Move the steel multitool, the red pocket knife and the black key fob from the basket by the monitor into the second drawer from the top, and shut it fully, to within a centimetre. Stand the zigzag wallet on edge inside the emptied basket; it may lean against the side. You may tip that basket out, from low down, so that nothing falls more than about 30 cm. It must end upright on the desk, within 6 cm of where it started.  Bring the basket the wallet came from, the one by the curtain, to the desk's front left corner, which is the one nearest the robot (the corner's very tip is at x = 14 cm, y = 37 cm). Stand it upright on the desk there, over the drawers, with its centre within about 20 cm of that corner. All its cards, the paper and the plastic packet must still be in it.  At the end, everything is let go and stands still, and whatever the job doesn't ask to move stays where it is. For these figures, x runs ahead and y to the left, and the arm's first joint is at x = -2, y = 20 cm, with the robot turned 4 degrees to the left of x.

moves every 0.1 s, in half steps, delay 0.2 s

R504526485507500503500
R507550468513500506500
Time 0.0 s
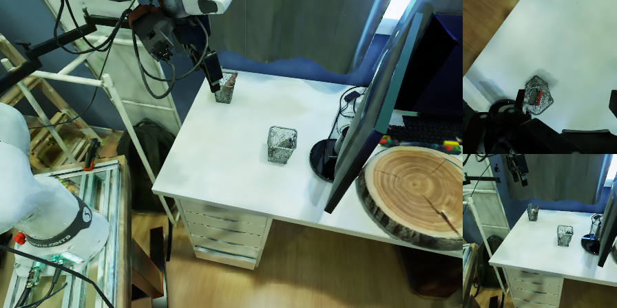C552 R489594373516599507453501588087e380505303

R509572456522498508500
R508564462519498507500
R508566462521498506500
R506568466523496506500
R508576464526496508500
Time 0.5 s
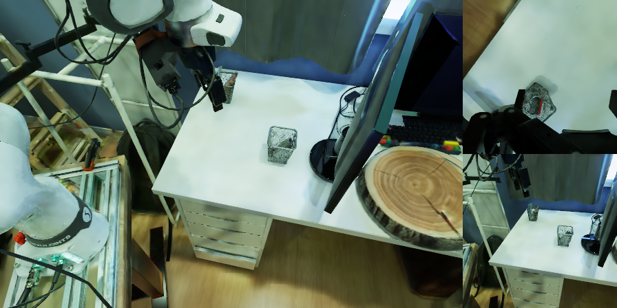C552 R490603366511598514454493589087e382505302

R507562470521496506500
R507564468521498506500
R509566468521498506500
R510576462523498506500
R511562470519498505500
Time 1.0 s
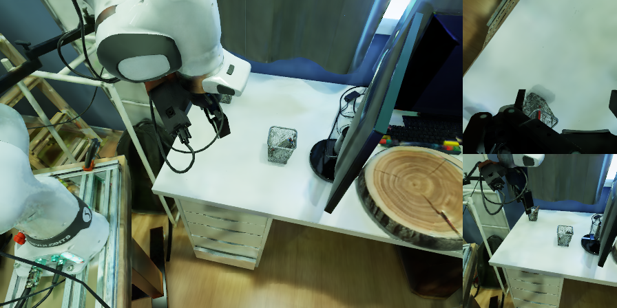C552 R491615359505596526454479586087e387504300

R513566467519498505500
R515568467521498504500
R516576461523498506500
R514564465517498503500
R516568463517498503500
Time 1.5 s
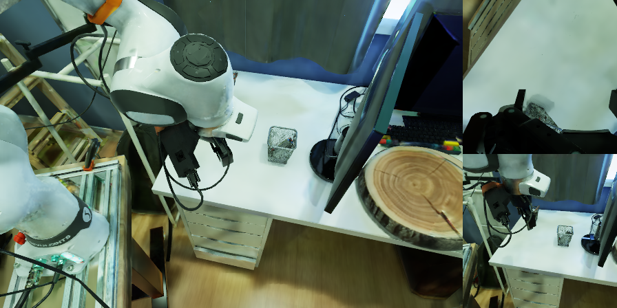C552 R492627352500592539455465582087e397503300

R518570462517498503500
R521576458521498504500
R524564463515498505500
R524566463516498507500
R526570465517498507500
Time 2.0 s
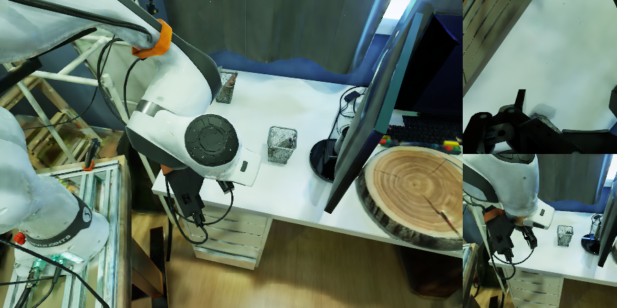C552 R492640344496586550457453577087e410503303

R526578461522498508500
R524568465517498507500
R524574461517498507500
R524580463519500507500
R524586463521502506500
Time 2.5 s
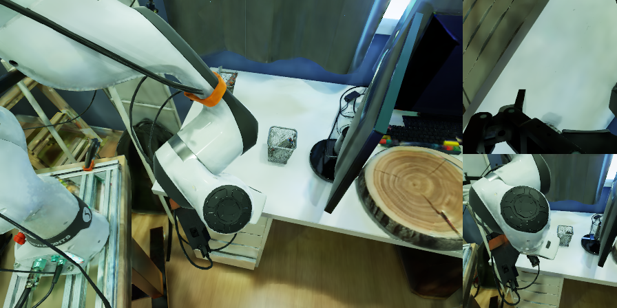C552 R493652337491580560460442571087e428506311

R522574466517502505500
R521580470517504505500
R520584476519506507500
R519592480523508506500
R517580483519506505500
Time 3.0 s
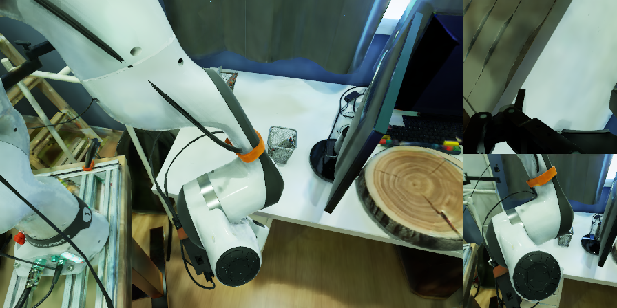C552 R494665331489572568464433565087e447516317

R516586485519508505500
R515588491521512504500
R515594493523514506500
R513578494519512505500
R511584496519514505500
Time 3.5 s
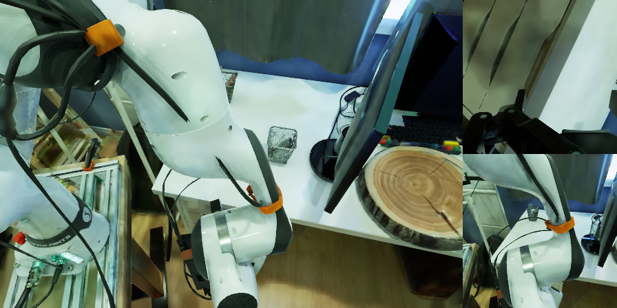C552 R494680328490564576472424559087e464531317

R512588500521516502500
R513594504523518504500
R511578504519514503500
R511582502519516503500
R511586504519518503500
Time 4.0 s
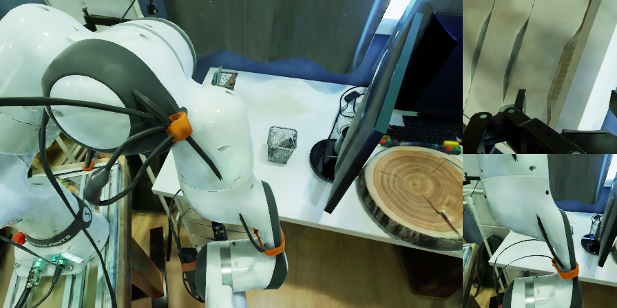C552 R493695328494555584481417553087e475547311

R511592506521522502500
R511576504518518501500
R509580505519518503500
R511584504521520502500
R511592504521522504500
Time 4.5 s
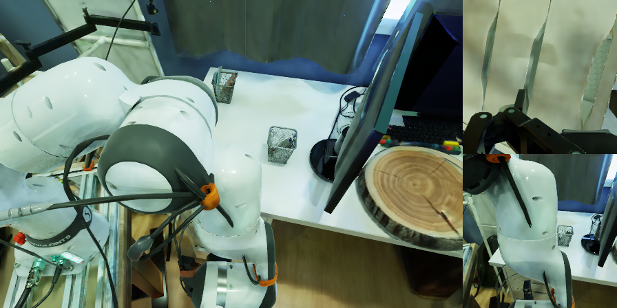C552 R492710328501546589490412546087e482565304

R511578504519518503500
R510582508519520503500
R515584516519520503500
R518588521521522504500
R517574517517518505500
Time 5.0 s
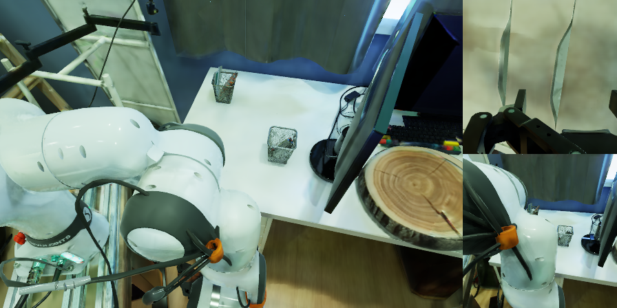C552 R491724329508538592497408538087e483582296

R519562525515516504500
R523548528513514504500
R526538532511512502500
R526530530509510503500
R523524525509508503500e489534484
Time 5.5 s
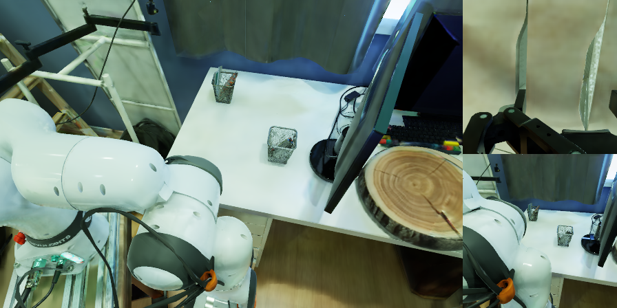C552 R491736334515531594502405531087e481598292

R519520517507508503500e489528482
R519518513505508503500
R516520509503508504500
R514520510503506504500
R514522510503506504500
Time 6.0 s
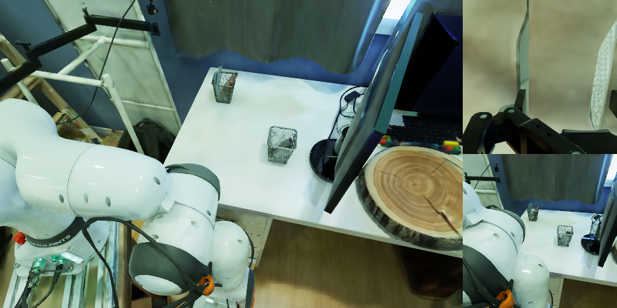C552 R493740339518527595504404527087e480603291

R512518508500506502500
R511514504500506502500
R512512500500506502500
R514510498498506502500
R513508496498506502500
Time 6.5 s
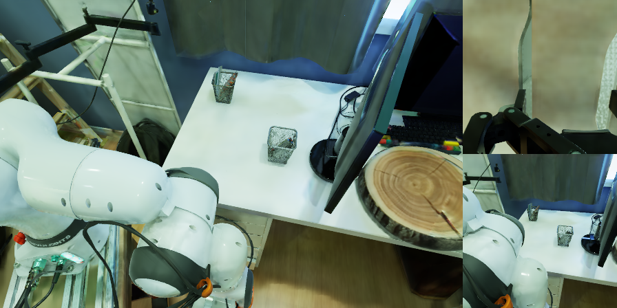C552 R493742341518525595504403525087e479606291

R512506498498506502500
R510506498
R506504499
hold
hold
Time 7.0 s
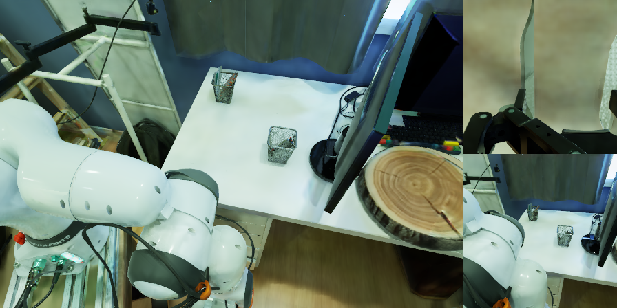C552 R494742341520526594505403525087e479606290

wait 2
R504498510
R509498519
R513498526
R511500529
R507500527
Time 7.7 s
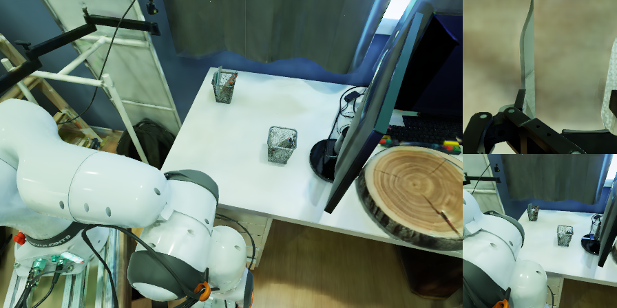C552 R496743342521526594506403525087e479606290

R503502528
R501502526
R501504526
R499512520
R498518514
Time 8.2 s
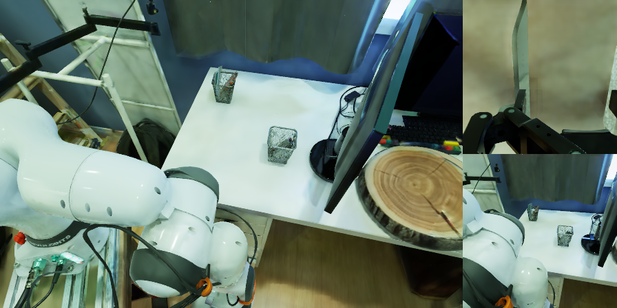C552 R498743346522525594506403525087e479606292

R495534507
R494548501
R492556491e481554497
R491564483e477560494
R487564470494496501500
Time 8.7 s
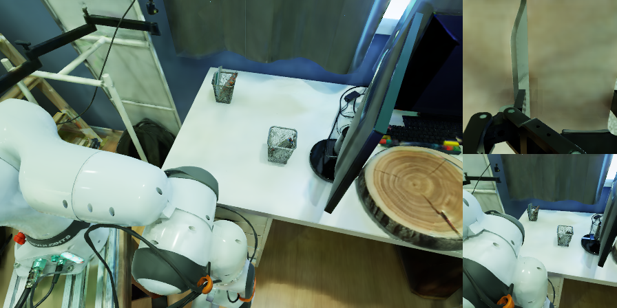C552 R498743348522524594506403523088e479608292

R484564456490496504500
R482564442489496504500
R478564431487496504500
R476564419483496505500
R474564409481496505500
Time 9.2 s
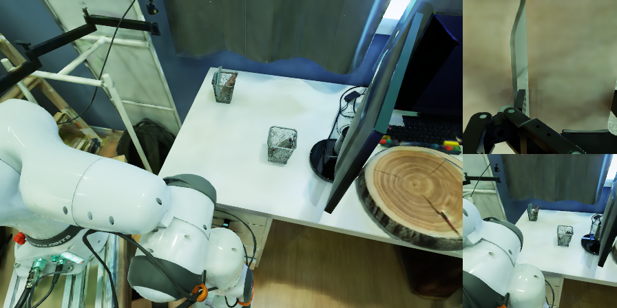C552 R498743348522519596504402519088e477611290

R473564403479496506500
R473564401477496506500e485516470
R470564396475496506500e484512466
R468564388473496507500
R467564382471496507500
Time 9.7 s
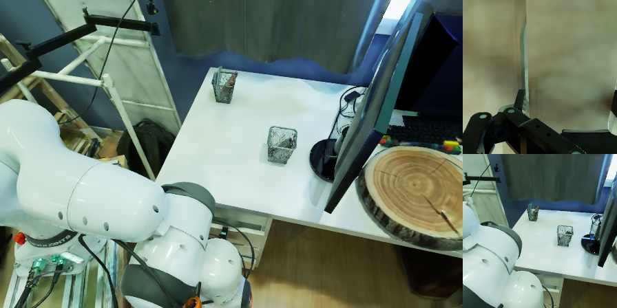C552 R496743339523519595504402519088e476611286

R466564376469496507500
R466564374467496510500
R464564374467496510500
R466564374467496510500e484500466
R466564374467496510500e481502463
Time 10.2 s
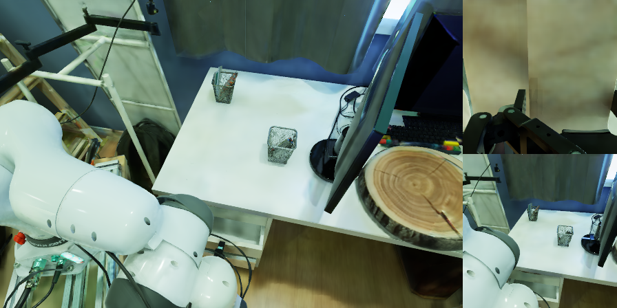C552 R493743325523523595505403523088e474610279

R464564374467496510500
R464564374467496510500
R464564376467496510500
R465562380467494510500
R466550386471494509500e482500467
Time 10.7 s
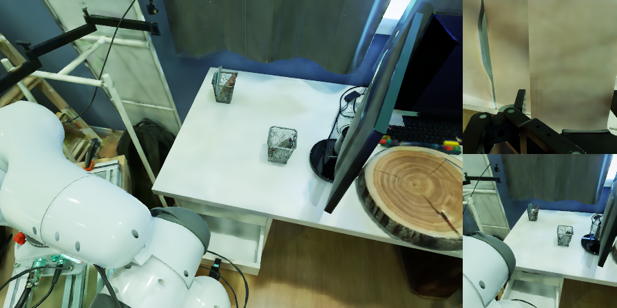C552 R490743309523529593507404528088e472607272

R467538392473494509500e482494465
R471518402477494506500
R472496411481494505500
R480460432489494504500
R488422453494494503500
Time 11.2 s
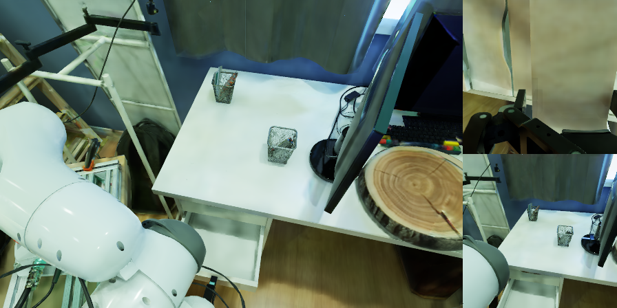C552 R487743295522536591508407535087e470603266

R501378471506494501500e504396477
R512342486516494499500e502382475
R508364497516496499500
R500402502512498500500
R490438510508498501500
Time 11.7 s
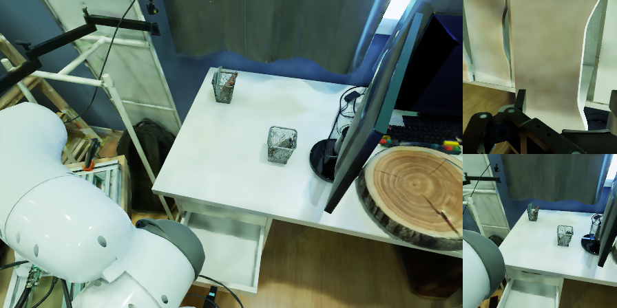C552 R488732286521537591508407536087e469595263

R483460517508496501500
R483468517508496501500
R484470513508496501500
R489474506
R496478501
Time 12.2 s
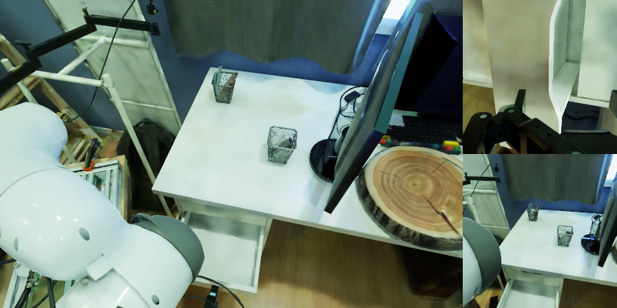C552 R489725286521534592508406533087e469589262

R500486498
R502492498
hold
hold
R498506502
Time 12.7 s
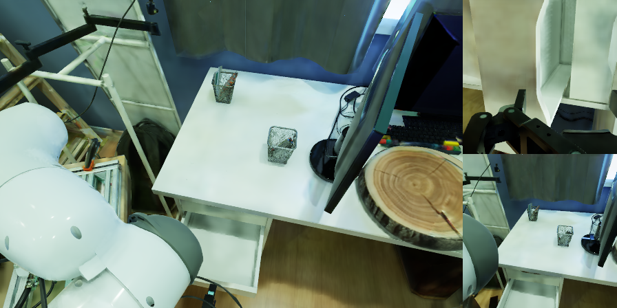C552 R488722286520532593507405531087e469587261

R498506502
R500506500
R500506500
R500506500
R500506500
R500506500
R500506500500500502500e503504504
R499504504502502510500e506506509
R496502511506506521500e514510520
R495496519512510534500e520512531
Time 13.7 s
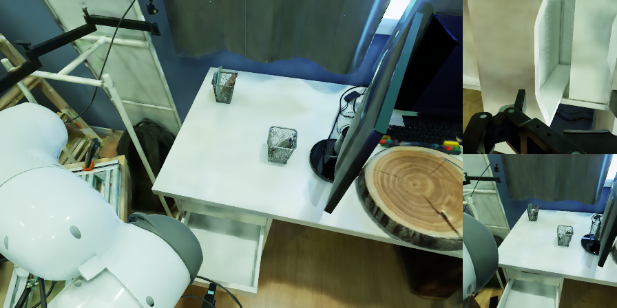C552 R488721287520532593508405531087e469587262

R496492523516516546500e528516546
R496490525518518556500e537520561
R498488525519520564500e541520570
R502484524520522570500e542522578
R508480521521522574500e541522584
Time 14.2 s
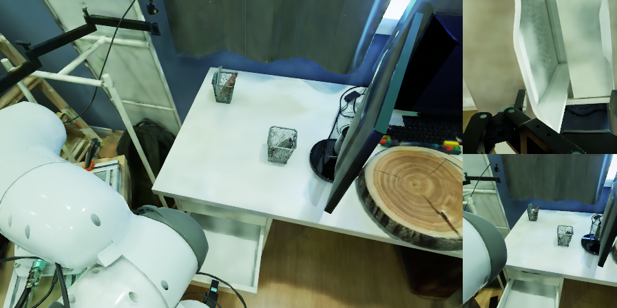C552 R487720290520527594533408520087e472589266

R513476516519522576500e538522589
R519474513519520574500e536520591
R524470510517520572500e532520592
R528468507516518568500e528520591
R532468507515516562500e523518587
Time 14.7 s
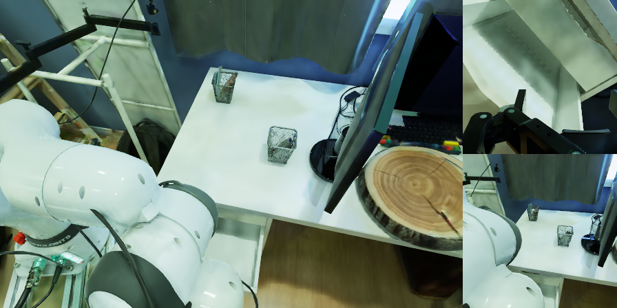C552 R488715295520523595573431501087e478592279

R533468504512514557500e518518582
R533468504511512549500e515516575
R529472503507510541500e511514565
R525476502505508532500e507512554
R518484501504506522500e505510540
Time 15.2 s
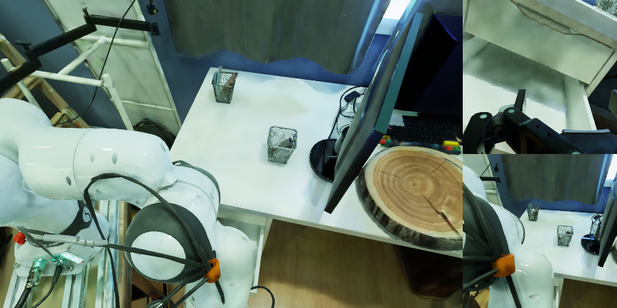C552 R494709297520520596592463488087e482595292

R514490498502504512500e502508526
R509496494499504506500
R507496495
R509496494
R509496494
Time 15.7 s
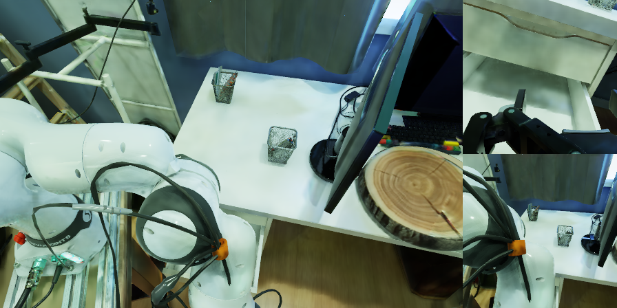C552 R495707298519520596596475486087e482596297

R508498497
R504500499
hold
hold
hold
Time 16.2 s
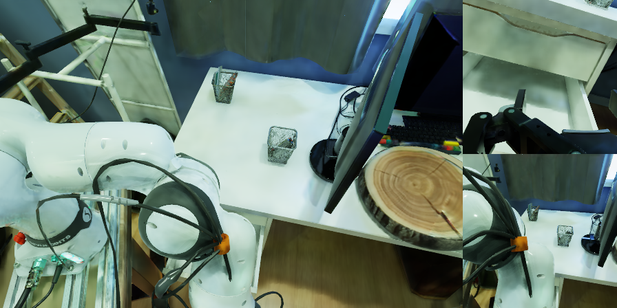C552 R497706297521521596596475485087e483596298

hold
R511470531499502506500
R525442563496504511500
R536416593493506517500
R544396612491506520500
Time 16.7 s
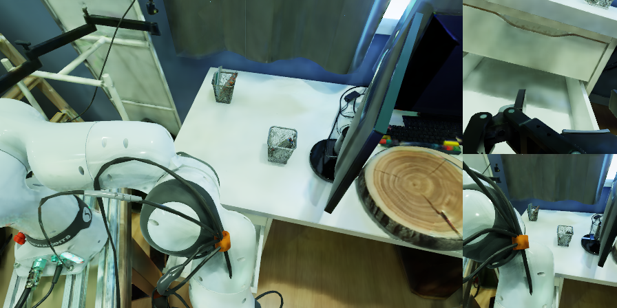C552 R497705298521521596596477484087e483594301

R545390618487508520500
R541390617486510523500
R540394613485512521500
R542398611487514520500
R542418602491514516500
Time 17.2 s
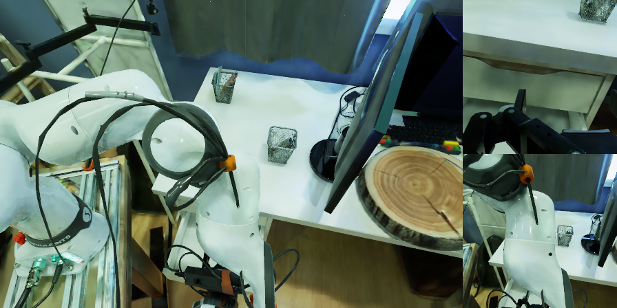C552 R505690318519527595598488484087e483577320

R545438594492512514500
R543454584494510511500
R548472577495508509500
R552484578495506505500
R554494580497506505500
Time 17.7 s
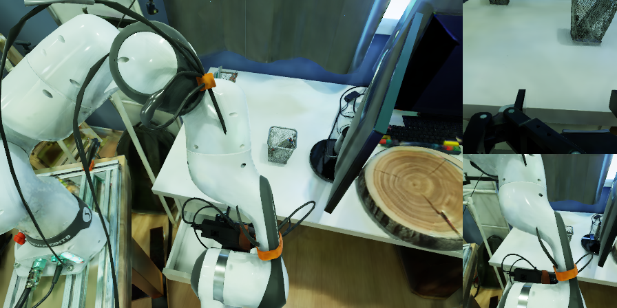C552 R513678336520532592598496480087e475558335

R559500581496504503500
R563504582
R567506582498502502500
R569506581
R571506581
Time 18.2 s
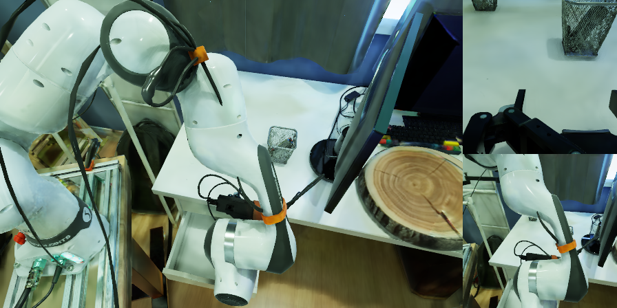C552 R522677351522533592597499477087e471554341

R568506577496502501500
R553506560
R547506551
R542506543498502500500
R541506538
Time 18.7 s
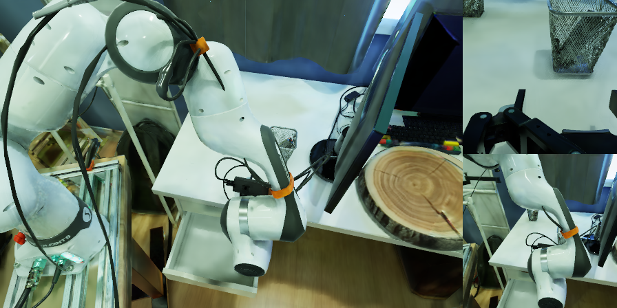C552 R532678364522533592597500477087e469554345

R536508534
R532510531
R529510525
R526512524
R526512522496502501500
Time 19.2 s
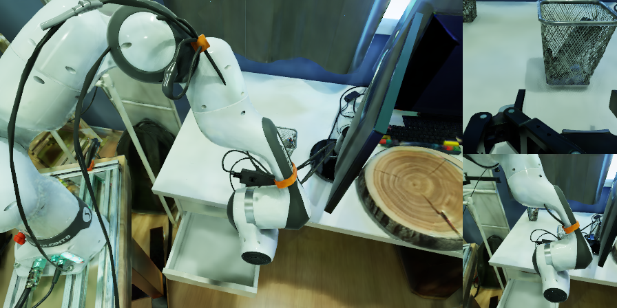C552 R536677370523532592597500476087e469555346

R524512522
R524512522
R520512519
R517512513
R516510509
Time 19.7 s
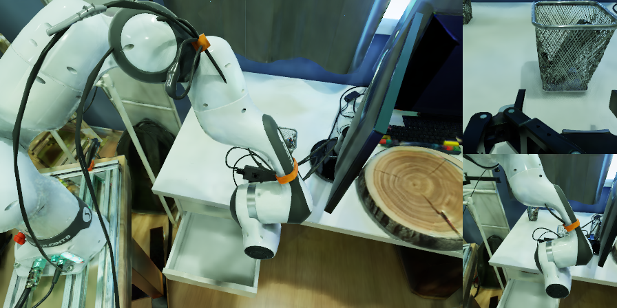C552 R538678373523532592597501475087e469555347

R514510508
R512506508
R509504505
R506500499
R503500495
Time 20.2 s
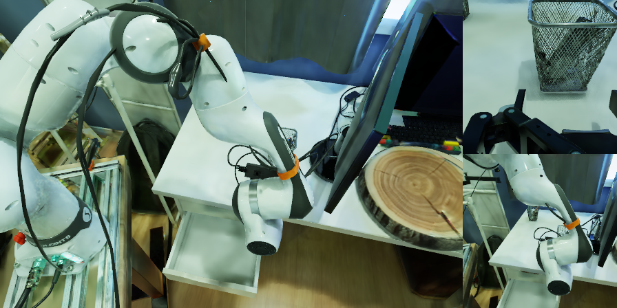C552 R540679374523534591597500475087e469555347

R501498496
hold
hold
R496498503
R496498503
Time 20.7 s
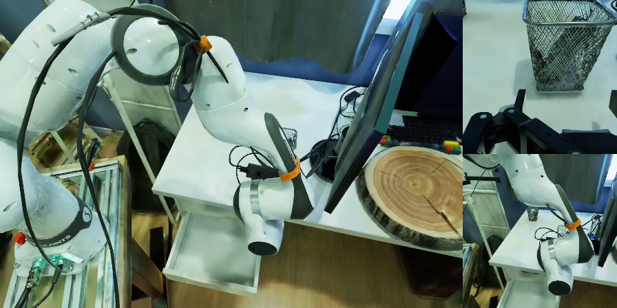C552 R541679374524534591597500474087e469556347

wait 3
R506508523
R514518544
R513518542
R518520548
R520520545
R520518545
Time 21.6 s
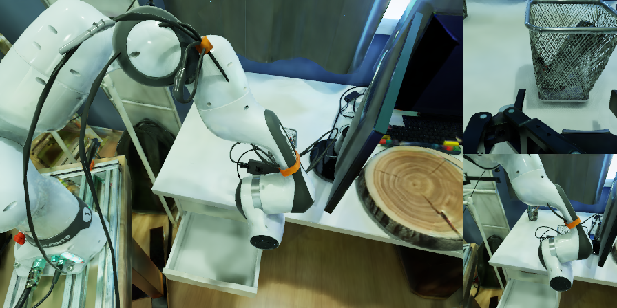C552 R542680379523533592597500476087e469556347

R516516534
R513514530
R512512524
R512510522
R512510522
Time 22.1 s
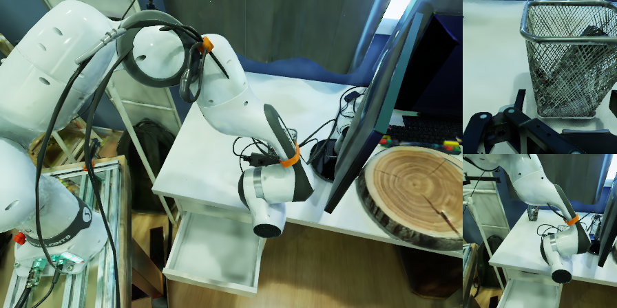C552 R544681386522533592597500476087e468558349

R510510523
R510510521
R510512521
R509512517
R508510511
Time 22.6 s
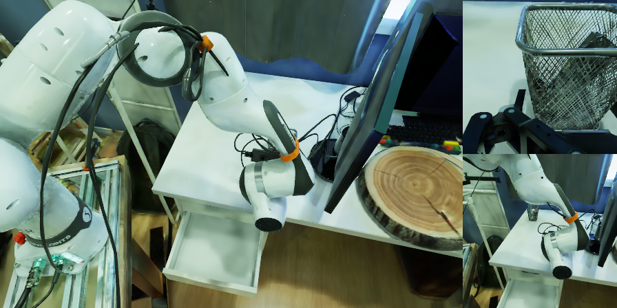C552 R545681390522533592597500476087e468559350

R505510507
R505510503
R504510501
R504510501
R504510501
R502508502
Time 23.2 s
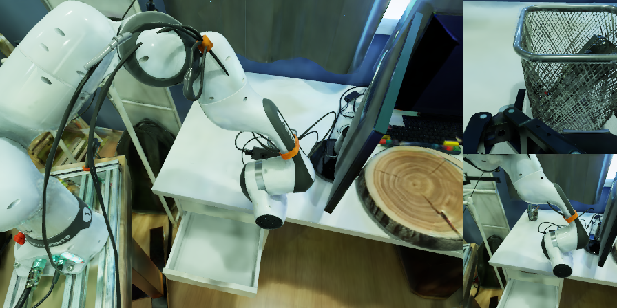C552 R545682392522533592597500476087e468559351

R500506502
hold
hold
R502498498
R501498496
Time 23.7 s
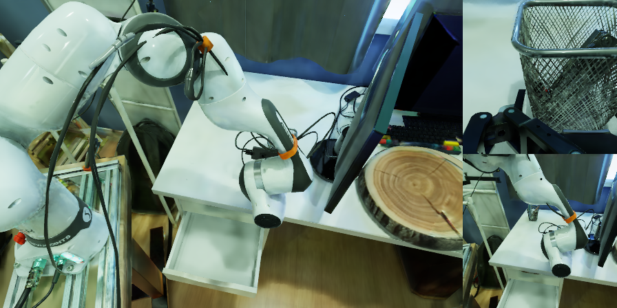C552 R546683392523534591597500475087e468560352

hold
hold
hold
hold
hold
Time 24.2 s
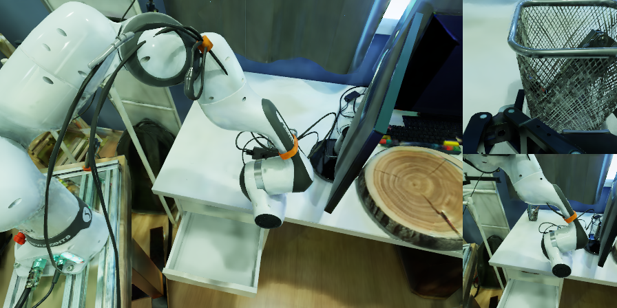C552 R546683392524534591597500475087e468560352

R498500500500500500460
R500500500500500500460
R500500500500500500460
R500500500500500502460
R500500500500500502460
R500500500500500500460
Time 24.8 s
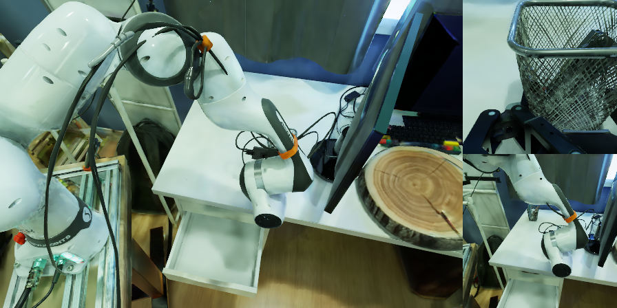C552 R546683392524534591597500475078e467560352

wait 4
R490472477
R482444454500498498490
R468442431499496496490
R453440417501494494490
R443442415504494489490
R437448416506494487490
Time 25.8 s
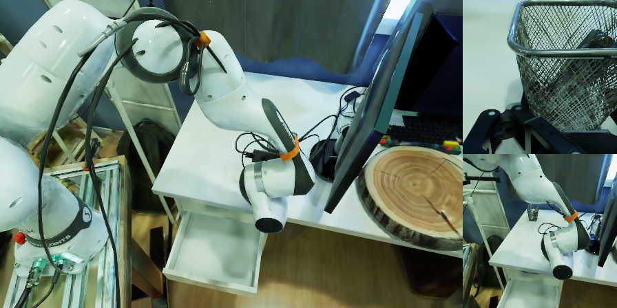C552 R545682385523537590597499475078e467558351

R437452418505492485490
R437454420507492484490
R454454447508494486490
R456452447508494486490
R454452445508492486490
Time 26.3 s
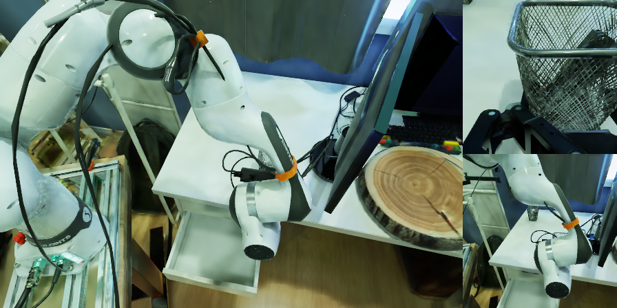C552 R536681368522539589597494478078e468555348

R448452434507492484490
R459454448508494488490
R458454444508496486490
R455454441508494486490
R448456432507492484490
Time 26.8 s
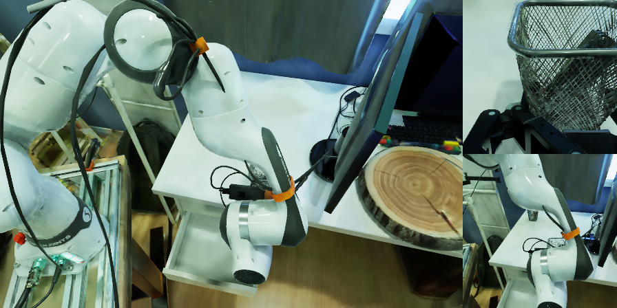C552 R529680356521539590598490481078e470554344

R459456450510494486490
R460458446510494486490
R458462442510494486490
R450466432507492484490
R459468448508494486490
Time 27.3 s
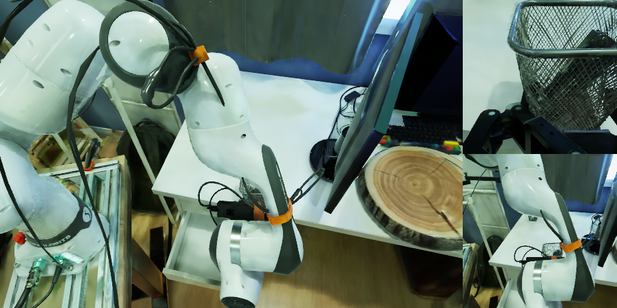C552 R523679344521539590598485484078e472554339

R458478444507492483490
R454486443506490479490
R446492436506488475490
R444510435506486466490
R447524438507484458490
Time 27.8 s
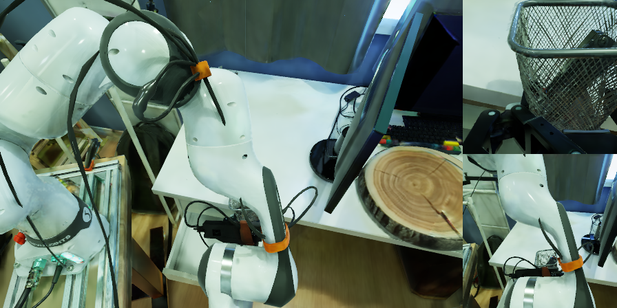C552 R516679332520539590597477488078e475556334

R458520459508486464490
R467532471507482460490
R471542483506480454490
R475556496505478448490
R476566502507478446490
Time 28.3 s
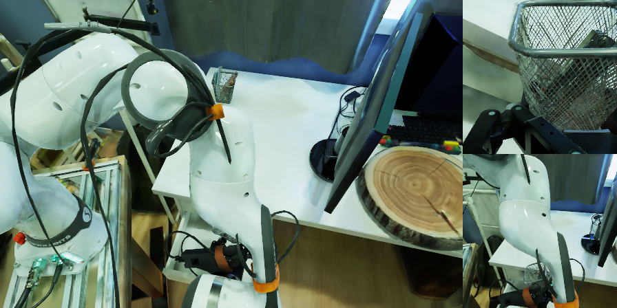C552 R507686321521537590591458496078e480566328

R483566509507482448490
R492560514508486452490
R501548516509490458490
R507524515511494468490
R509514515511496472490
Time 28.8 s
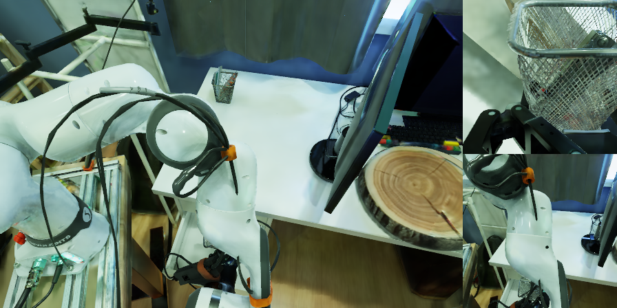C552 R502701320519534592576435509078e483580323

R510508512510496474490
R510504512510498476490
R510502510510500478490
R508500511511500480490
R508500511511500480490
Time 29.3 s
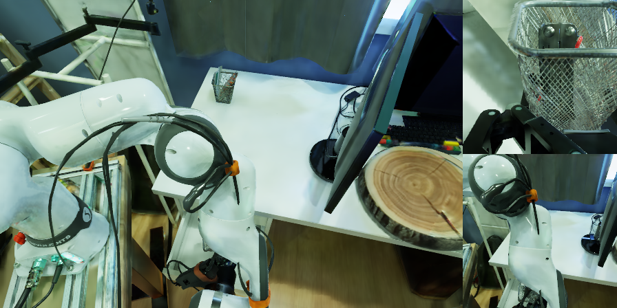C552 R502708322518532593566426513078e483587322

R508498511511500480490
R508498511511502482490e506504462
R508492511511502484490e505498461
R510488508504492451490
R509484505494482418490
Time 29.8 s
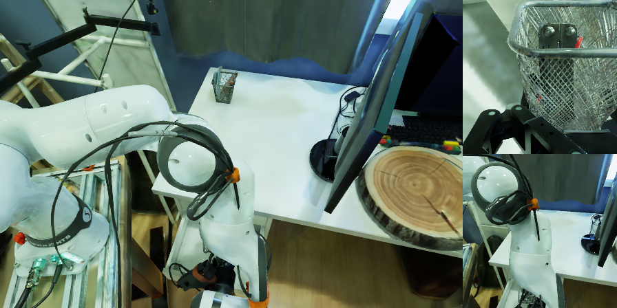C552 R501712323518531593561422514078e483591321

R507482505488474395490
R505482505484470383490
R505482505483468377490
R505482505482466375490e501496496
R503480508482466373490e502496498
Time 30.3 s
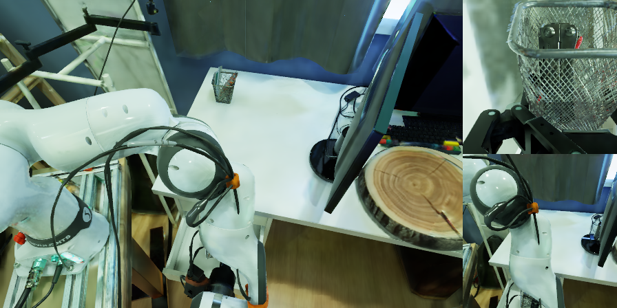C552 R502712323519529594512405527078e483591320

R503478508482466373490
R503480506480466374490
R503480506480466374490
R501482504486476407490
R497486505494486442490e500498502
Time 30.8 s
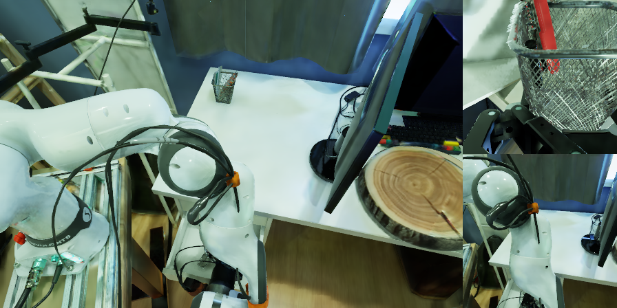C552 R502712323519528594437430534078e483592321

R496488503499494470490e501496496
R496486503503498483490
R496486503504500487490
R496486503504502489490
R496488503503502493490
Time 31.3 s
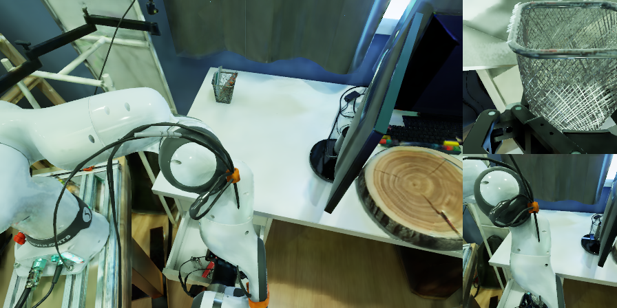C552 R503712323519528594417453531078e483593322

R498490500
R502492500
R504492501
R504494501
R505496503
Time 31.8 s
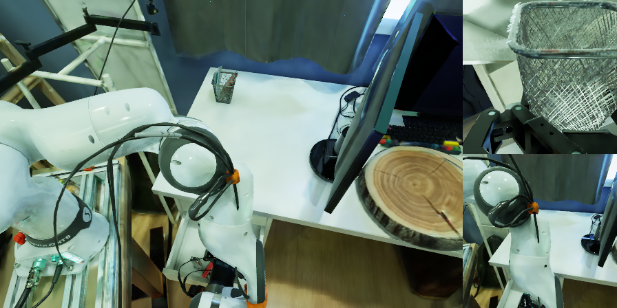C552 R502711323520527594415456530078e483593322

R503496504
R503496504
R503498504
hold
hold
hold
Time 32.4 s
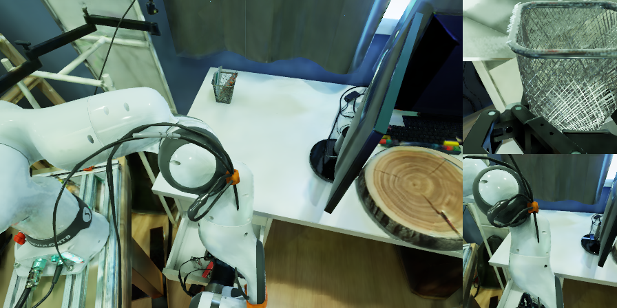C552 R502710323520526594415456530078e483592322

R498504498
R500504498
R500504498
hold
hold
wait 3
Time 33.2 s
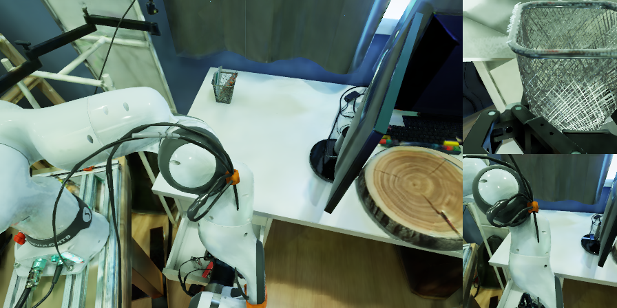C552 R502710323521526594416456531078e483592321

R500500500512512545490
R500500500522524590490
R500500500527534623490
R502500500532538639490
R504498499534540646490
R504498499535542652490e505480459
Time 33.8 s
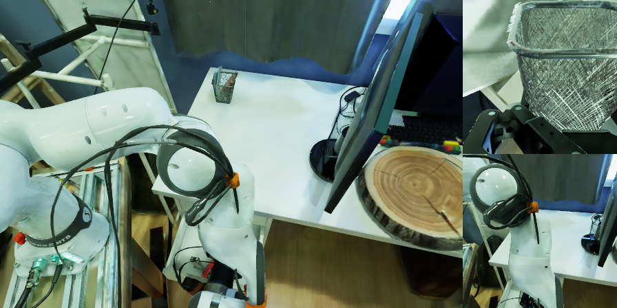C552 R502710324521526594446423534078e483590320

R504500497535542654490e505480461
R504500497535542656490
R506462489527536629490
R509426482518528602490
R513396481510522580490
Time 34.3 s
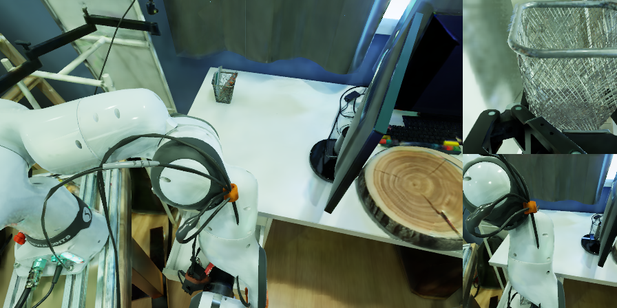C552 R502710323521526594536408518078e484586314

R513376481505520566490
R518370497502518560490
R519372515502518559490
R529382548502516557490
R537390573502516557490
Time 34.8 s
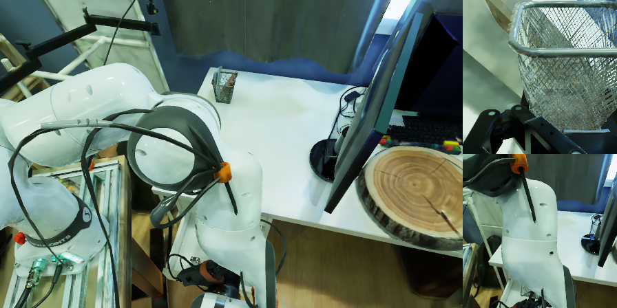C552 R507692320521529593576435503078e483570314

R539418587502514546490
R540444592501514538490
R542464588502516532490
R529482560502514522490
R531494560503514520490
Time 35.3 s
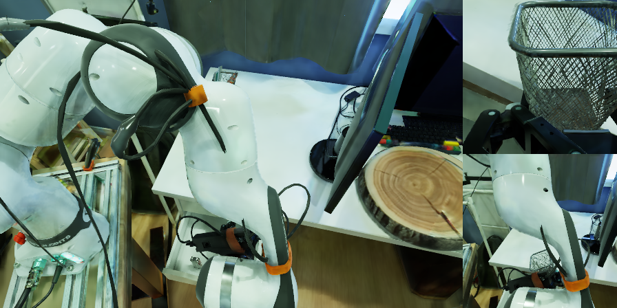C552 R515676332519533592591459496078e476551323

R538502565503516518490
R546506575505516517490
R535504563502512514490
R538504568502510514490
R547504571503512516490
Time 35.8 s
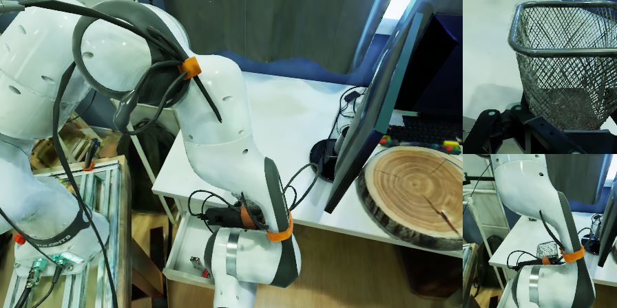C552 R521674345521534592595470489078e472547329

R555504582505514517490
R544504563504510513490
R544506567504510513490
R547508571503512516490
R554510580503514518490
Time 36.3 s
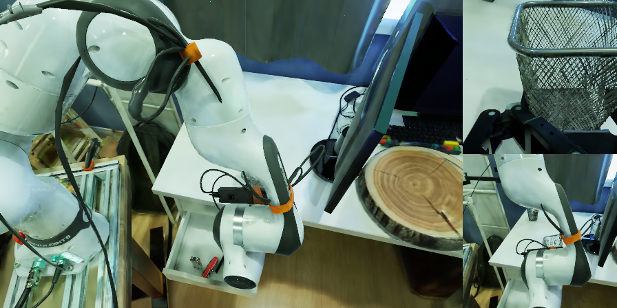C552 R527674357523534591596478484078e470546334

R542508566502510514490
R543508570504510513490
R545508573505512515490
R551510583505514517490
R540510566504510513490
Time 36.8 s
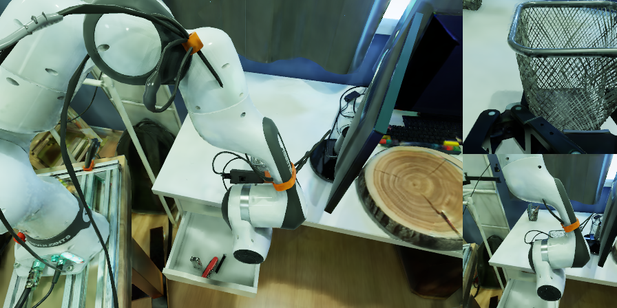C552 R534675369525534591597486478078e469546338

R541514570504508513490
R540518566504510513490
R542522566504510513490
R537524563504510513490
R526526546502506510490
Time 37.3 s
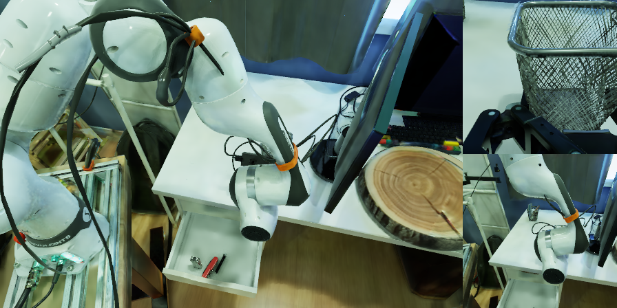C552 R540674381527534590596494473078e468547341

R520538535501504508490
R515544528501504506490
R514548524503504504490
R512548524
R512546524
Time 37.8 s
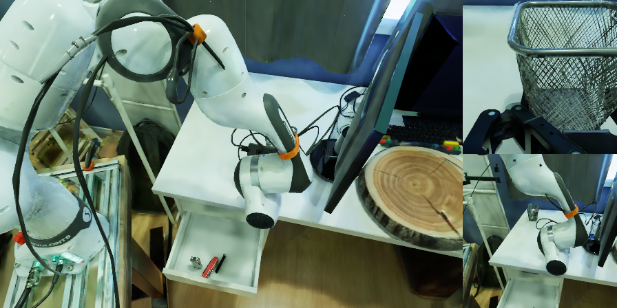C552 R544675388528535589596498471078e468548343

R512544522
R512542522
R512542522501502504490
R509536519
R507532515
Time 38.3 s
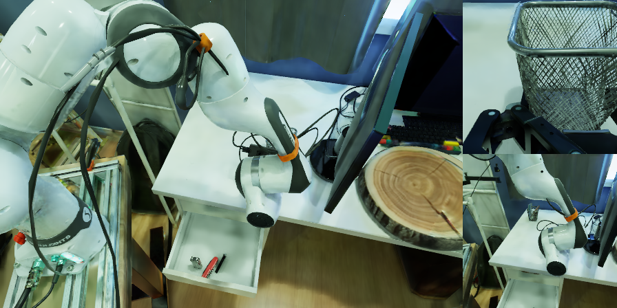C552 R545679390528534589596498470078e469552344

R506528513
R506526511
R504524511
R504524511
R502522512
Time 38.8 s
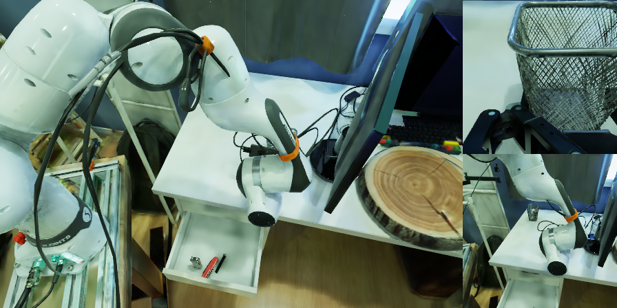C552 R546680391528535589596499470078e469553345

R501516508
R501508504
hold
R497504496
R497504494
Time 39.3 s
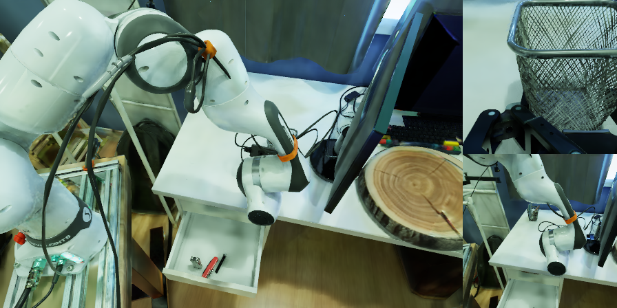C552 R546683393529534589595500469078e469556346

R497504494
R497504494
R497504496
R497504496
R497504496
R497504496
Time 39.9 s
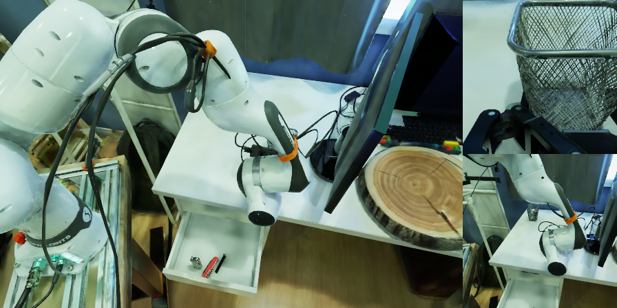C552 R546683393529534590595500470078e469556346

R497504496
R497504496500502500514
R497504496500502500509
R497504496500502500509
R498502498500500500505
R503488506
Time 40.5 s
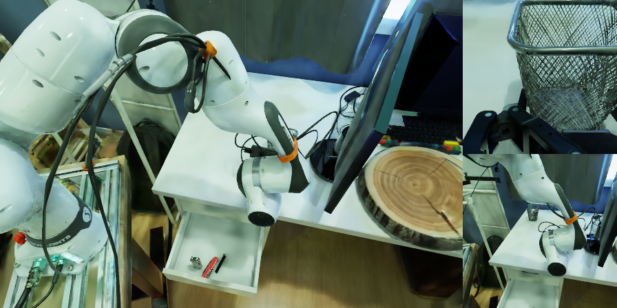C552 R546684392529535589595500469084e470556346

R506478509
R508476509
R506478509
R503484506
R499490504
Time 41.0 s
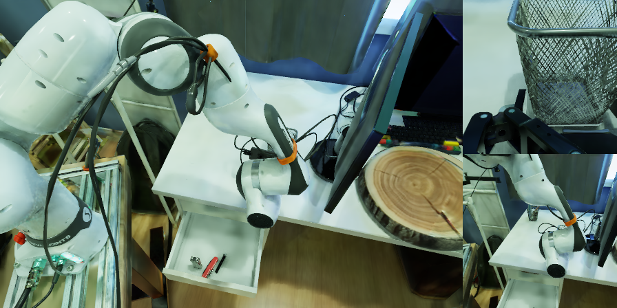C552 R546685391529535589595501469087e470557347

R496498501
R485496470
R476494441
R471490428
R458460420497496505500
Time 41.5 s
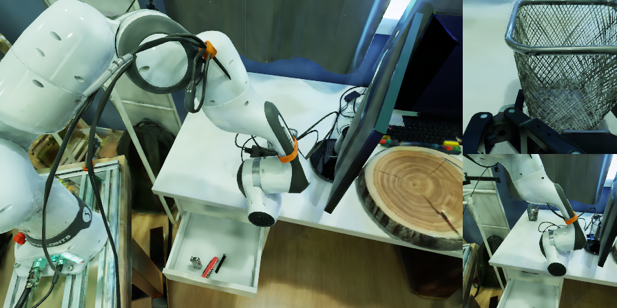C552 R546683391529534589595500469087e469556346

R448434422493494509500
R439392450487490519500
R431362479484488525500
R426346509477488532500
R422346530474488535500
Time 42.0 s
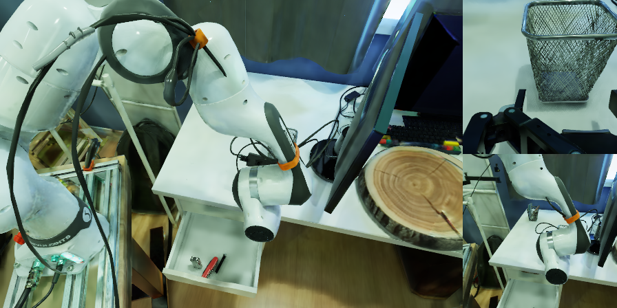C552 R540676379525539589596504472087e466547342

R425374549473488533500
R433406558477490528500
R442436561478492526500
R460468537483494519500
R471488544485496517500
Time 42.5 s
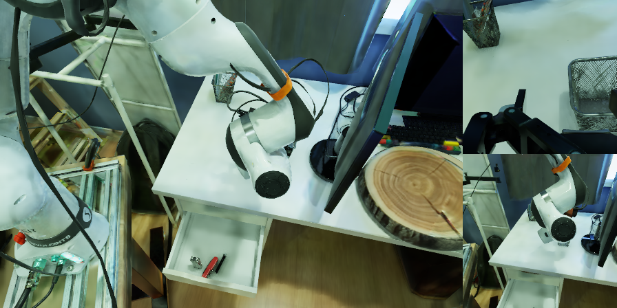C552 R529651388508553584596520479087e449525340

R479500552484496515500
R481506568482494515500
R490504559486494511500
R495506566486494511500
R498508571484494511500
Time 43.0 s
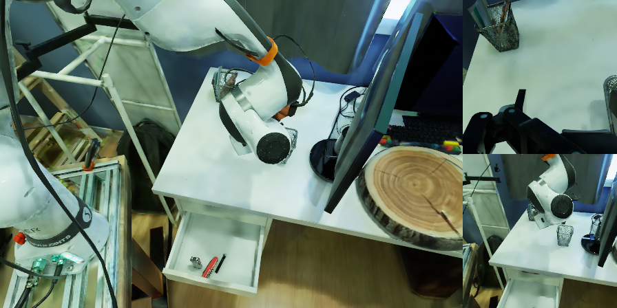C552 R522648399499559581594529480087e443521342

R498514580484494513500
R503516564486496511500
R502522571484496511500
R502526573484494511500
R501526585482494511500
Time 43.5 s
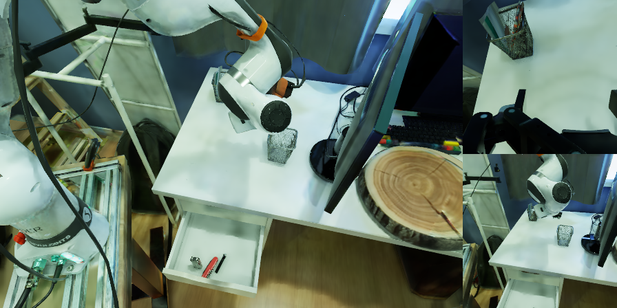C552 R518646413492562578592535482087e441522346

R506524568485494509500
R506524572485494509500
R505524576484494511500
R505524586484494511500
R506524572485494509500
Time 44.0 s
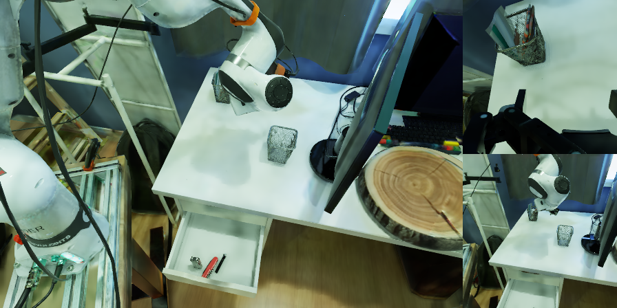C552 R515647426484566574590541483087e440526352

R503526577485494509500
R502526579486494511500
R499526589484494513500
R502524573488494510500
R499524577488492510500
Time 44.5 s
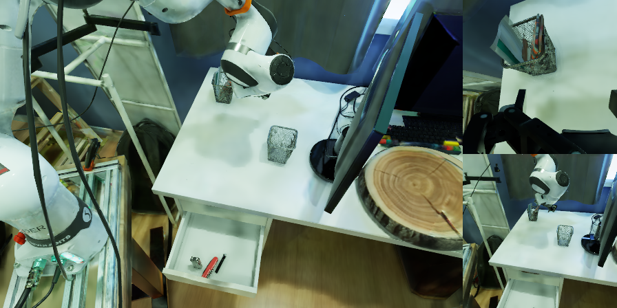C552 R513648440478569569587546482087e440531358

R498524580488492512500
R497524586486492515500
R500524573488492512500
R501524567488492510500
R502526559489492508500
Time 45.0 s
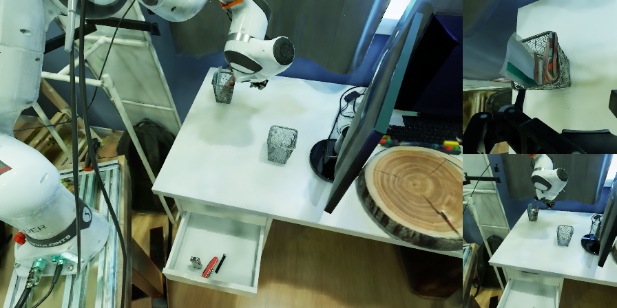C552 R510649455470571564584551482087e441538364

R503524552491494508500
R502522546491494508500
R501522538491494506500
R502520532493494505500
R503520528493494505500
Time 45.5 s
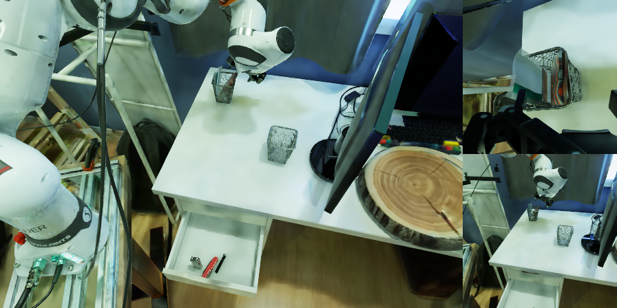C552 R509650464466572561582555482087e443545368

R502520524493496505500
R502520522492496503500
R502518522494496503500
R503518516494494503500
R502518512494494503500
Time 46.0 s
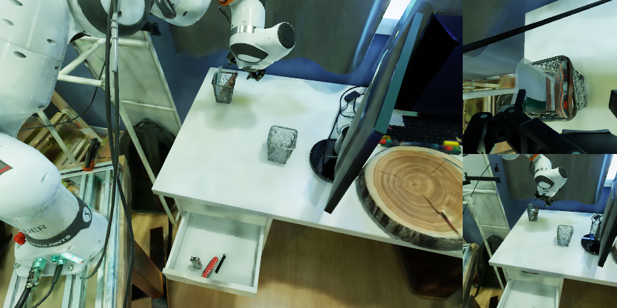C552 R509650469463572559580556481087e444549370

R503518506496496503500
R505516503
R506516501
R506514501
R504514499
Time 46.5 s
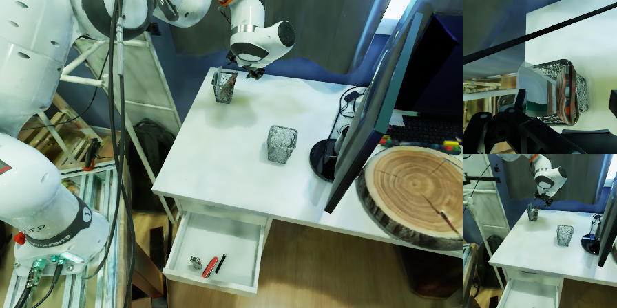C552 R508650471462572558580557481087e444551371

R504510501
R500506502
hold
hold
R498496500
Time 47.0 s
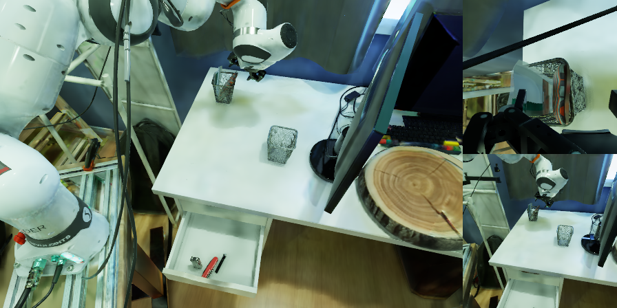C552 R509653471461573557580557482087e446553371

R498496498
hold
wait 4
R494508499500500500460
R488516500500500500460
R484524503500502500460
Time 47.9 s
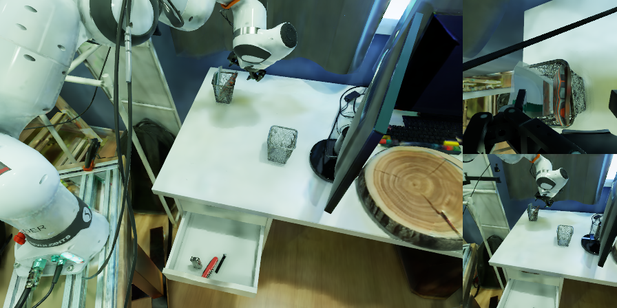C552 R509652471461572557580557482085e446553371

R484528503500502498460
R488528502500502498466
R490528504499502496476
R493528507501504496487
R495528507501504494500
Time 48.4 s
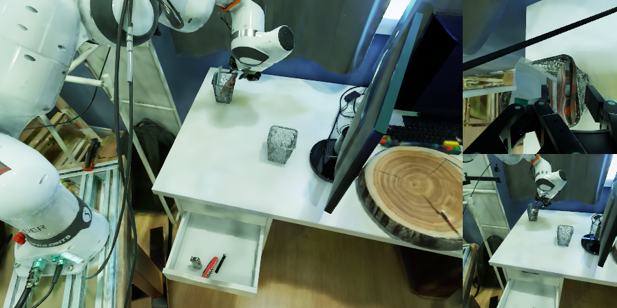C552 R506655471459572556579559482038e445554371

R497524509501504494500
R501520506503504493500
R503514506503504495500
R505512505503504495500
R505510507503504495500
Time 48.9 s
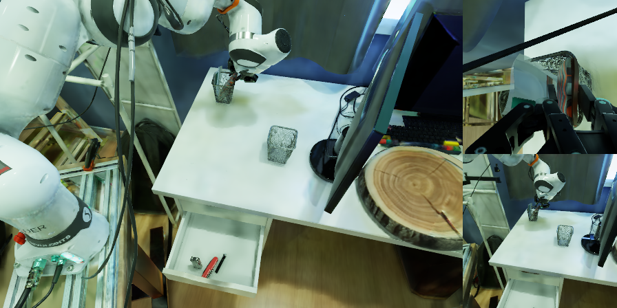C552 R505657471459573555579558481029e445554372

R505510507503504495500
R503508506503502495500
R501508504
R502504502
hold
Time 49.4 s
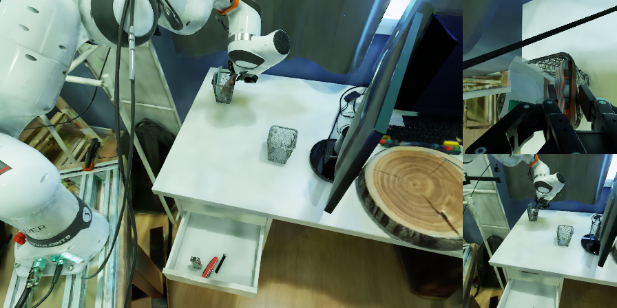C552 R505659472461573557579558481029e445555372

hold
hold
hold
R502498498500500500470
R500498500500500500470
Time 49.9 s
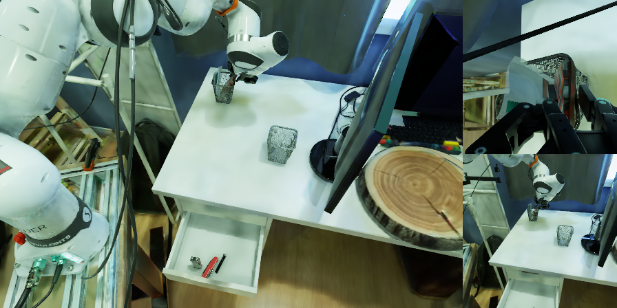C552 R505659472462573557580557481029e444555372

R498498500500500500473
R498498500500500500483
R498500500500500500493
R498500500500500500494
R498500498500500500494
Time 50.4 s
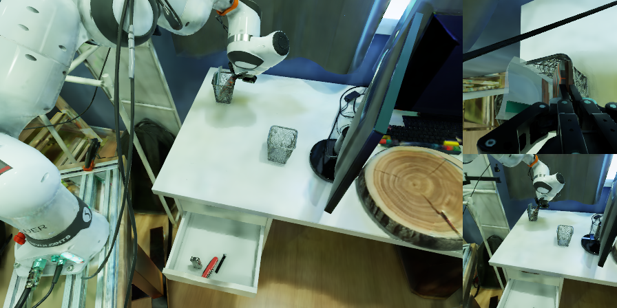C552 R505659472462573557580557481005e444555372

R498500498500500500494
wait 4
R513476496
R527452491
R537422490497500492494
R539398489495500485494
R531388491491498471494
R519388491486498464494
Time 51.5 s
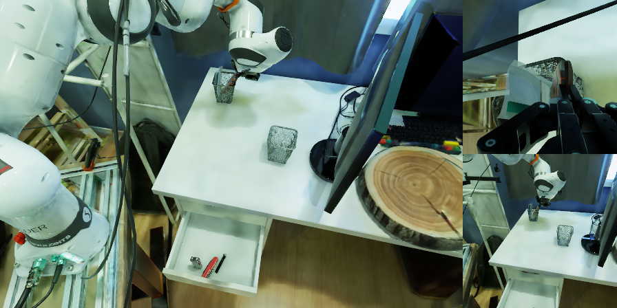C552 R510654471465574558582554481005e443552372

R510394490482500456494
R504398487482502454494
R500430486486504468494
R495462485491504483494
R499488480493502495494
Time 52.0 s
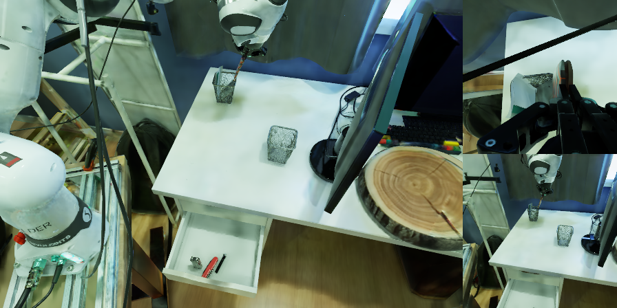C552 R515634472484583553593530480005e434541371

R505502481494502499494
R507502484
R505498491
R502494498
R500492500
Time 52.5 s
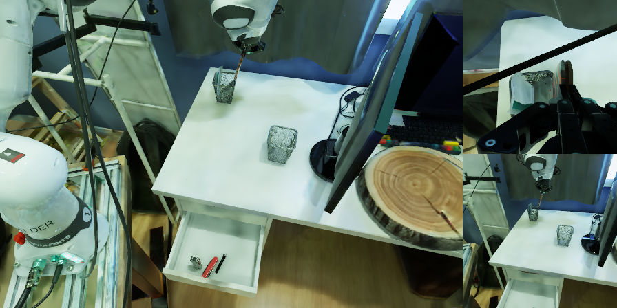C552 R514632470489585551594525478005e430538370

R500492502
R498496502
hold
hold
hold
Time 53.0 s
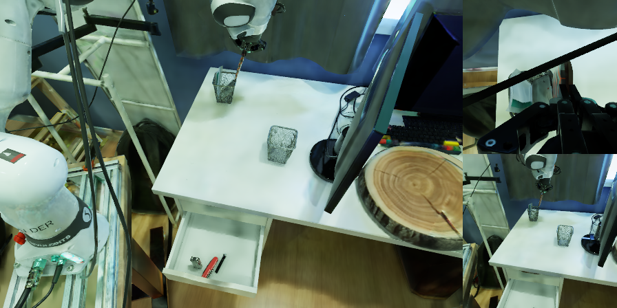C552 R515631469489586550594525478005e430537369

hold
hold
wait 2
R512498474500508498494
R523498445500518498494
R531498420498524498494
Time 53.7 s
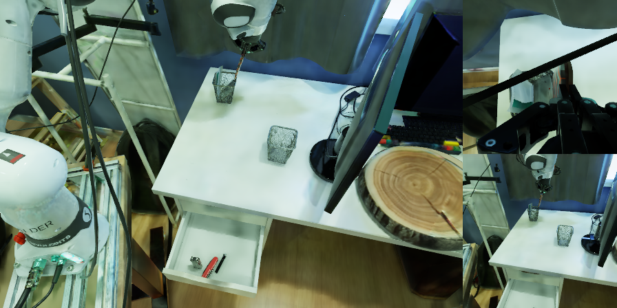C552 R515631470489586550594525477005e431536369

R530494403498528498494
R529492398498528498494
R523490401498528498494
R521490401500530498494
R522492403500530498494
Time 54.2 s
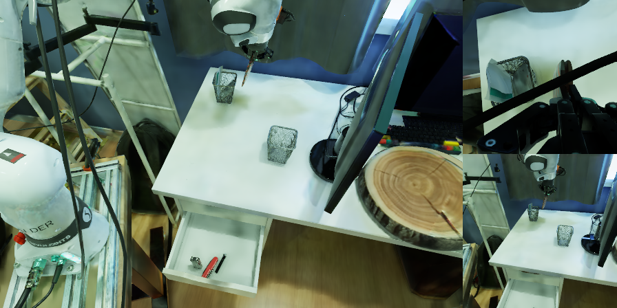C552 R522631456498587550590522464005e429531365

R522492405500530498494
R524490404502532498494
R526488406502532498494
R526488406502532498494
R528486406502532498494
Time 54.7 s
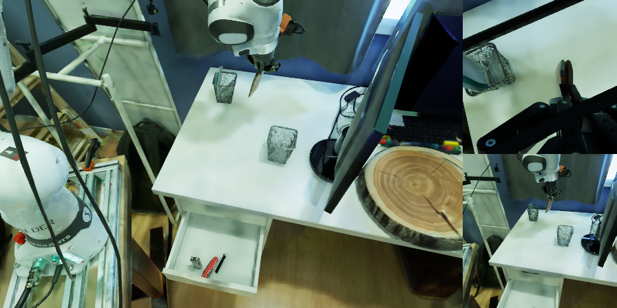C552 R528631438509588547583519448005e427525360

R529486408502532498494
R529486408504530497494
R531484409504530497494
R533484409504532497494
R533482409503532495494
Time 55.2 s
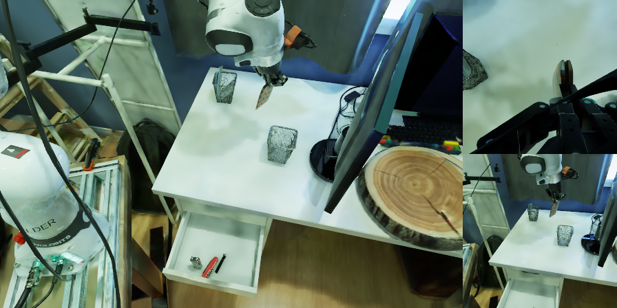C552 R535631420519589543572517433005e425521356

R533484411503532495494
R533484411503532495494
R533484411503530495494
R534500417503530495494
R533516421503528495494
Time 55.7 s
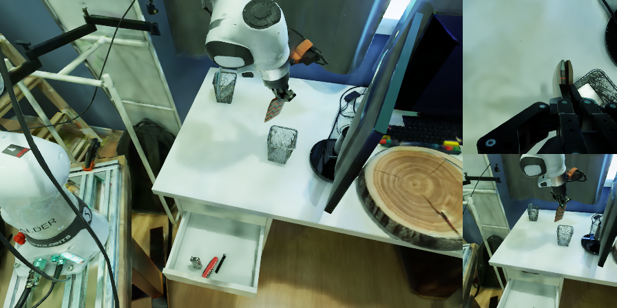C552 R541631403528589537559514421005e425519352

R526520441503522495494
R523542459501514496494
R524562476501508494494
R524552488499504494494
R525564494499502494494
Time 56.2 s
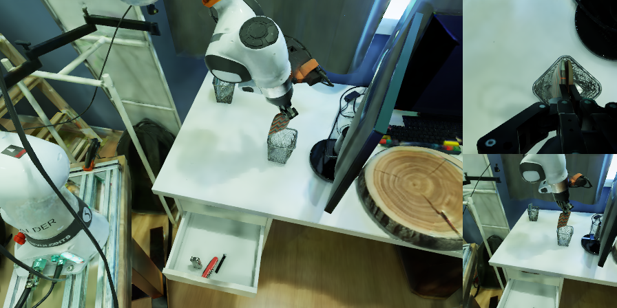C552 R543636391533588534548516413005e426519352

R526574498497502494494
R528558499499502494494
R533560500499500492494
R535554504499500492494
R536550506501500492494
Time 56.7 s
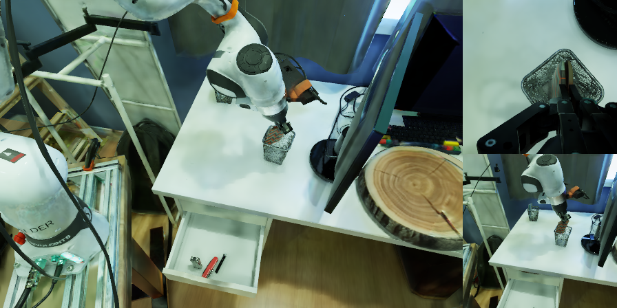C552 R542648389532589533546516413005e430524357

R535534504501500492494
R535530504501500492494
R536524506501500492494
R536522506501500492494
R534520506501500492494
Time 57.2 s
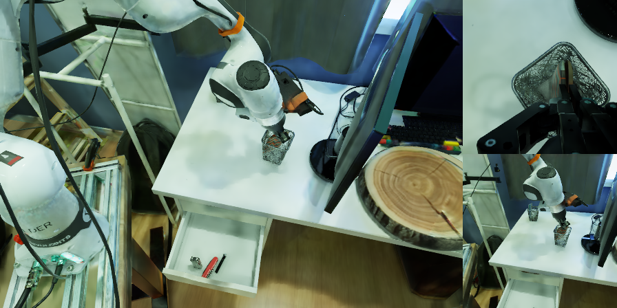C552 R542657389532589532546515412005e433529361

R533518504501500492494
R533516504501500492494
R533516504501500492494
R533516504501500492494
R533510504501500492494
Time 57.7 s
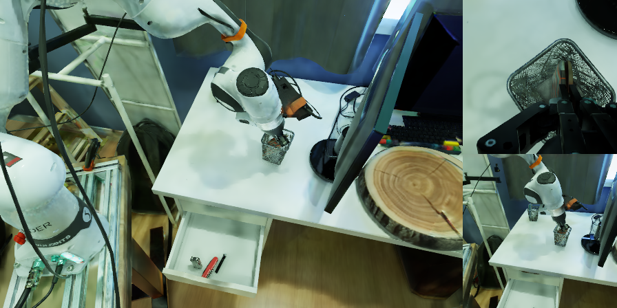C552 R542662389533589532546515412005e435532363

R533504504501500492494
R531500505501500492494
R531498503501500492494
R531498503501500494494
R527498501501500494494
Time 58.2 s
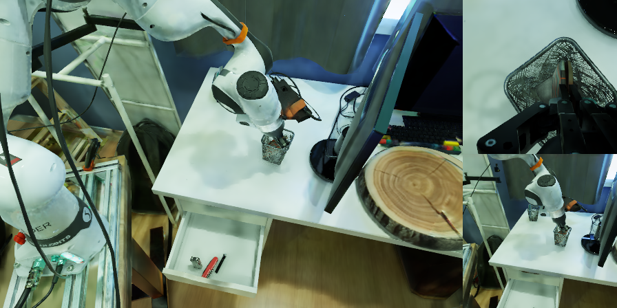C552 R543664389533589532546515412005e435534364

R518498501
R510500500
R504498501
hold
hold
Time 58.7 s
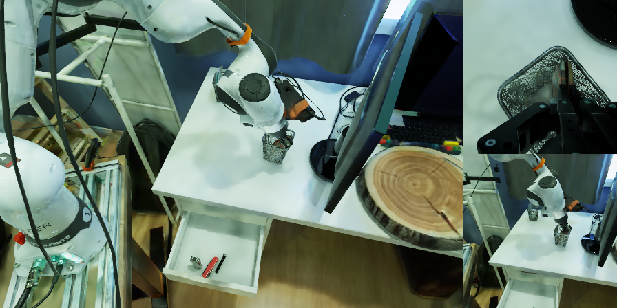C552 R546664390536588532546514412005e436536365

R498498498
R498498498
R498498498
R496498499
R496498499
R496500501
R494500501
R494500501500498502524
R496500499500500502524
R496500499500500502523
R496500499500500502514
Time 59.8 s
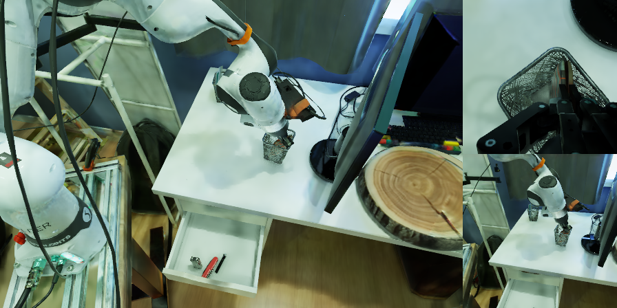C552 R547663390536587532546513412011e436536365

R494502499
R494502499
R496500499
R496500501
hold
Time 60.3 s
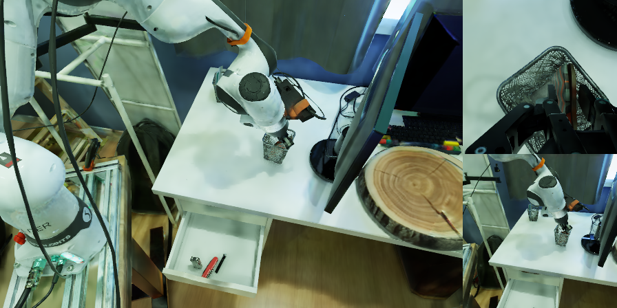C552 R547664389536588532546513412029e436536365

hold
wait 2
R496450499
R494402499
R480392526502490500500
R464402551504484499500
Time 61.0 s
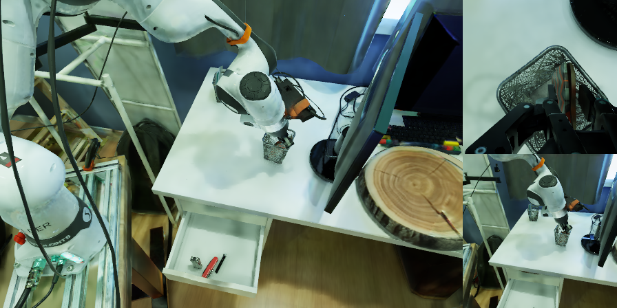C552 R547662389535588532546513412029e435535365

R453426567504478499500
R448462574502476502500
R451486580500474500500
R454500583498472500500
R468504562498478498500
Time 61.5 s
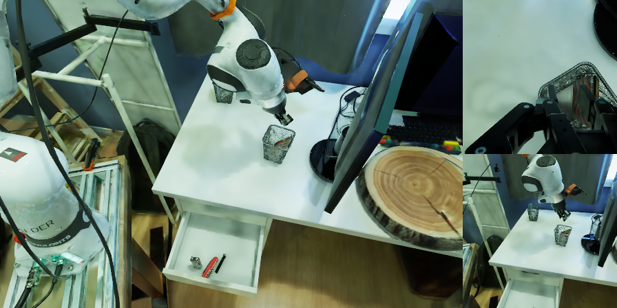C552 R541647399532587537556514418029e429526360

R474504570500476498500
R477504577499472496500
R477504589499468496500
R484504574499474494500
R485506578499474494500
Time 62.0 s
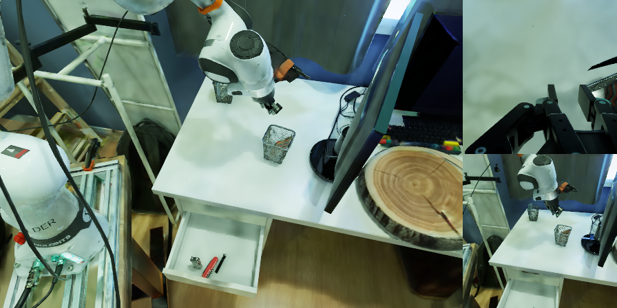C552 R532648412525588540566515427029e426526361

R484510582499474494500
R479514591499470494500
R489514575497476494500
R487516577497474494500
R486516584497472494500
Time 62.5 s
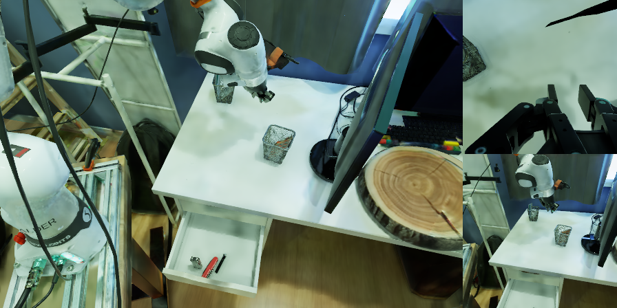C552 R526647426519587545577515438029e424527363

R482516593499470494500
R489516577499476494500
R488518581499474494500
R484520584497472494500
R480520595499470494500
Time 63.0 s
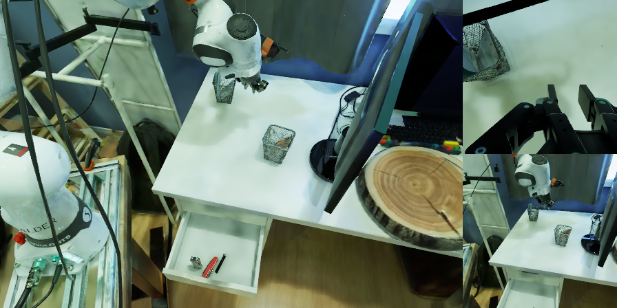C552 R520648439512588547585515450029e423530366

R487518579499476494500
R486522582499474494500
R482524586499472494500
R480526593499472494500
R485524580499476494500
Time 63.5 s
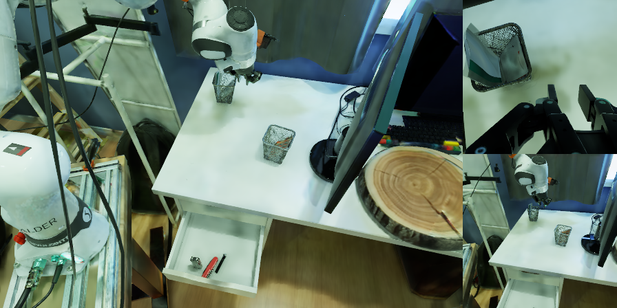C552 R514649452506588548592514463029e423534370

R490530573499478494500
R493532564499482496500
R496532558499484496500
R497532551499486496500
R500530547501488496500
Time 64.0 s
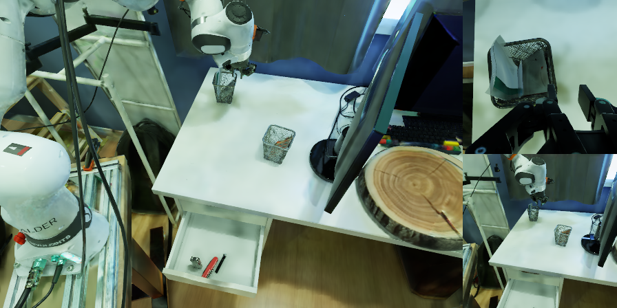C552 R508651463501588548596513474029e423539374

R501526540502488498500
R502524536502490498500
R502522534502490498500
R504522534502490498500
R502522532502490498500
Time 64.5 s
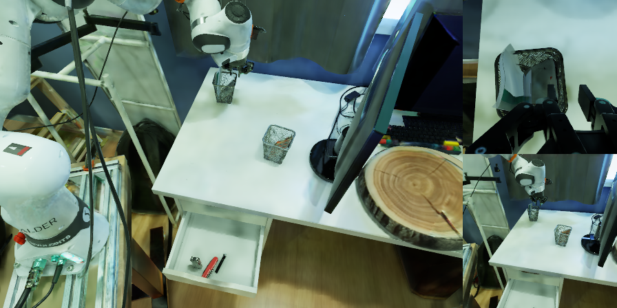C552 R506653469499588547597512479029e423543376

R505522528502492498500
R506520523502494498500
R507520519502494498500
R509518515
R509516515
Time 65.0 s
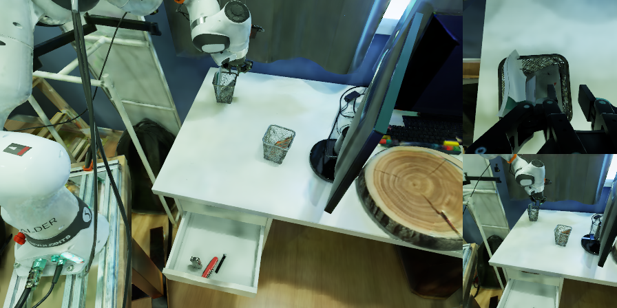C552 R506654471499588547597512481029e423544377

R509516515
R508514513
R506512509
R503506506
hold
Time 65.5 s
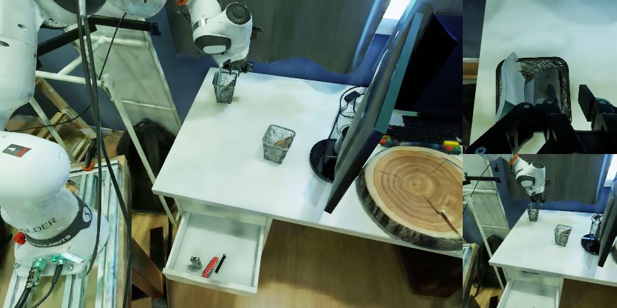C552 R506656473498588548598511483029e424546378

hold
R498496500
hold
R499498496
R499498496
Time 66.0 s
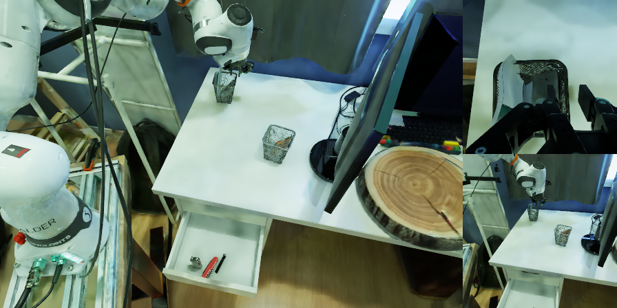C552 R507656474498588548598511484029e425547378

R499498496
R499498496
R499498496
R499498496
R499516496
R499528496
R499538496
R500544500500498500500
R502540502
R503534508
R506528511
R507524515
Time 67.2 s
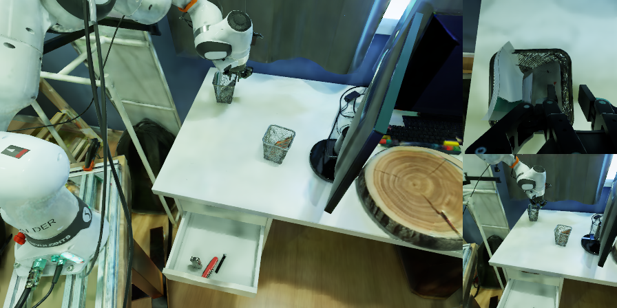C552 R506662472497589546598512485029e425549379

R509524515
R511522514
R511518514
R511512514
R509508517
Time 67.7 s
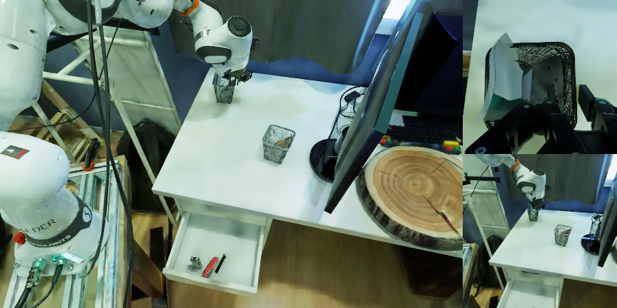C552 R505665471496589546598512485029e426551380

R509506517
R508506513
R505506507
R505504503
hold
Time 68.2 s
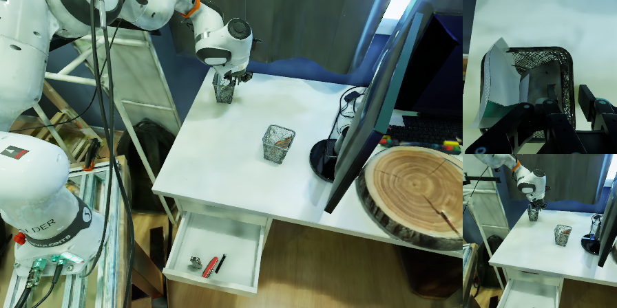C552 R506666473497588547598511485029e426552380

hold
hold
hold
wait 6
R498498498500500500470
R498498498500500500470
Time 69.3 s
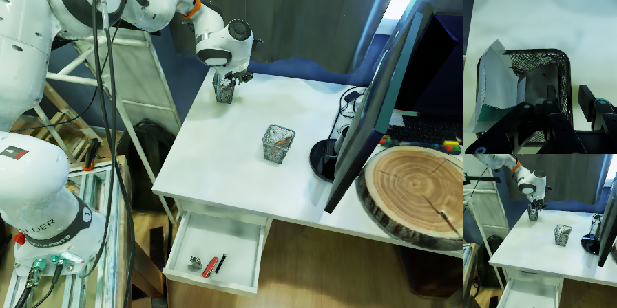C552 R507667474498588548598511485029e427553380

R498498498500500500473
R498498498500500500483
R498498498500500500493
R498498498500500500495
R498498498500500500495
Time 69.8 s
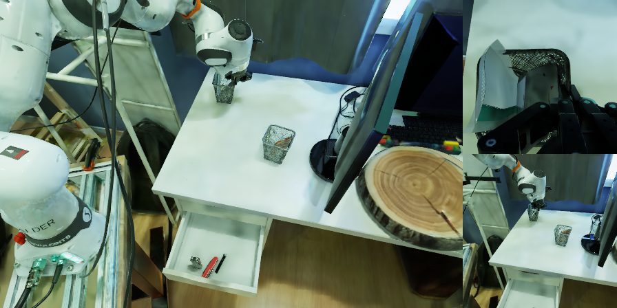C552 R507667474498588548598511485004e427553380

R498498498500500500495
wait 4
R492470479
R485440460
R476440433
R470448412
R466464400
R465480392
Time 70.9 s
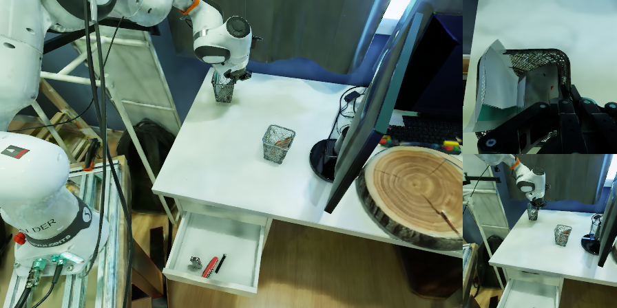C552 R506662469498588548598510485004e425548378

R465486392
R465488394498500502495
R468484396
R468482398
R471480402
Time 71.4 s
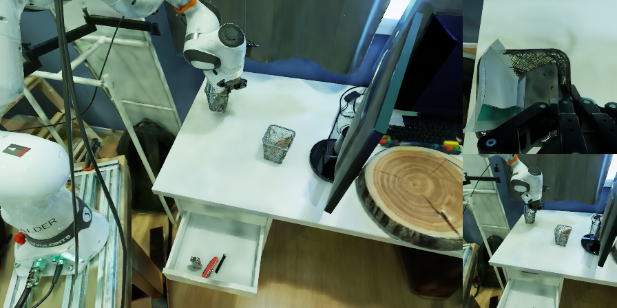C552 R500661451497588547598511485004e422535371

R471478402
R473478403502500500495
R475478405
R475478405
R478478406
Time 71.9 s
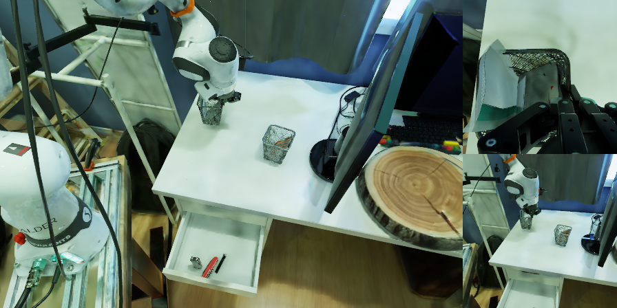C552 R494662433496589546598511486004e421526363

R478476408
R478476408
R480476410
R481474412506500499495
R483474412506500499495
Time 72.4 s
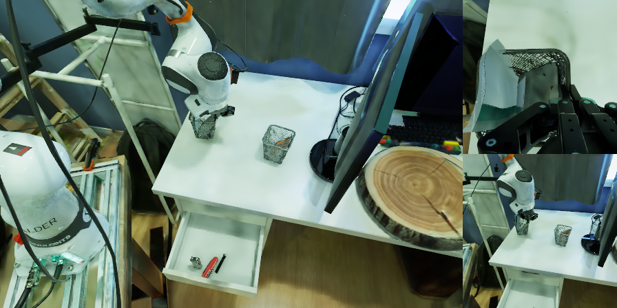C552 R488662415496589545598511487004e420519355

R483474412506502499495
R485474413506504499495
R487474415506504499495
R489474415508504501495
R492474416508504501495
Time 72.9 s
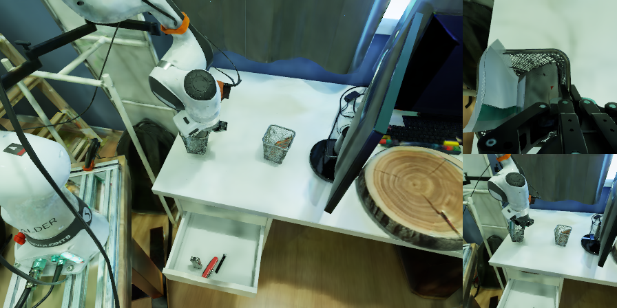C552 R481662397495589545599511488004e420513345

R494478418508504499495
R497482425508504499495
R499484437508504499495
R506486452508504499495
R513494469506504497495
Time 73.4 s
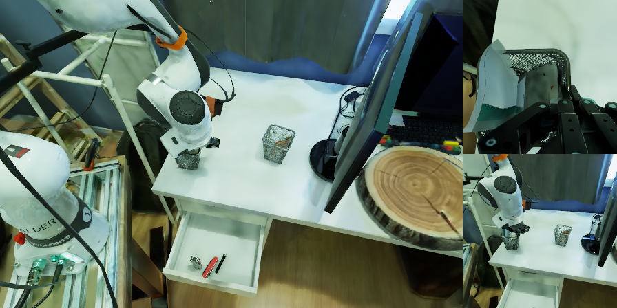C552 R476662380494589545599512489004e420508334

R519500482506506497495
R523506492506506497495
R526508496504506499495
R528512497504504499495
R530514499
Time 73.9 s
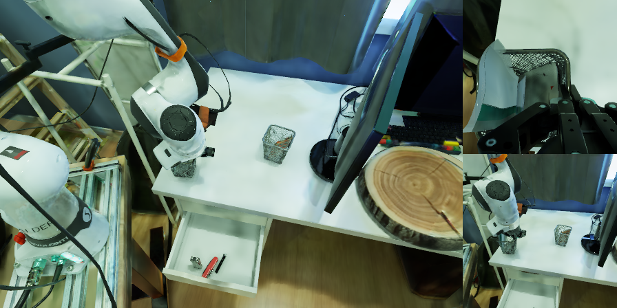C552 R473664374495589546599511489004e421507331

R530516499504504499495
R533514500504506499495
R533508504504506499495
R534504508504504499495
R534502508
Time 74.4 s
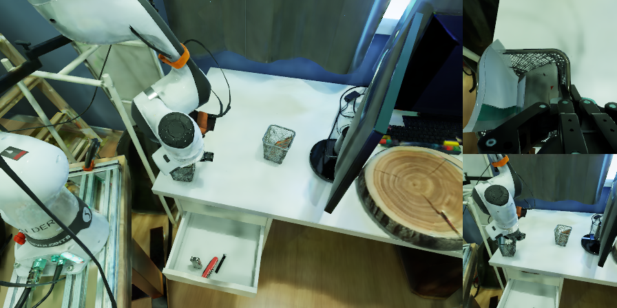C552 R472666372495589546599511489004e422508334

R534502508
R534502508
R534502508
R532502507
R525502504
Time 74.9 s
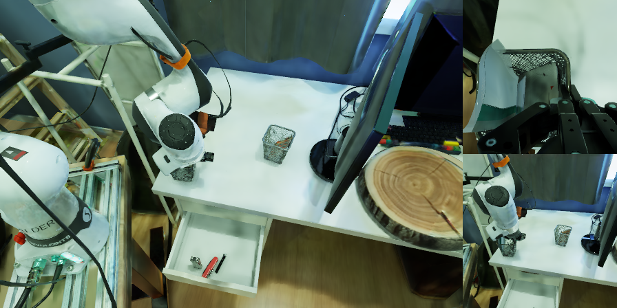C552 R472666372495588547599512489004e422509334

R516502501
R508502499
hold
R497502496
R495502497
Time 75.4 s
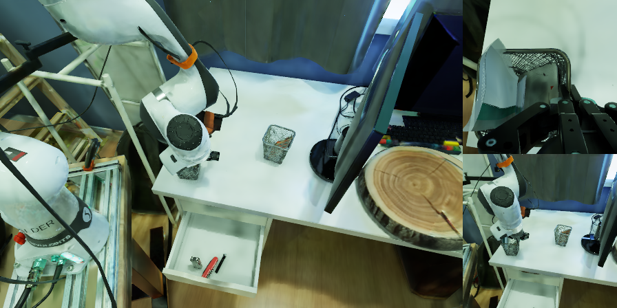C552 R477667373496588548599511488004e423510337

R495502497
R495502497
R495502497
R495502497
R495502497
R495502497
R495502497498500500525
R495502497498500500525
R495502497498500500524
R498496502500500500514
R501492508
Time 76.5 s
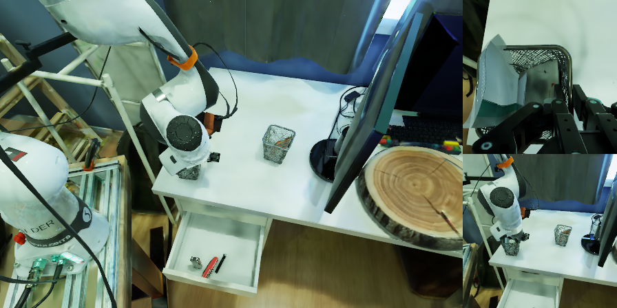C552 R476667372496588547599512488020e423510337

R503490508
R505490507
R505490505
R505490505
R505492503
R502494502
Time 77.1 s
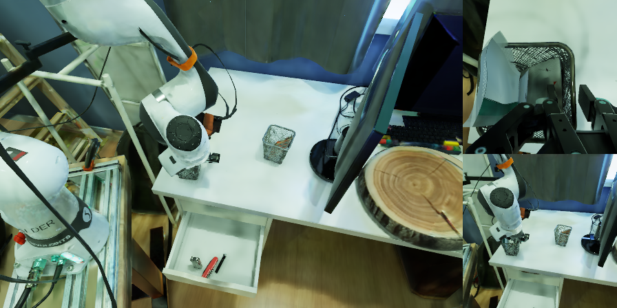C552 R476668372495588547599512488029e423510338

hold
R502458489
R502420477500502498500
R504424453504502497500
R499442435509504494500
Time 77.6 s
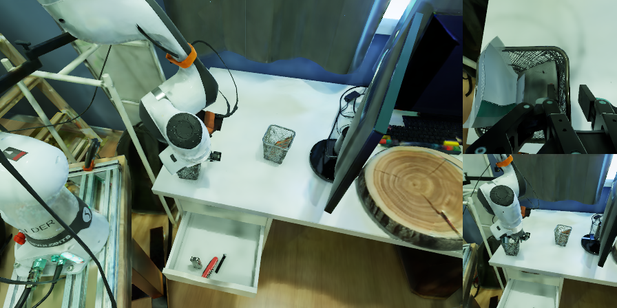C552 R477665372496589546599511487029e423509334

R495470416511504496500
R497494401507504495500
R501506398505502493500
R505510400505500491500
R502508429503498493500
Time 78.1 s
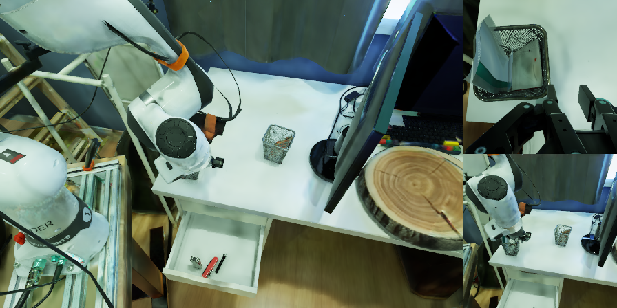C552 R481658359502588548598508482029e421504316

R502512431503498495500
R504514430505496495500
R508520417505496493500
R505518434505496495500
R506528430506498497500
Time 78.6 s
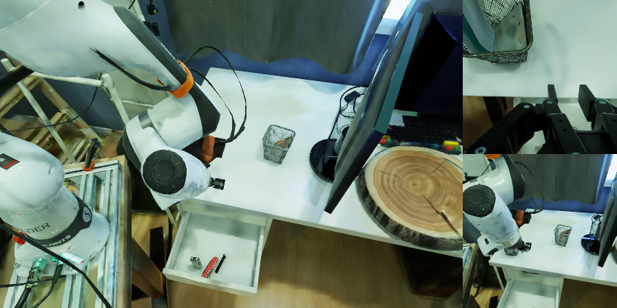C552 R483659344507587549598504479029e421504311

R506536428504496497500
R510546415503498495500
R514540431
R518548430501498496500
R520556429
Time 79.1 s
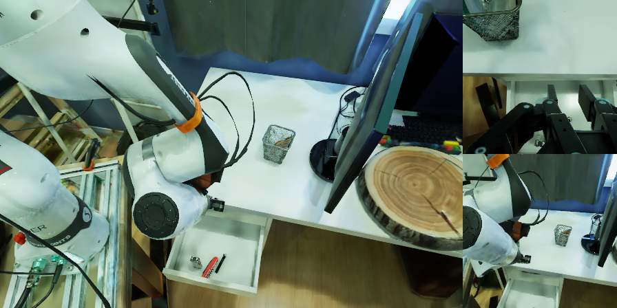C552 R483663332510585552598502478029e425506313

R522566419503496495500
R517558432
R513568433
R511576437502496500500
R513584435504496499500
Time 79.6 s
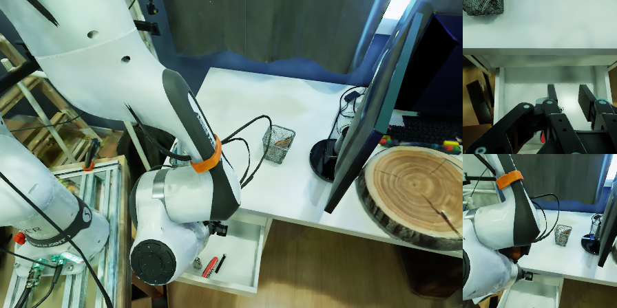C552 R486669320513583554597500477029e438512325

R509572446
R506578442504494501500
R506582442504494501500
R509590437506494501500
R504576451506496501500
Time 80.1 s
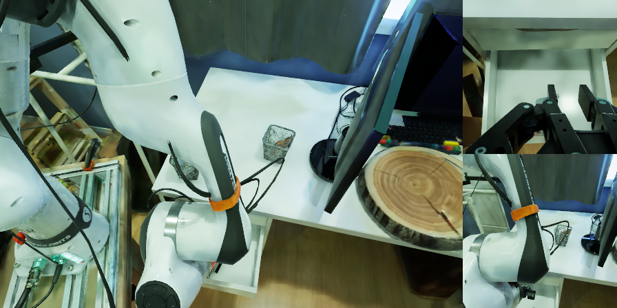C552 R488678310514582556597500477029e453524331

R503580449506496501500
R503584447508496499500
R505586444510496498500
R500576455508496499500
R497572460508498501500
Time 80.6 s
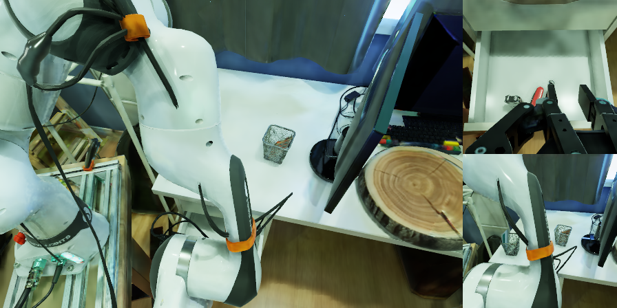C552 R490688300514581558597500478029e466537329

R496566468508498501500
R498560474508498499500
R496556478508496499500
R495550483508498499500
R494546487508498499500
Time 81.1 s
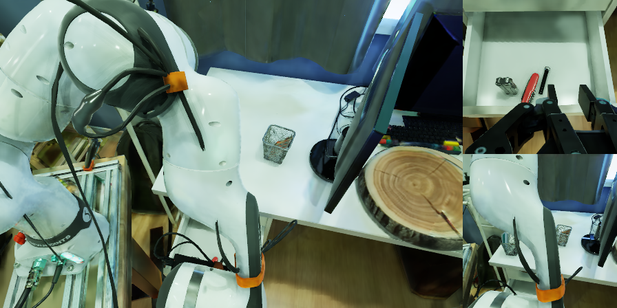C552 R491697292514580559597500478029e474548324

R492542491508498499500
R493540493508498499500
R493538493508498499500
R491538493508498499500
R489532498508498499500
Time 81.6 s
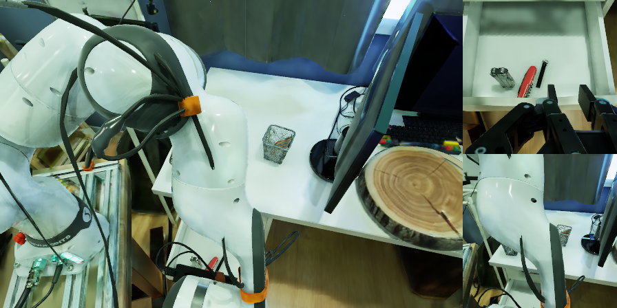C552 R492701289513579560598500478029e477553321

R488528502508500499500
R487524504508500499500
R487522506508500499500
R487522508508498499500
R487522508508498499500
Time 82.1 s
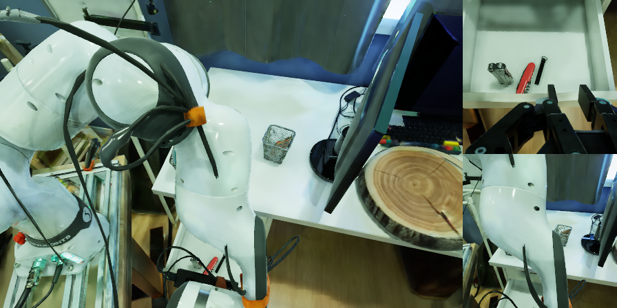C552 R492702287513579560598500478029e478555319

R489520506
R492516501
R496508501
hold
R502496502
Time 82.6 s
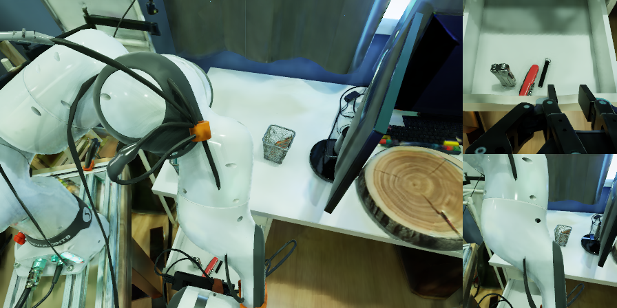C552 R491705288513577563598500479029e480558318

R504496501
R502496502
R500496502
R498496502
R498496502
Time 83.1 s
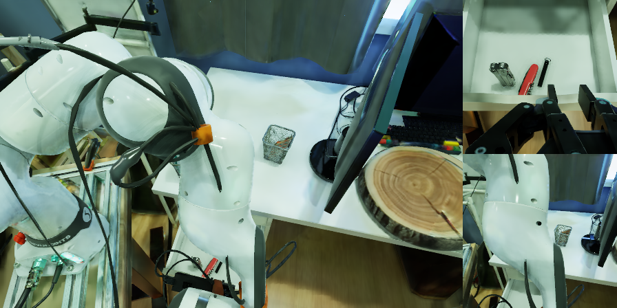C552 R491706288513576563598500479029e480559318

R498496502
R498496502
R498496502
R476512512492502501476
R455530522485502505476
R440542529479500506479
R427552535473498507489
R423556534471496507500
R424554527473496507500
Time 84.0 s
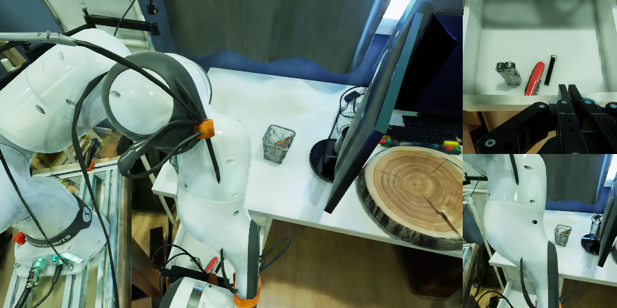C552 R486709291513580559597500477006e479559322

R423556526473496507500
R425560523472498505494
R434556516474498504514
R449556519481496505500
R467558518485496505500
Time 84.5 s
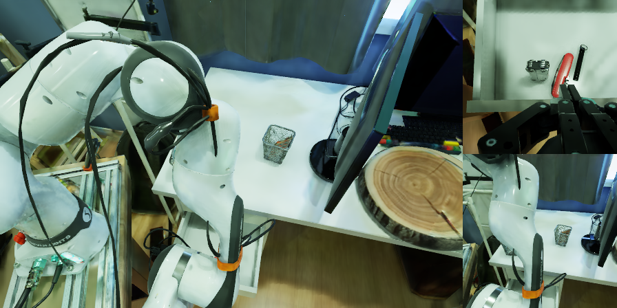C552 R474718299511588547597500477003e477561333

R483552521490496502493
R496548521492496501486
R502538522494496501489
R506532523494496501500
R510518521
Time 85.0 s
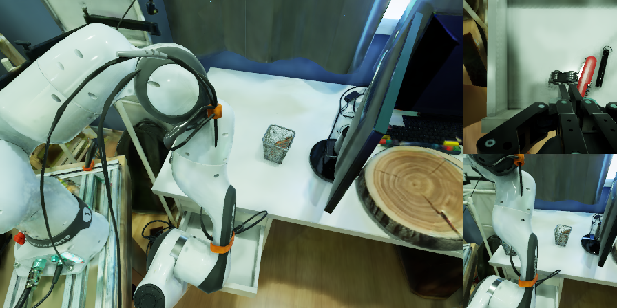C552 R469725306509590542597500477006e476566339

R512512522498498500500
R515476493508498499500
R519438460516500497500
R517438456516500497500
R512450463512504498500
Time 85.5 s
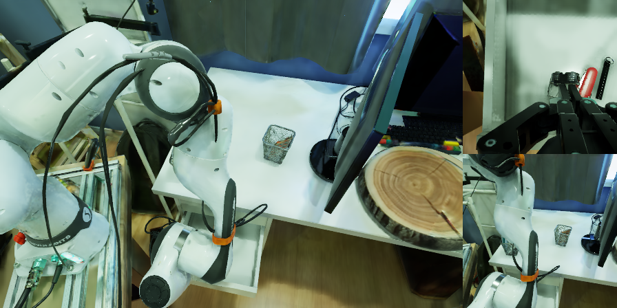C552 R471726309509590543598500480005e475565340

R503470483508504499500
R496484499506500501500
R493490505
R492492503
R496492501
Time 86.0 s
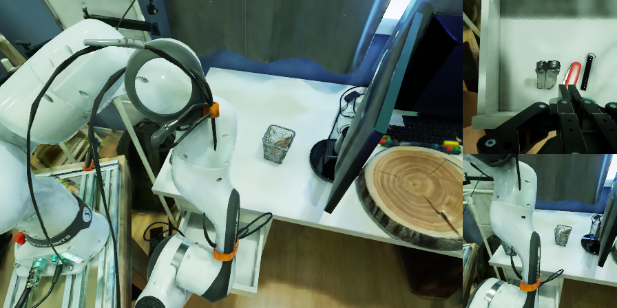C552 R473720304511587547597499478005e477561335

R500494498
R501496496
R503496495
R501498496
hold
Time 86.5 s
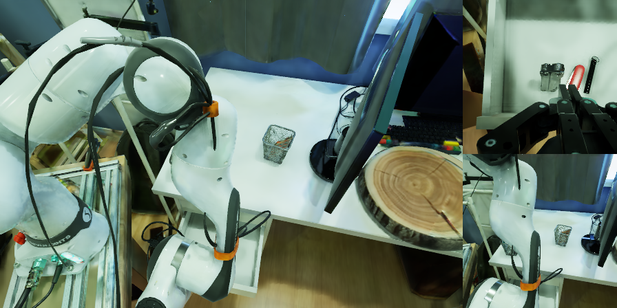C552 R472719305510587549598500479005e477561334

hold
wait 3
R493524507496500501500
R484548513490500502500
R481564521488500502500
R478576526484500503500
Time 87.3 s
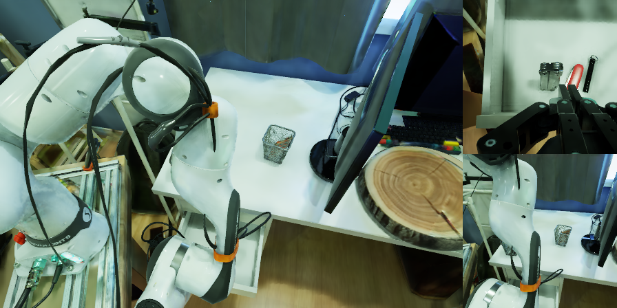C552 R473719305510587549598500479005e477561334

R485570533484498503500
R494560538486496502500
R503550542488496502500
R509544543490496502500
R509540543490498502500
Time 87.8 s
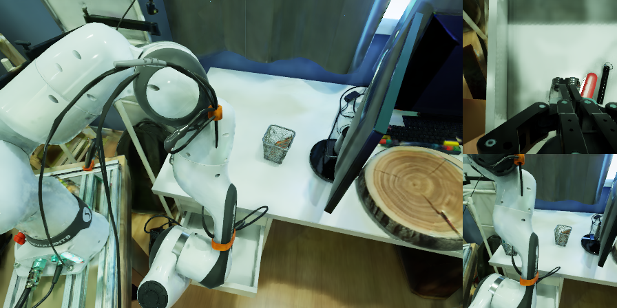C552 R471725312510588547597501478005e476565338

R508540543490500502500
R508510499496502501500
R506478454502502500500
R507450412508502499500
R509426389516504497500
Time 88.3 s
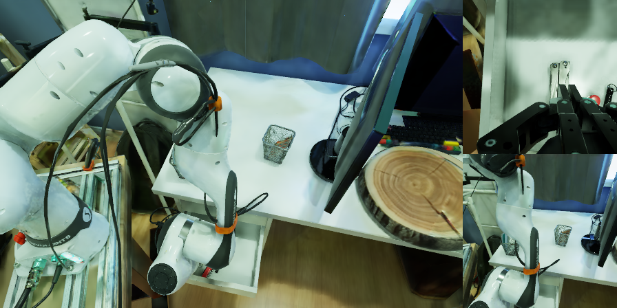C552 R473728319509588546598500480005e475565341

R506440416514506498500
R504460453508506497500
R500484490
R496496513
R495502517
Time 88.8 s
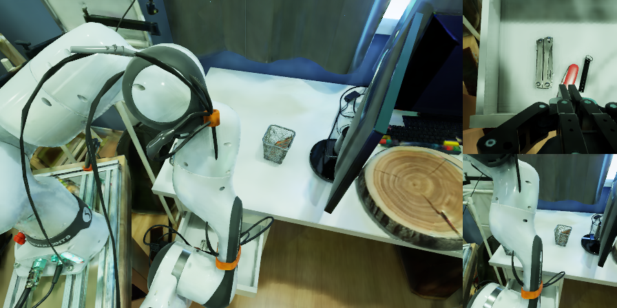C552 R475718303512585551597500477005e478561331

R494504513
R495504509
R497504505
R498504498
R499504496
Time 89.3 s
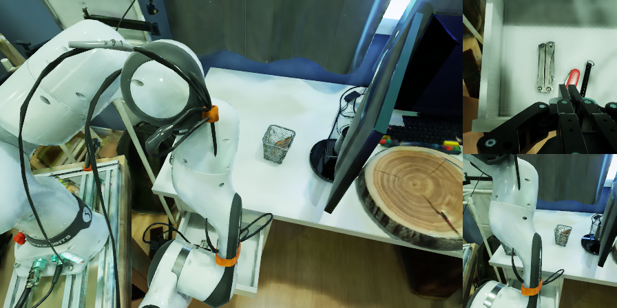C552 R474718305511585552598500479005e477561332

R501504494
R503504493
R503504493
R503504493
R503504493
R501504494
R501504496
R500504498
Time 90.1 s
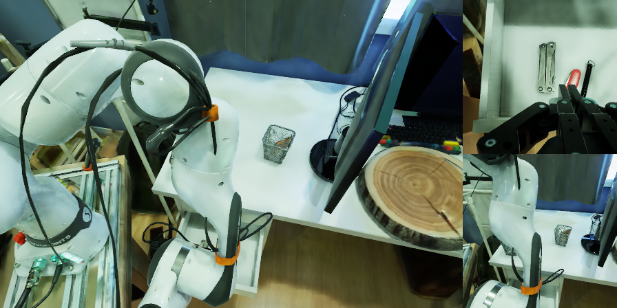C552 R474718305511585552598500479005e477561332

hold
hold
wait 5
R518506475506500499540
R534512449510500498540
R546516427514500498540
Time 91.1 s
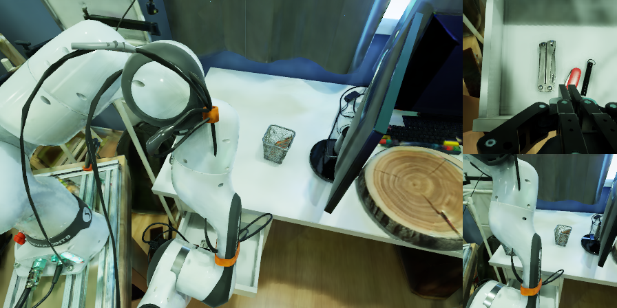C552 R474718305511585551598500479007e478561331

R534510439514500500540
R533510435516500501540
R534512437518498501540
R541514432521496502540
R530510448517496503530
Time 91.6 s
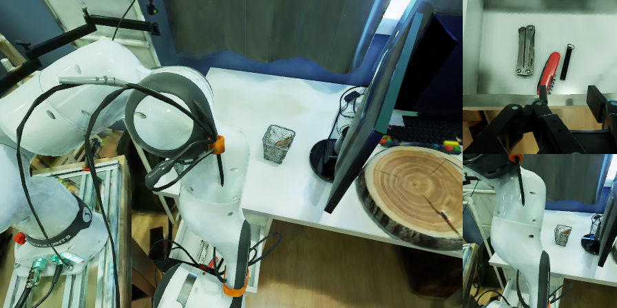C552 R481721294515582555597497477052e481567321

R525530455521498504521
R522548464525498504511
R519556470525498504500
R509574484527496503500
R500588502527496505500
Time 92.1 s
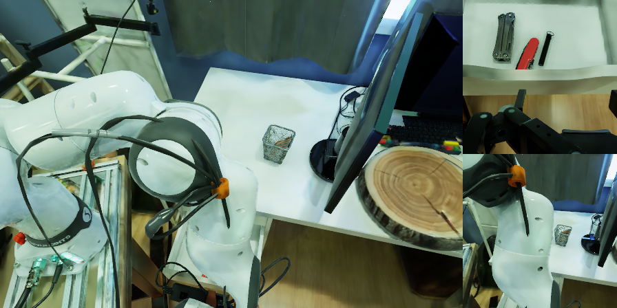C552 R489726283518577562597496477087e484576310

R495588515527496505500
R497578541525494506500
R502566560523494506500
R510540580517496507500e495532495
R515518589511496506500e500504512
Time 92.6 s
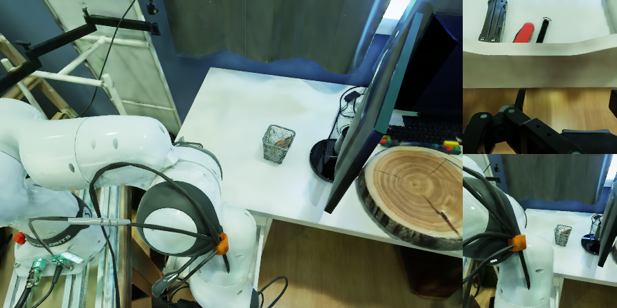C552 R490741284519568570597496477087e483592299

R518502592509498507500
R521490596509500507500
R519486600511500506500
R521484608511500504500
R521484612511502504500
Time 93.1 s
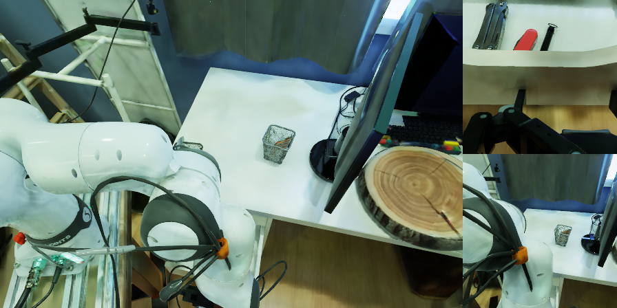C552 R493746297518564575598497479087e483596300

R519484612511502504500
R518482615511502506500e504476534
R518482615511502506500e504476534
R517480611511502506500
R517480611511502506500
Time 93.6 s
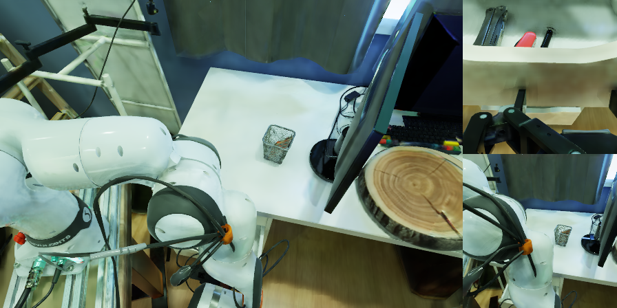C552 R497747315518559578598497480087e483595305

R517480611511502506500
R512480591509502507500
R510482583507500507500
R509482578503500508500
R508484572503500508500
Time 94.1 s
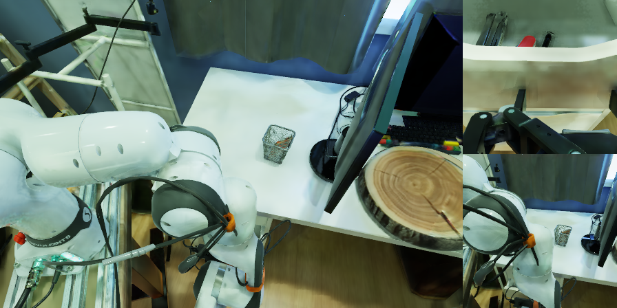C552 R501746332519555581598497479087e484594309

R508484568503500508500
R506484560503500508500
R505484550503500508500
R502486544501500508500
R501486540501500508500
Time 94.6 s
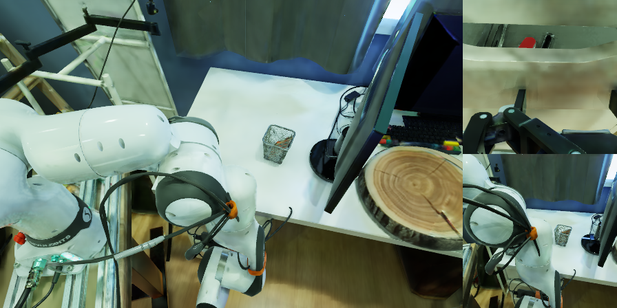C552 R503746341519555582598497479087e483594314

R501486540501502508500
R501486542503502508500
R499486531503500508500
R497486517503500508500
R489484482503500508500
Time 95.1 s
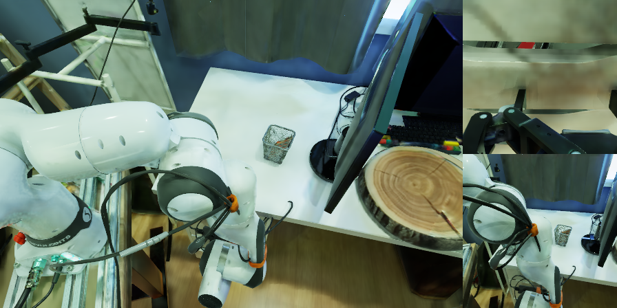C552 R504746346519555581598497479087e483593315

R482480456503500508500
R480478443503500508500
R472434434503498508500
R466390435505498507500
R468396457505496507500e503408483
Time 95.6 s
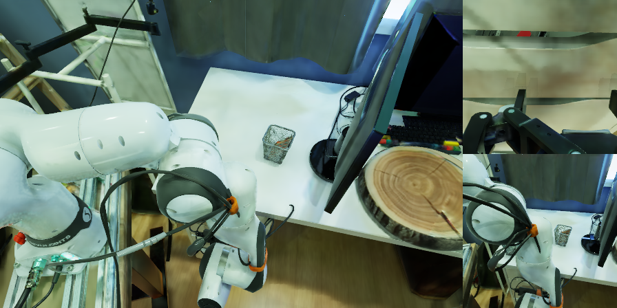C552 R505746341520556580597497478087e484592314

R474412480505496507500
R476438500507496505500
R473462507505496507500
R469474509505496507500
R471478509505494507500
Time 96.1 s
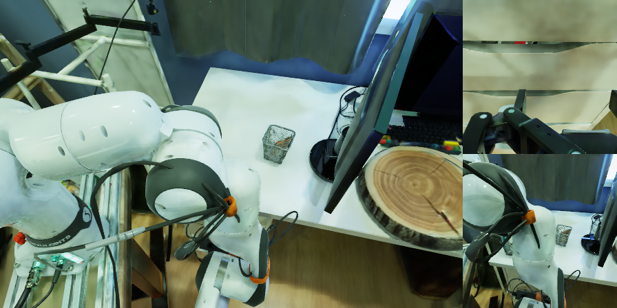C552 R504735333521556580597497477087e484583311

R479480508505496505500
R490484504
R498490498
R500496498
R502500498
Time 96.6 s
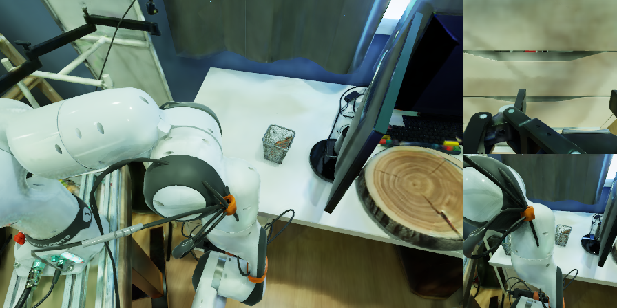C552 R501733334518554582598500479087e484581311

hold
hold
hold
hold
hold
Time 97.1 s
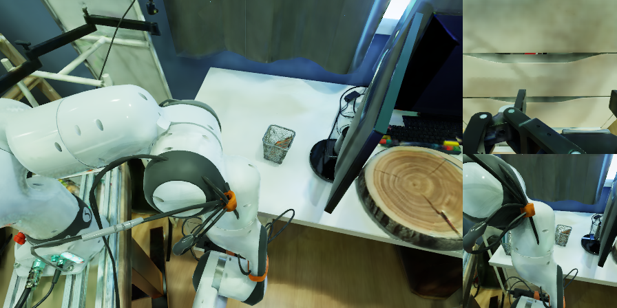C552 R501732334517555582598501479087e484581311

hold
hold
hold
hold
hold
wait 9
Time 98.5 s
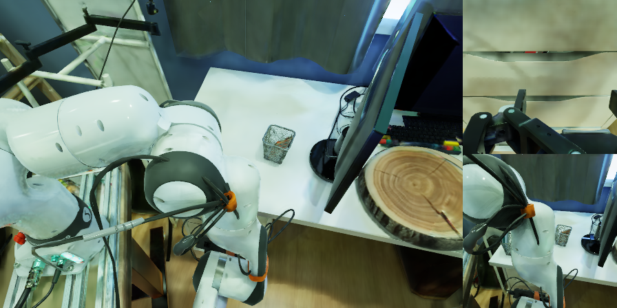C552 R501732334517555582598501479087e484581311

done
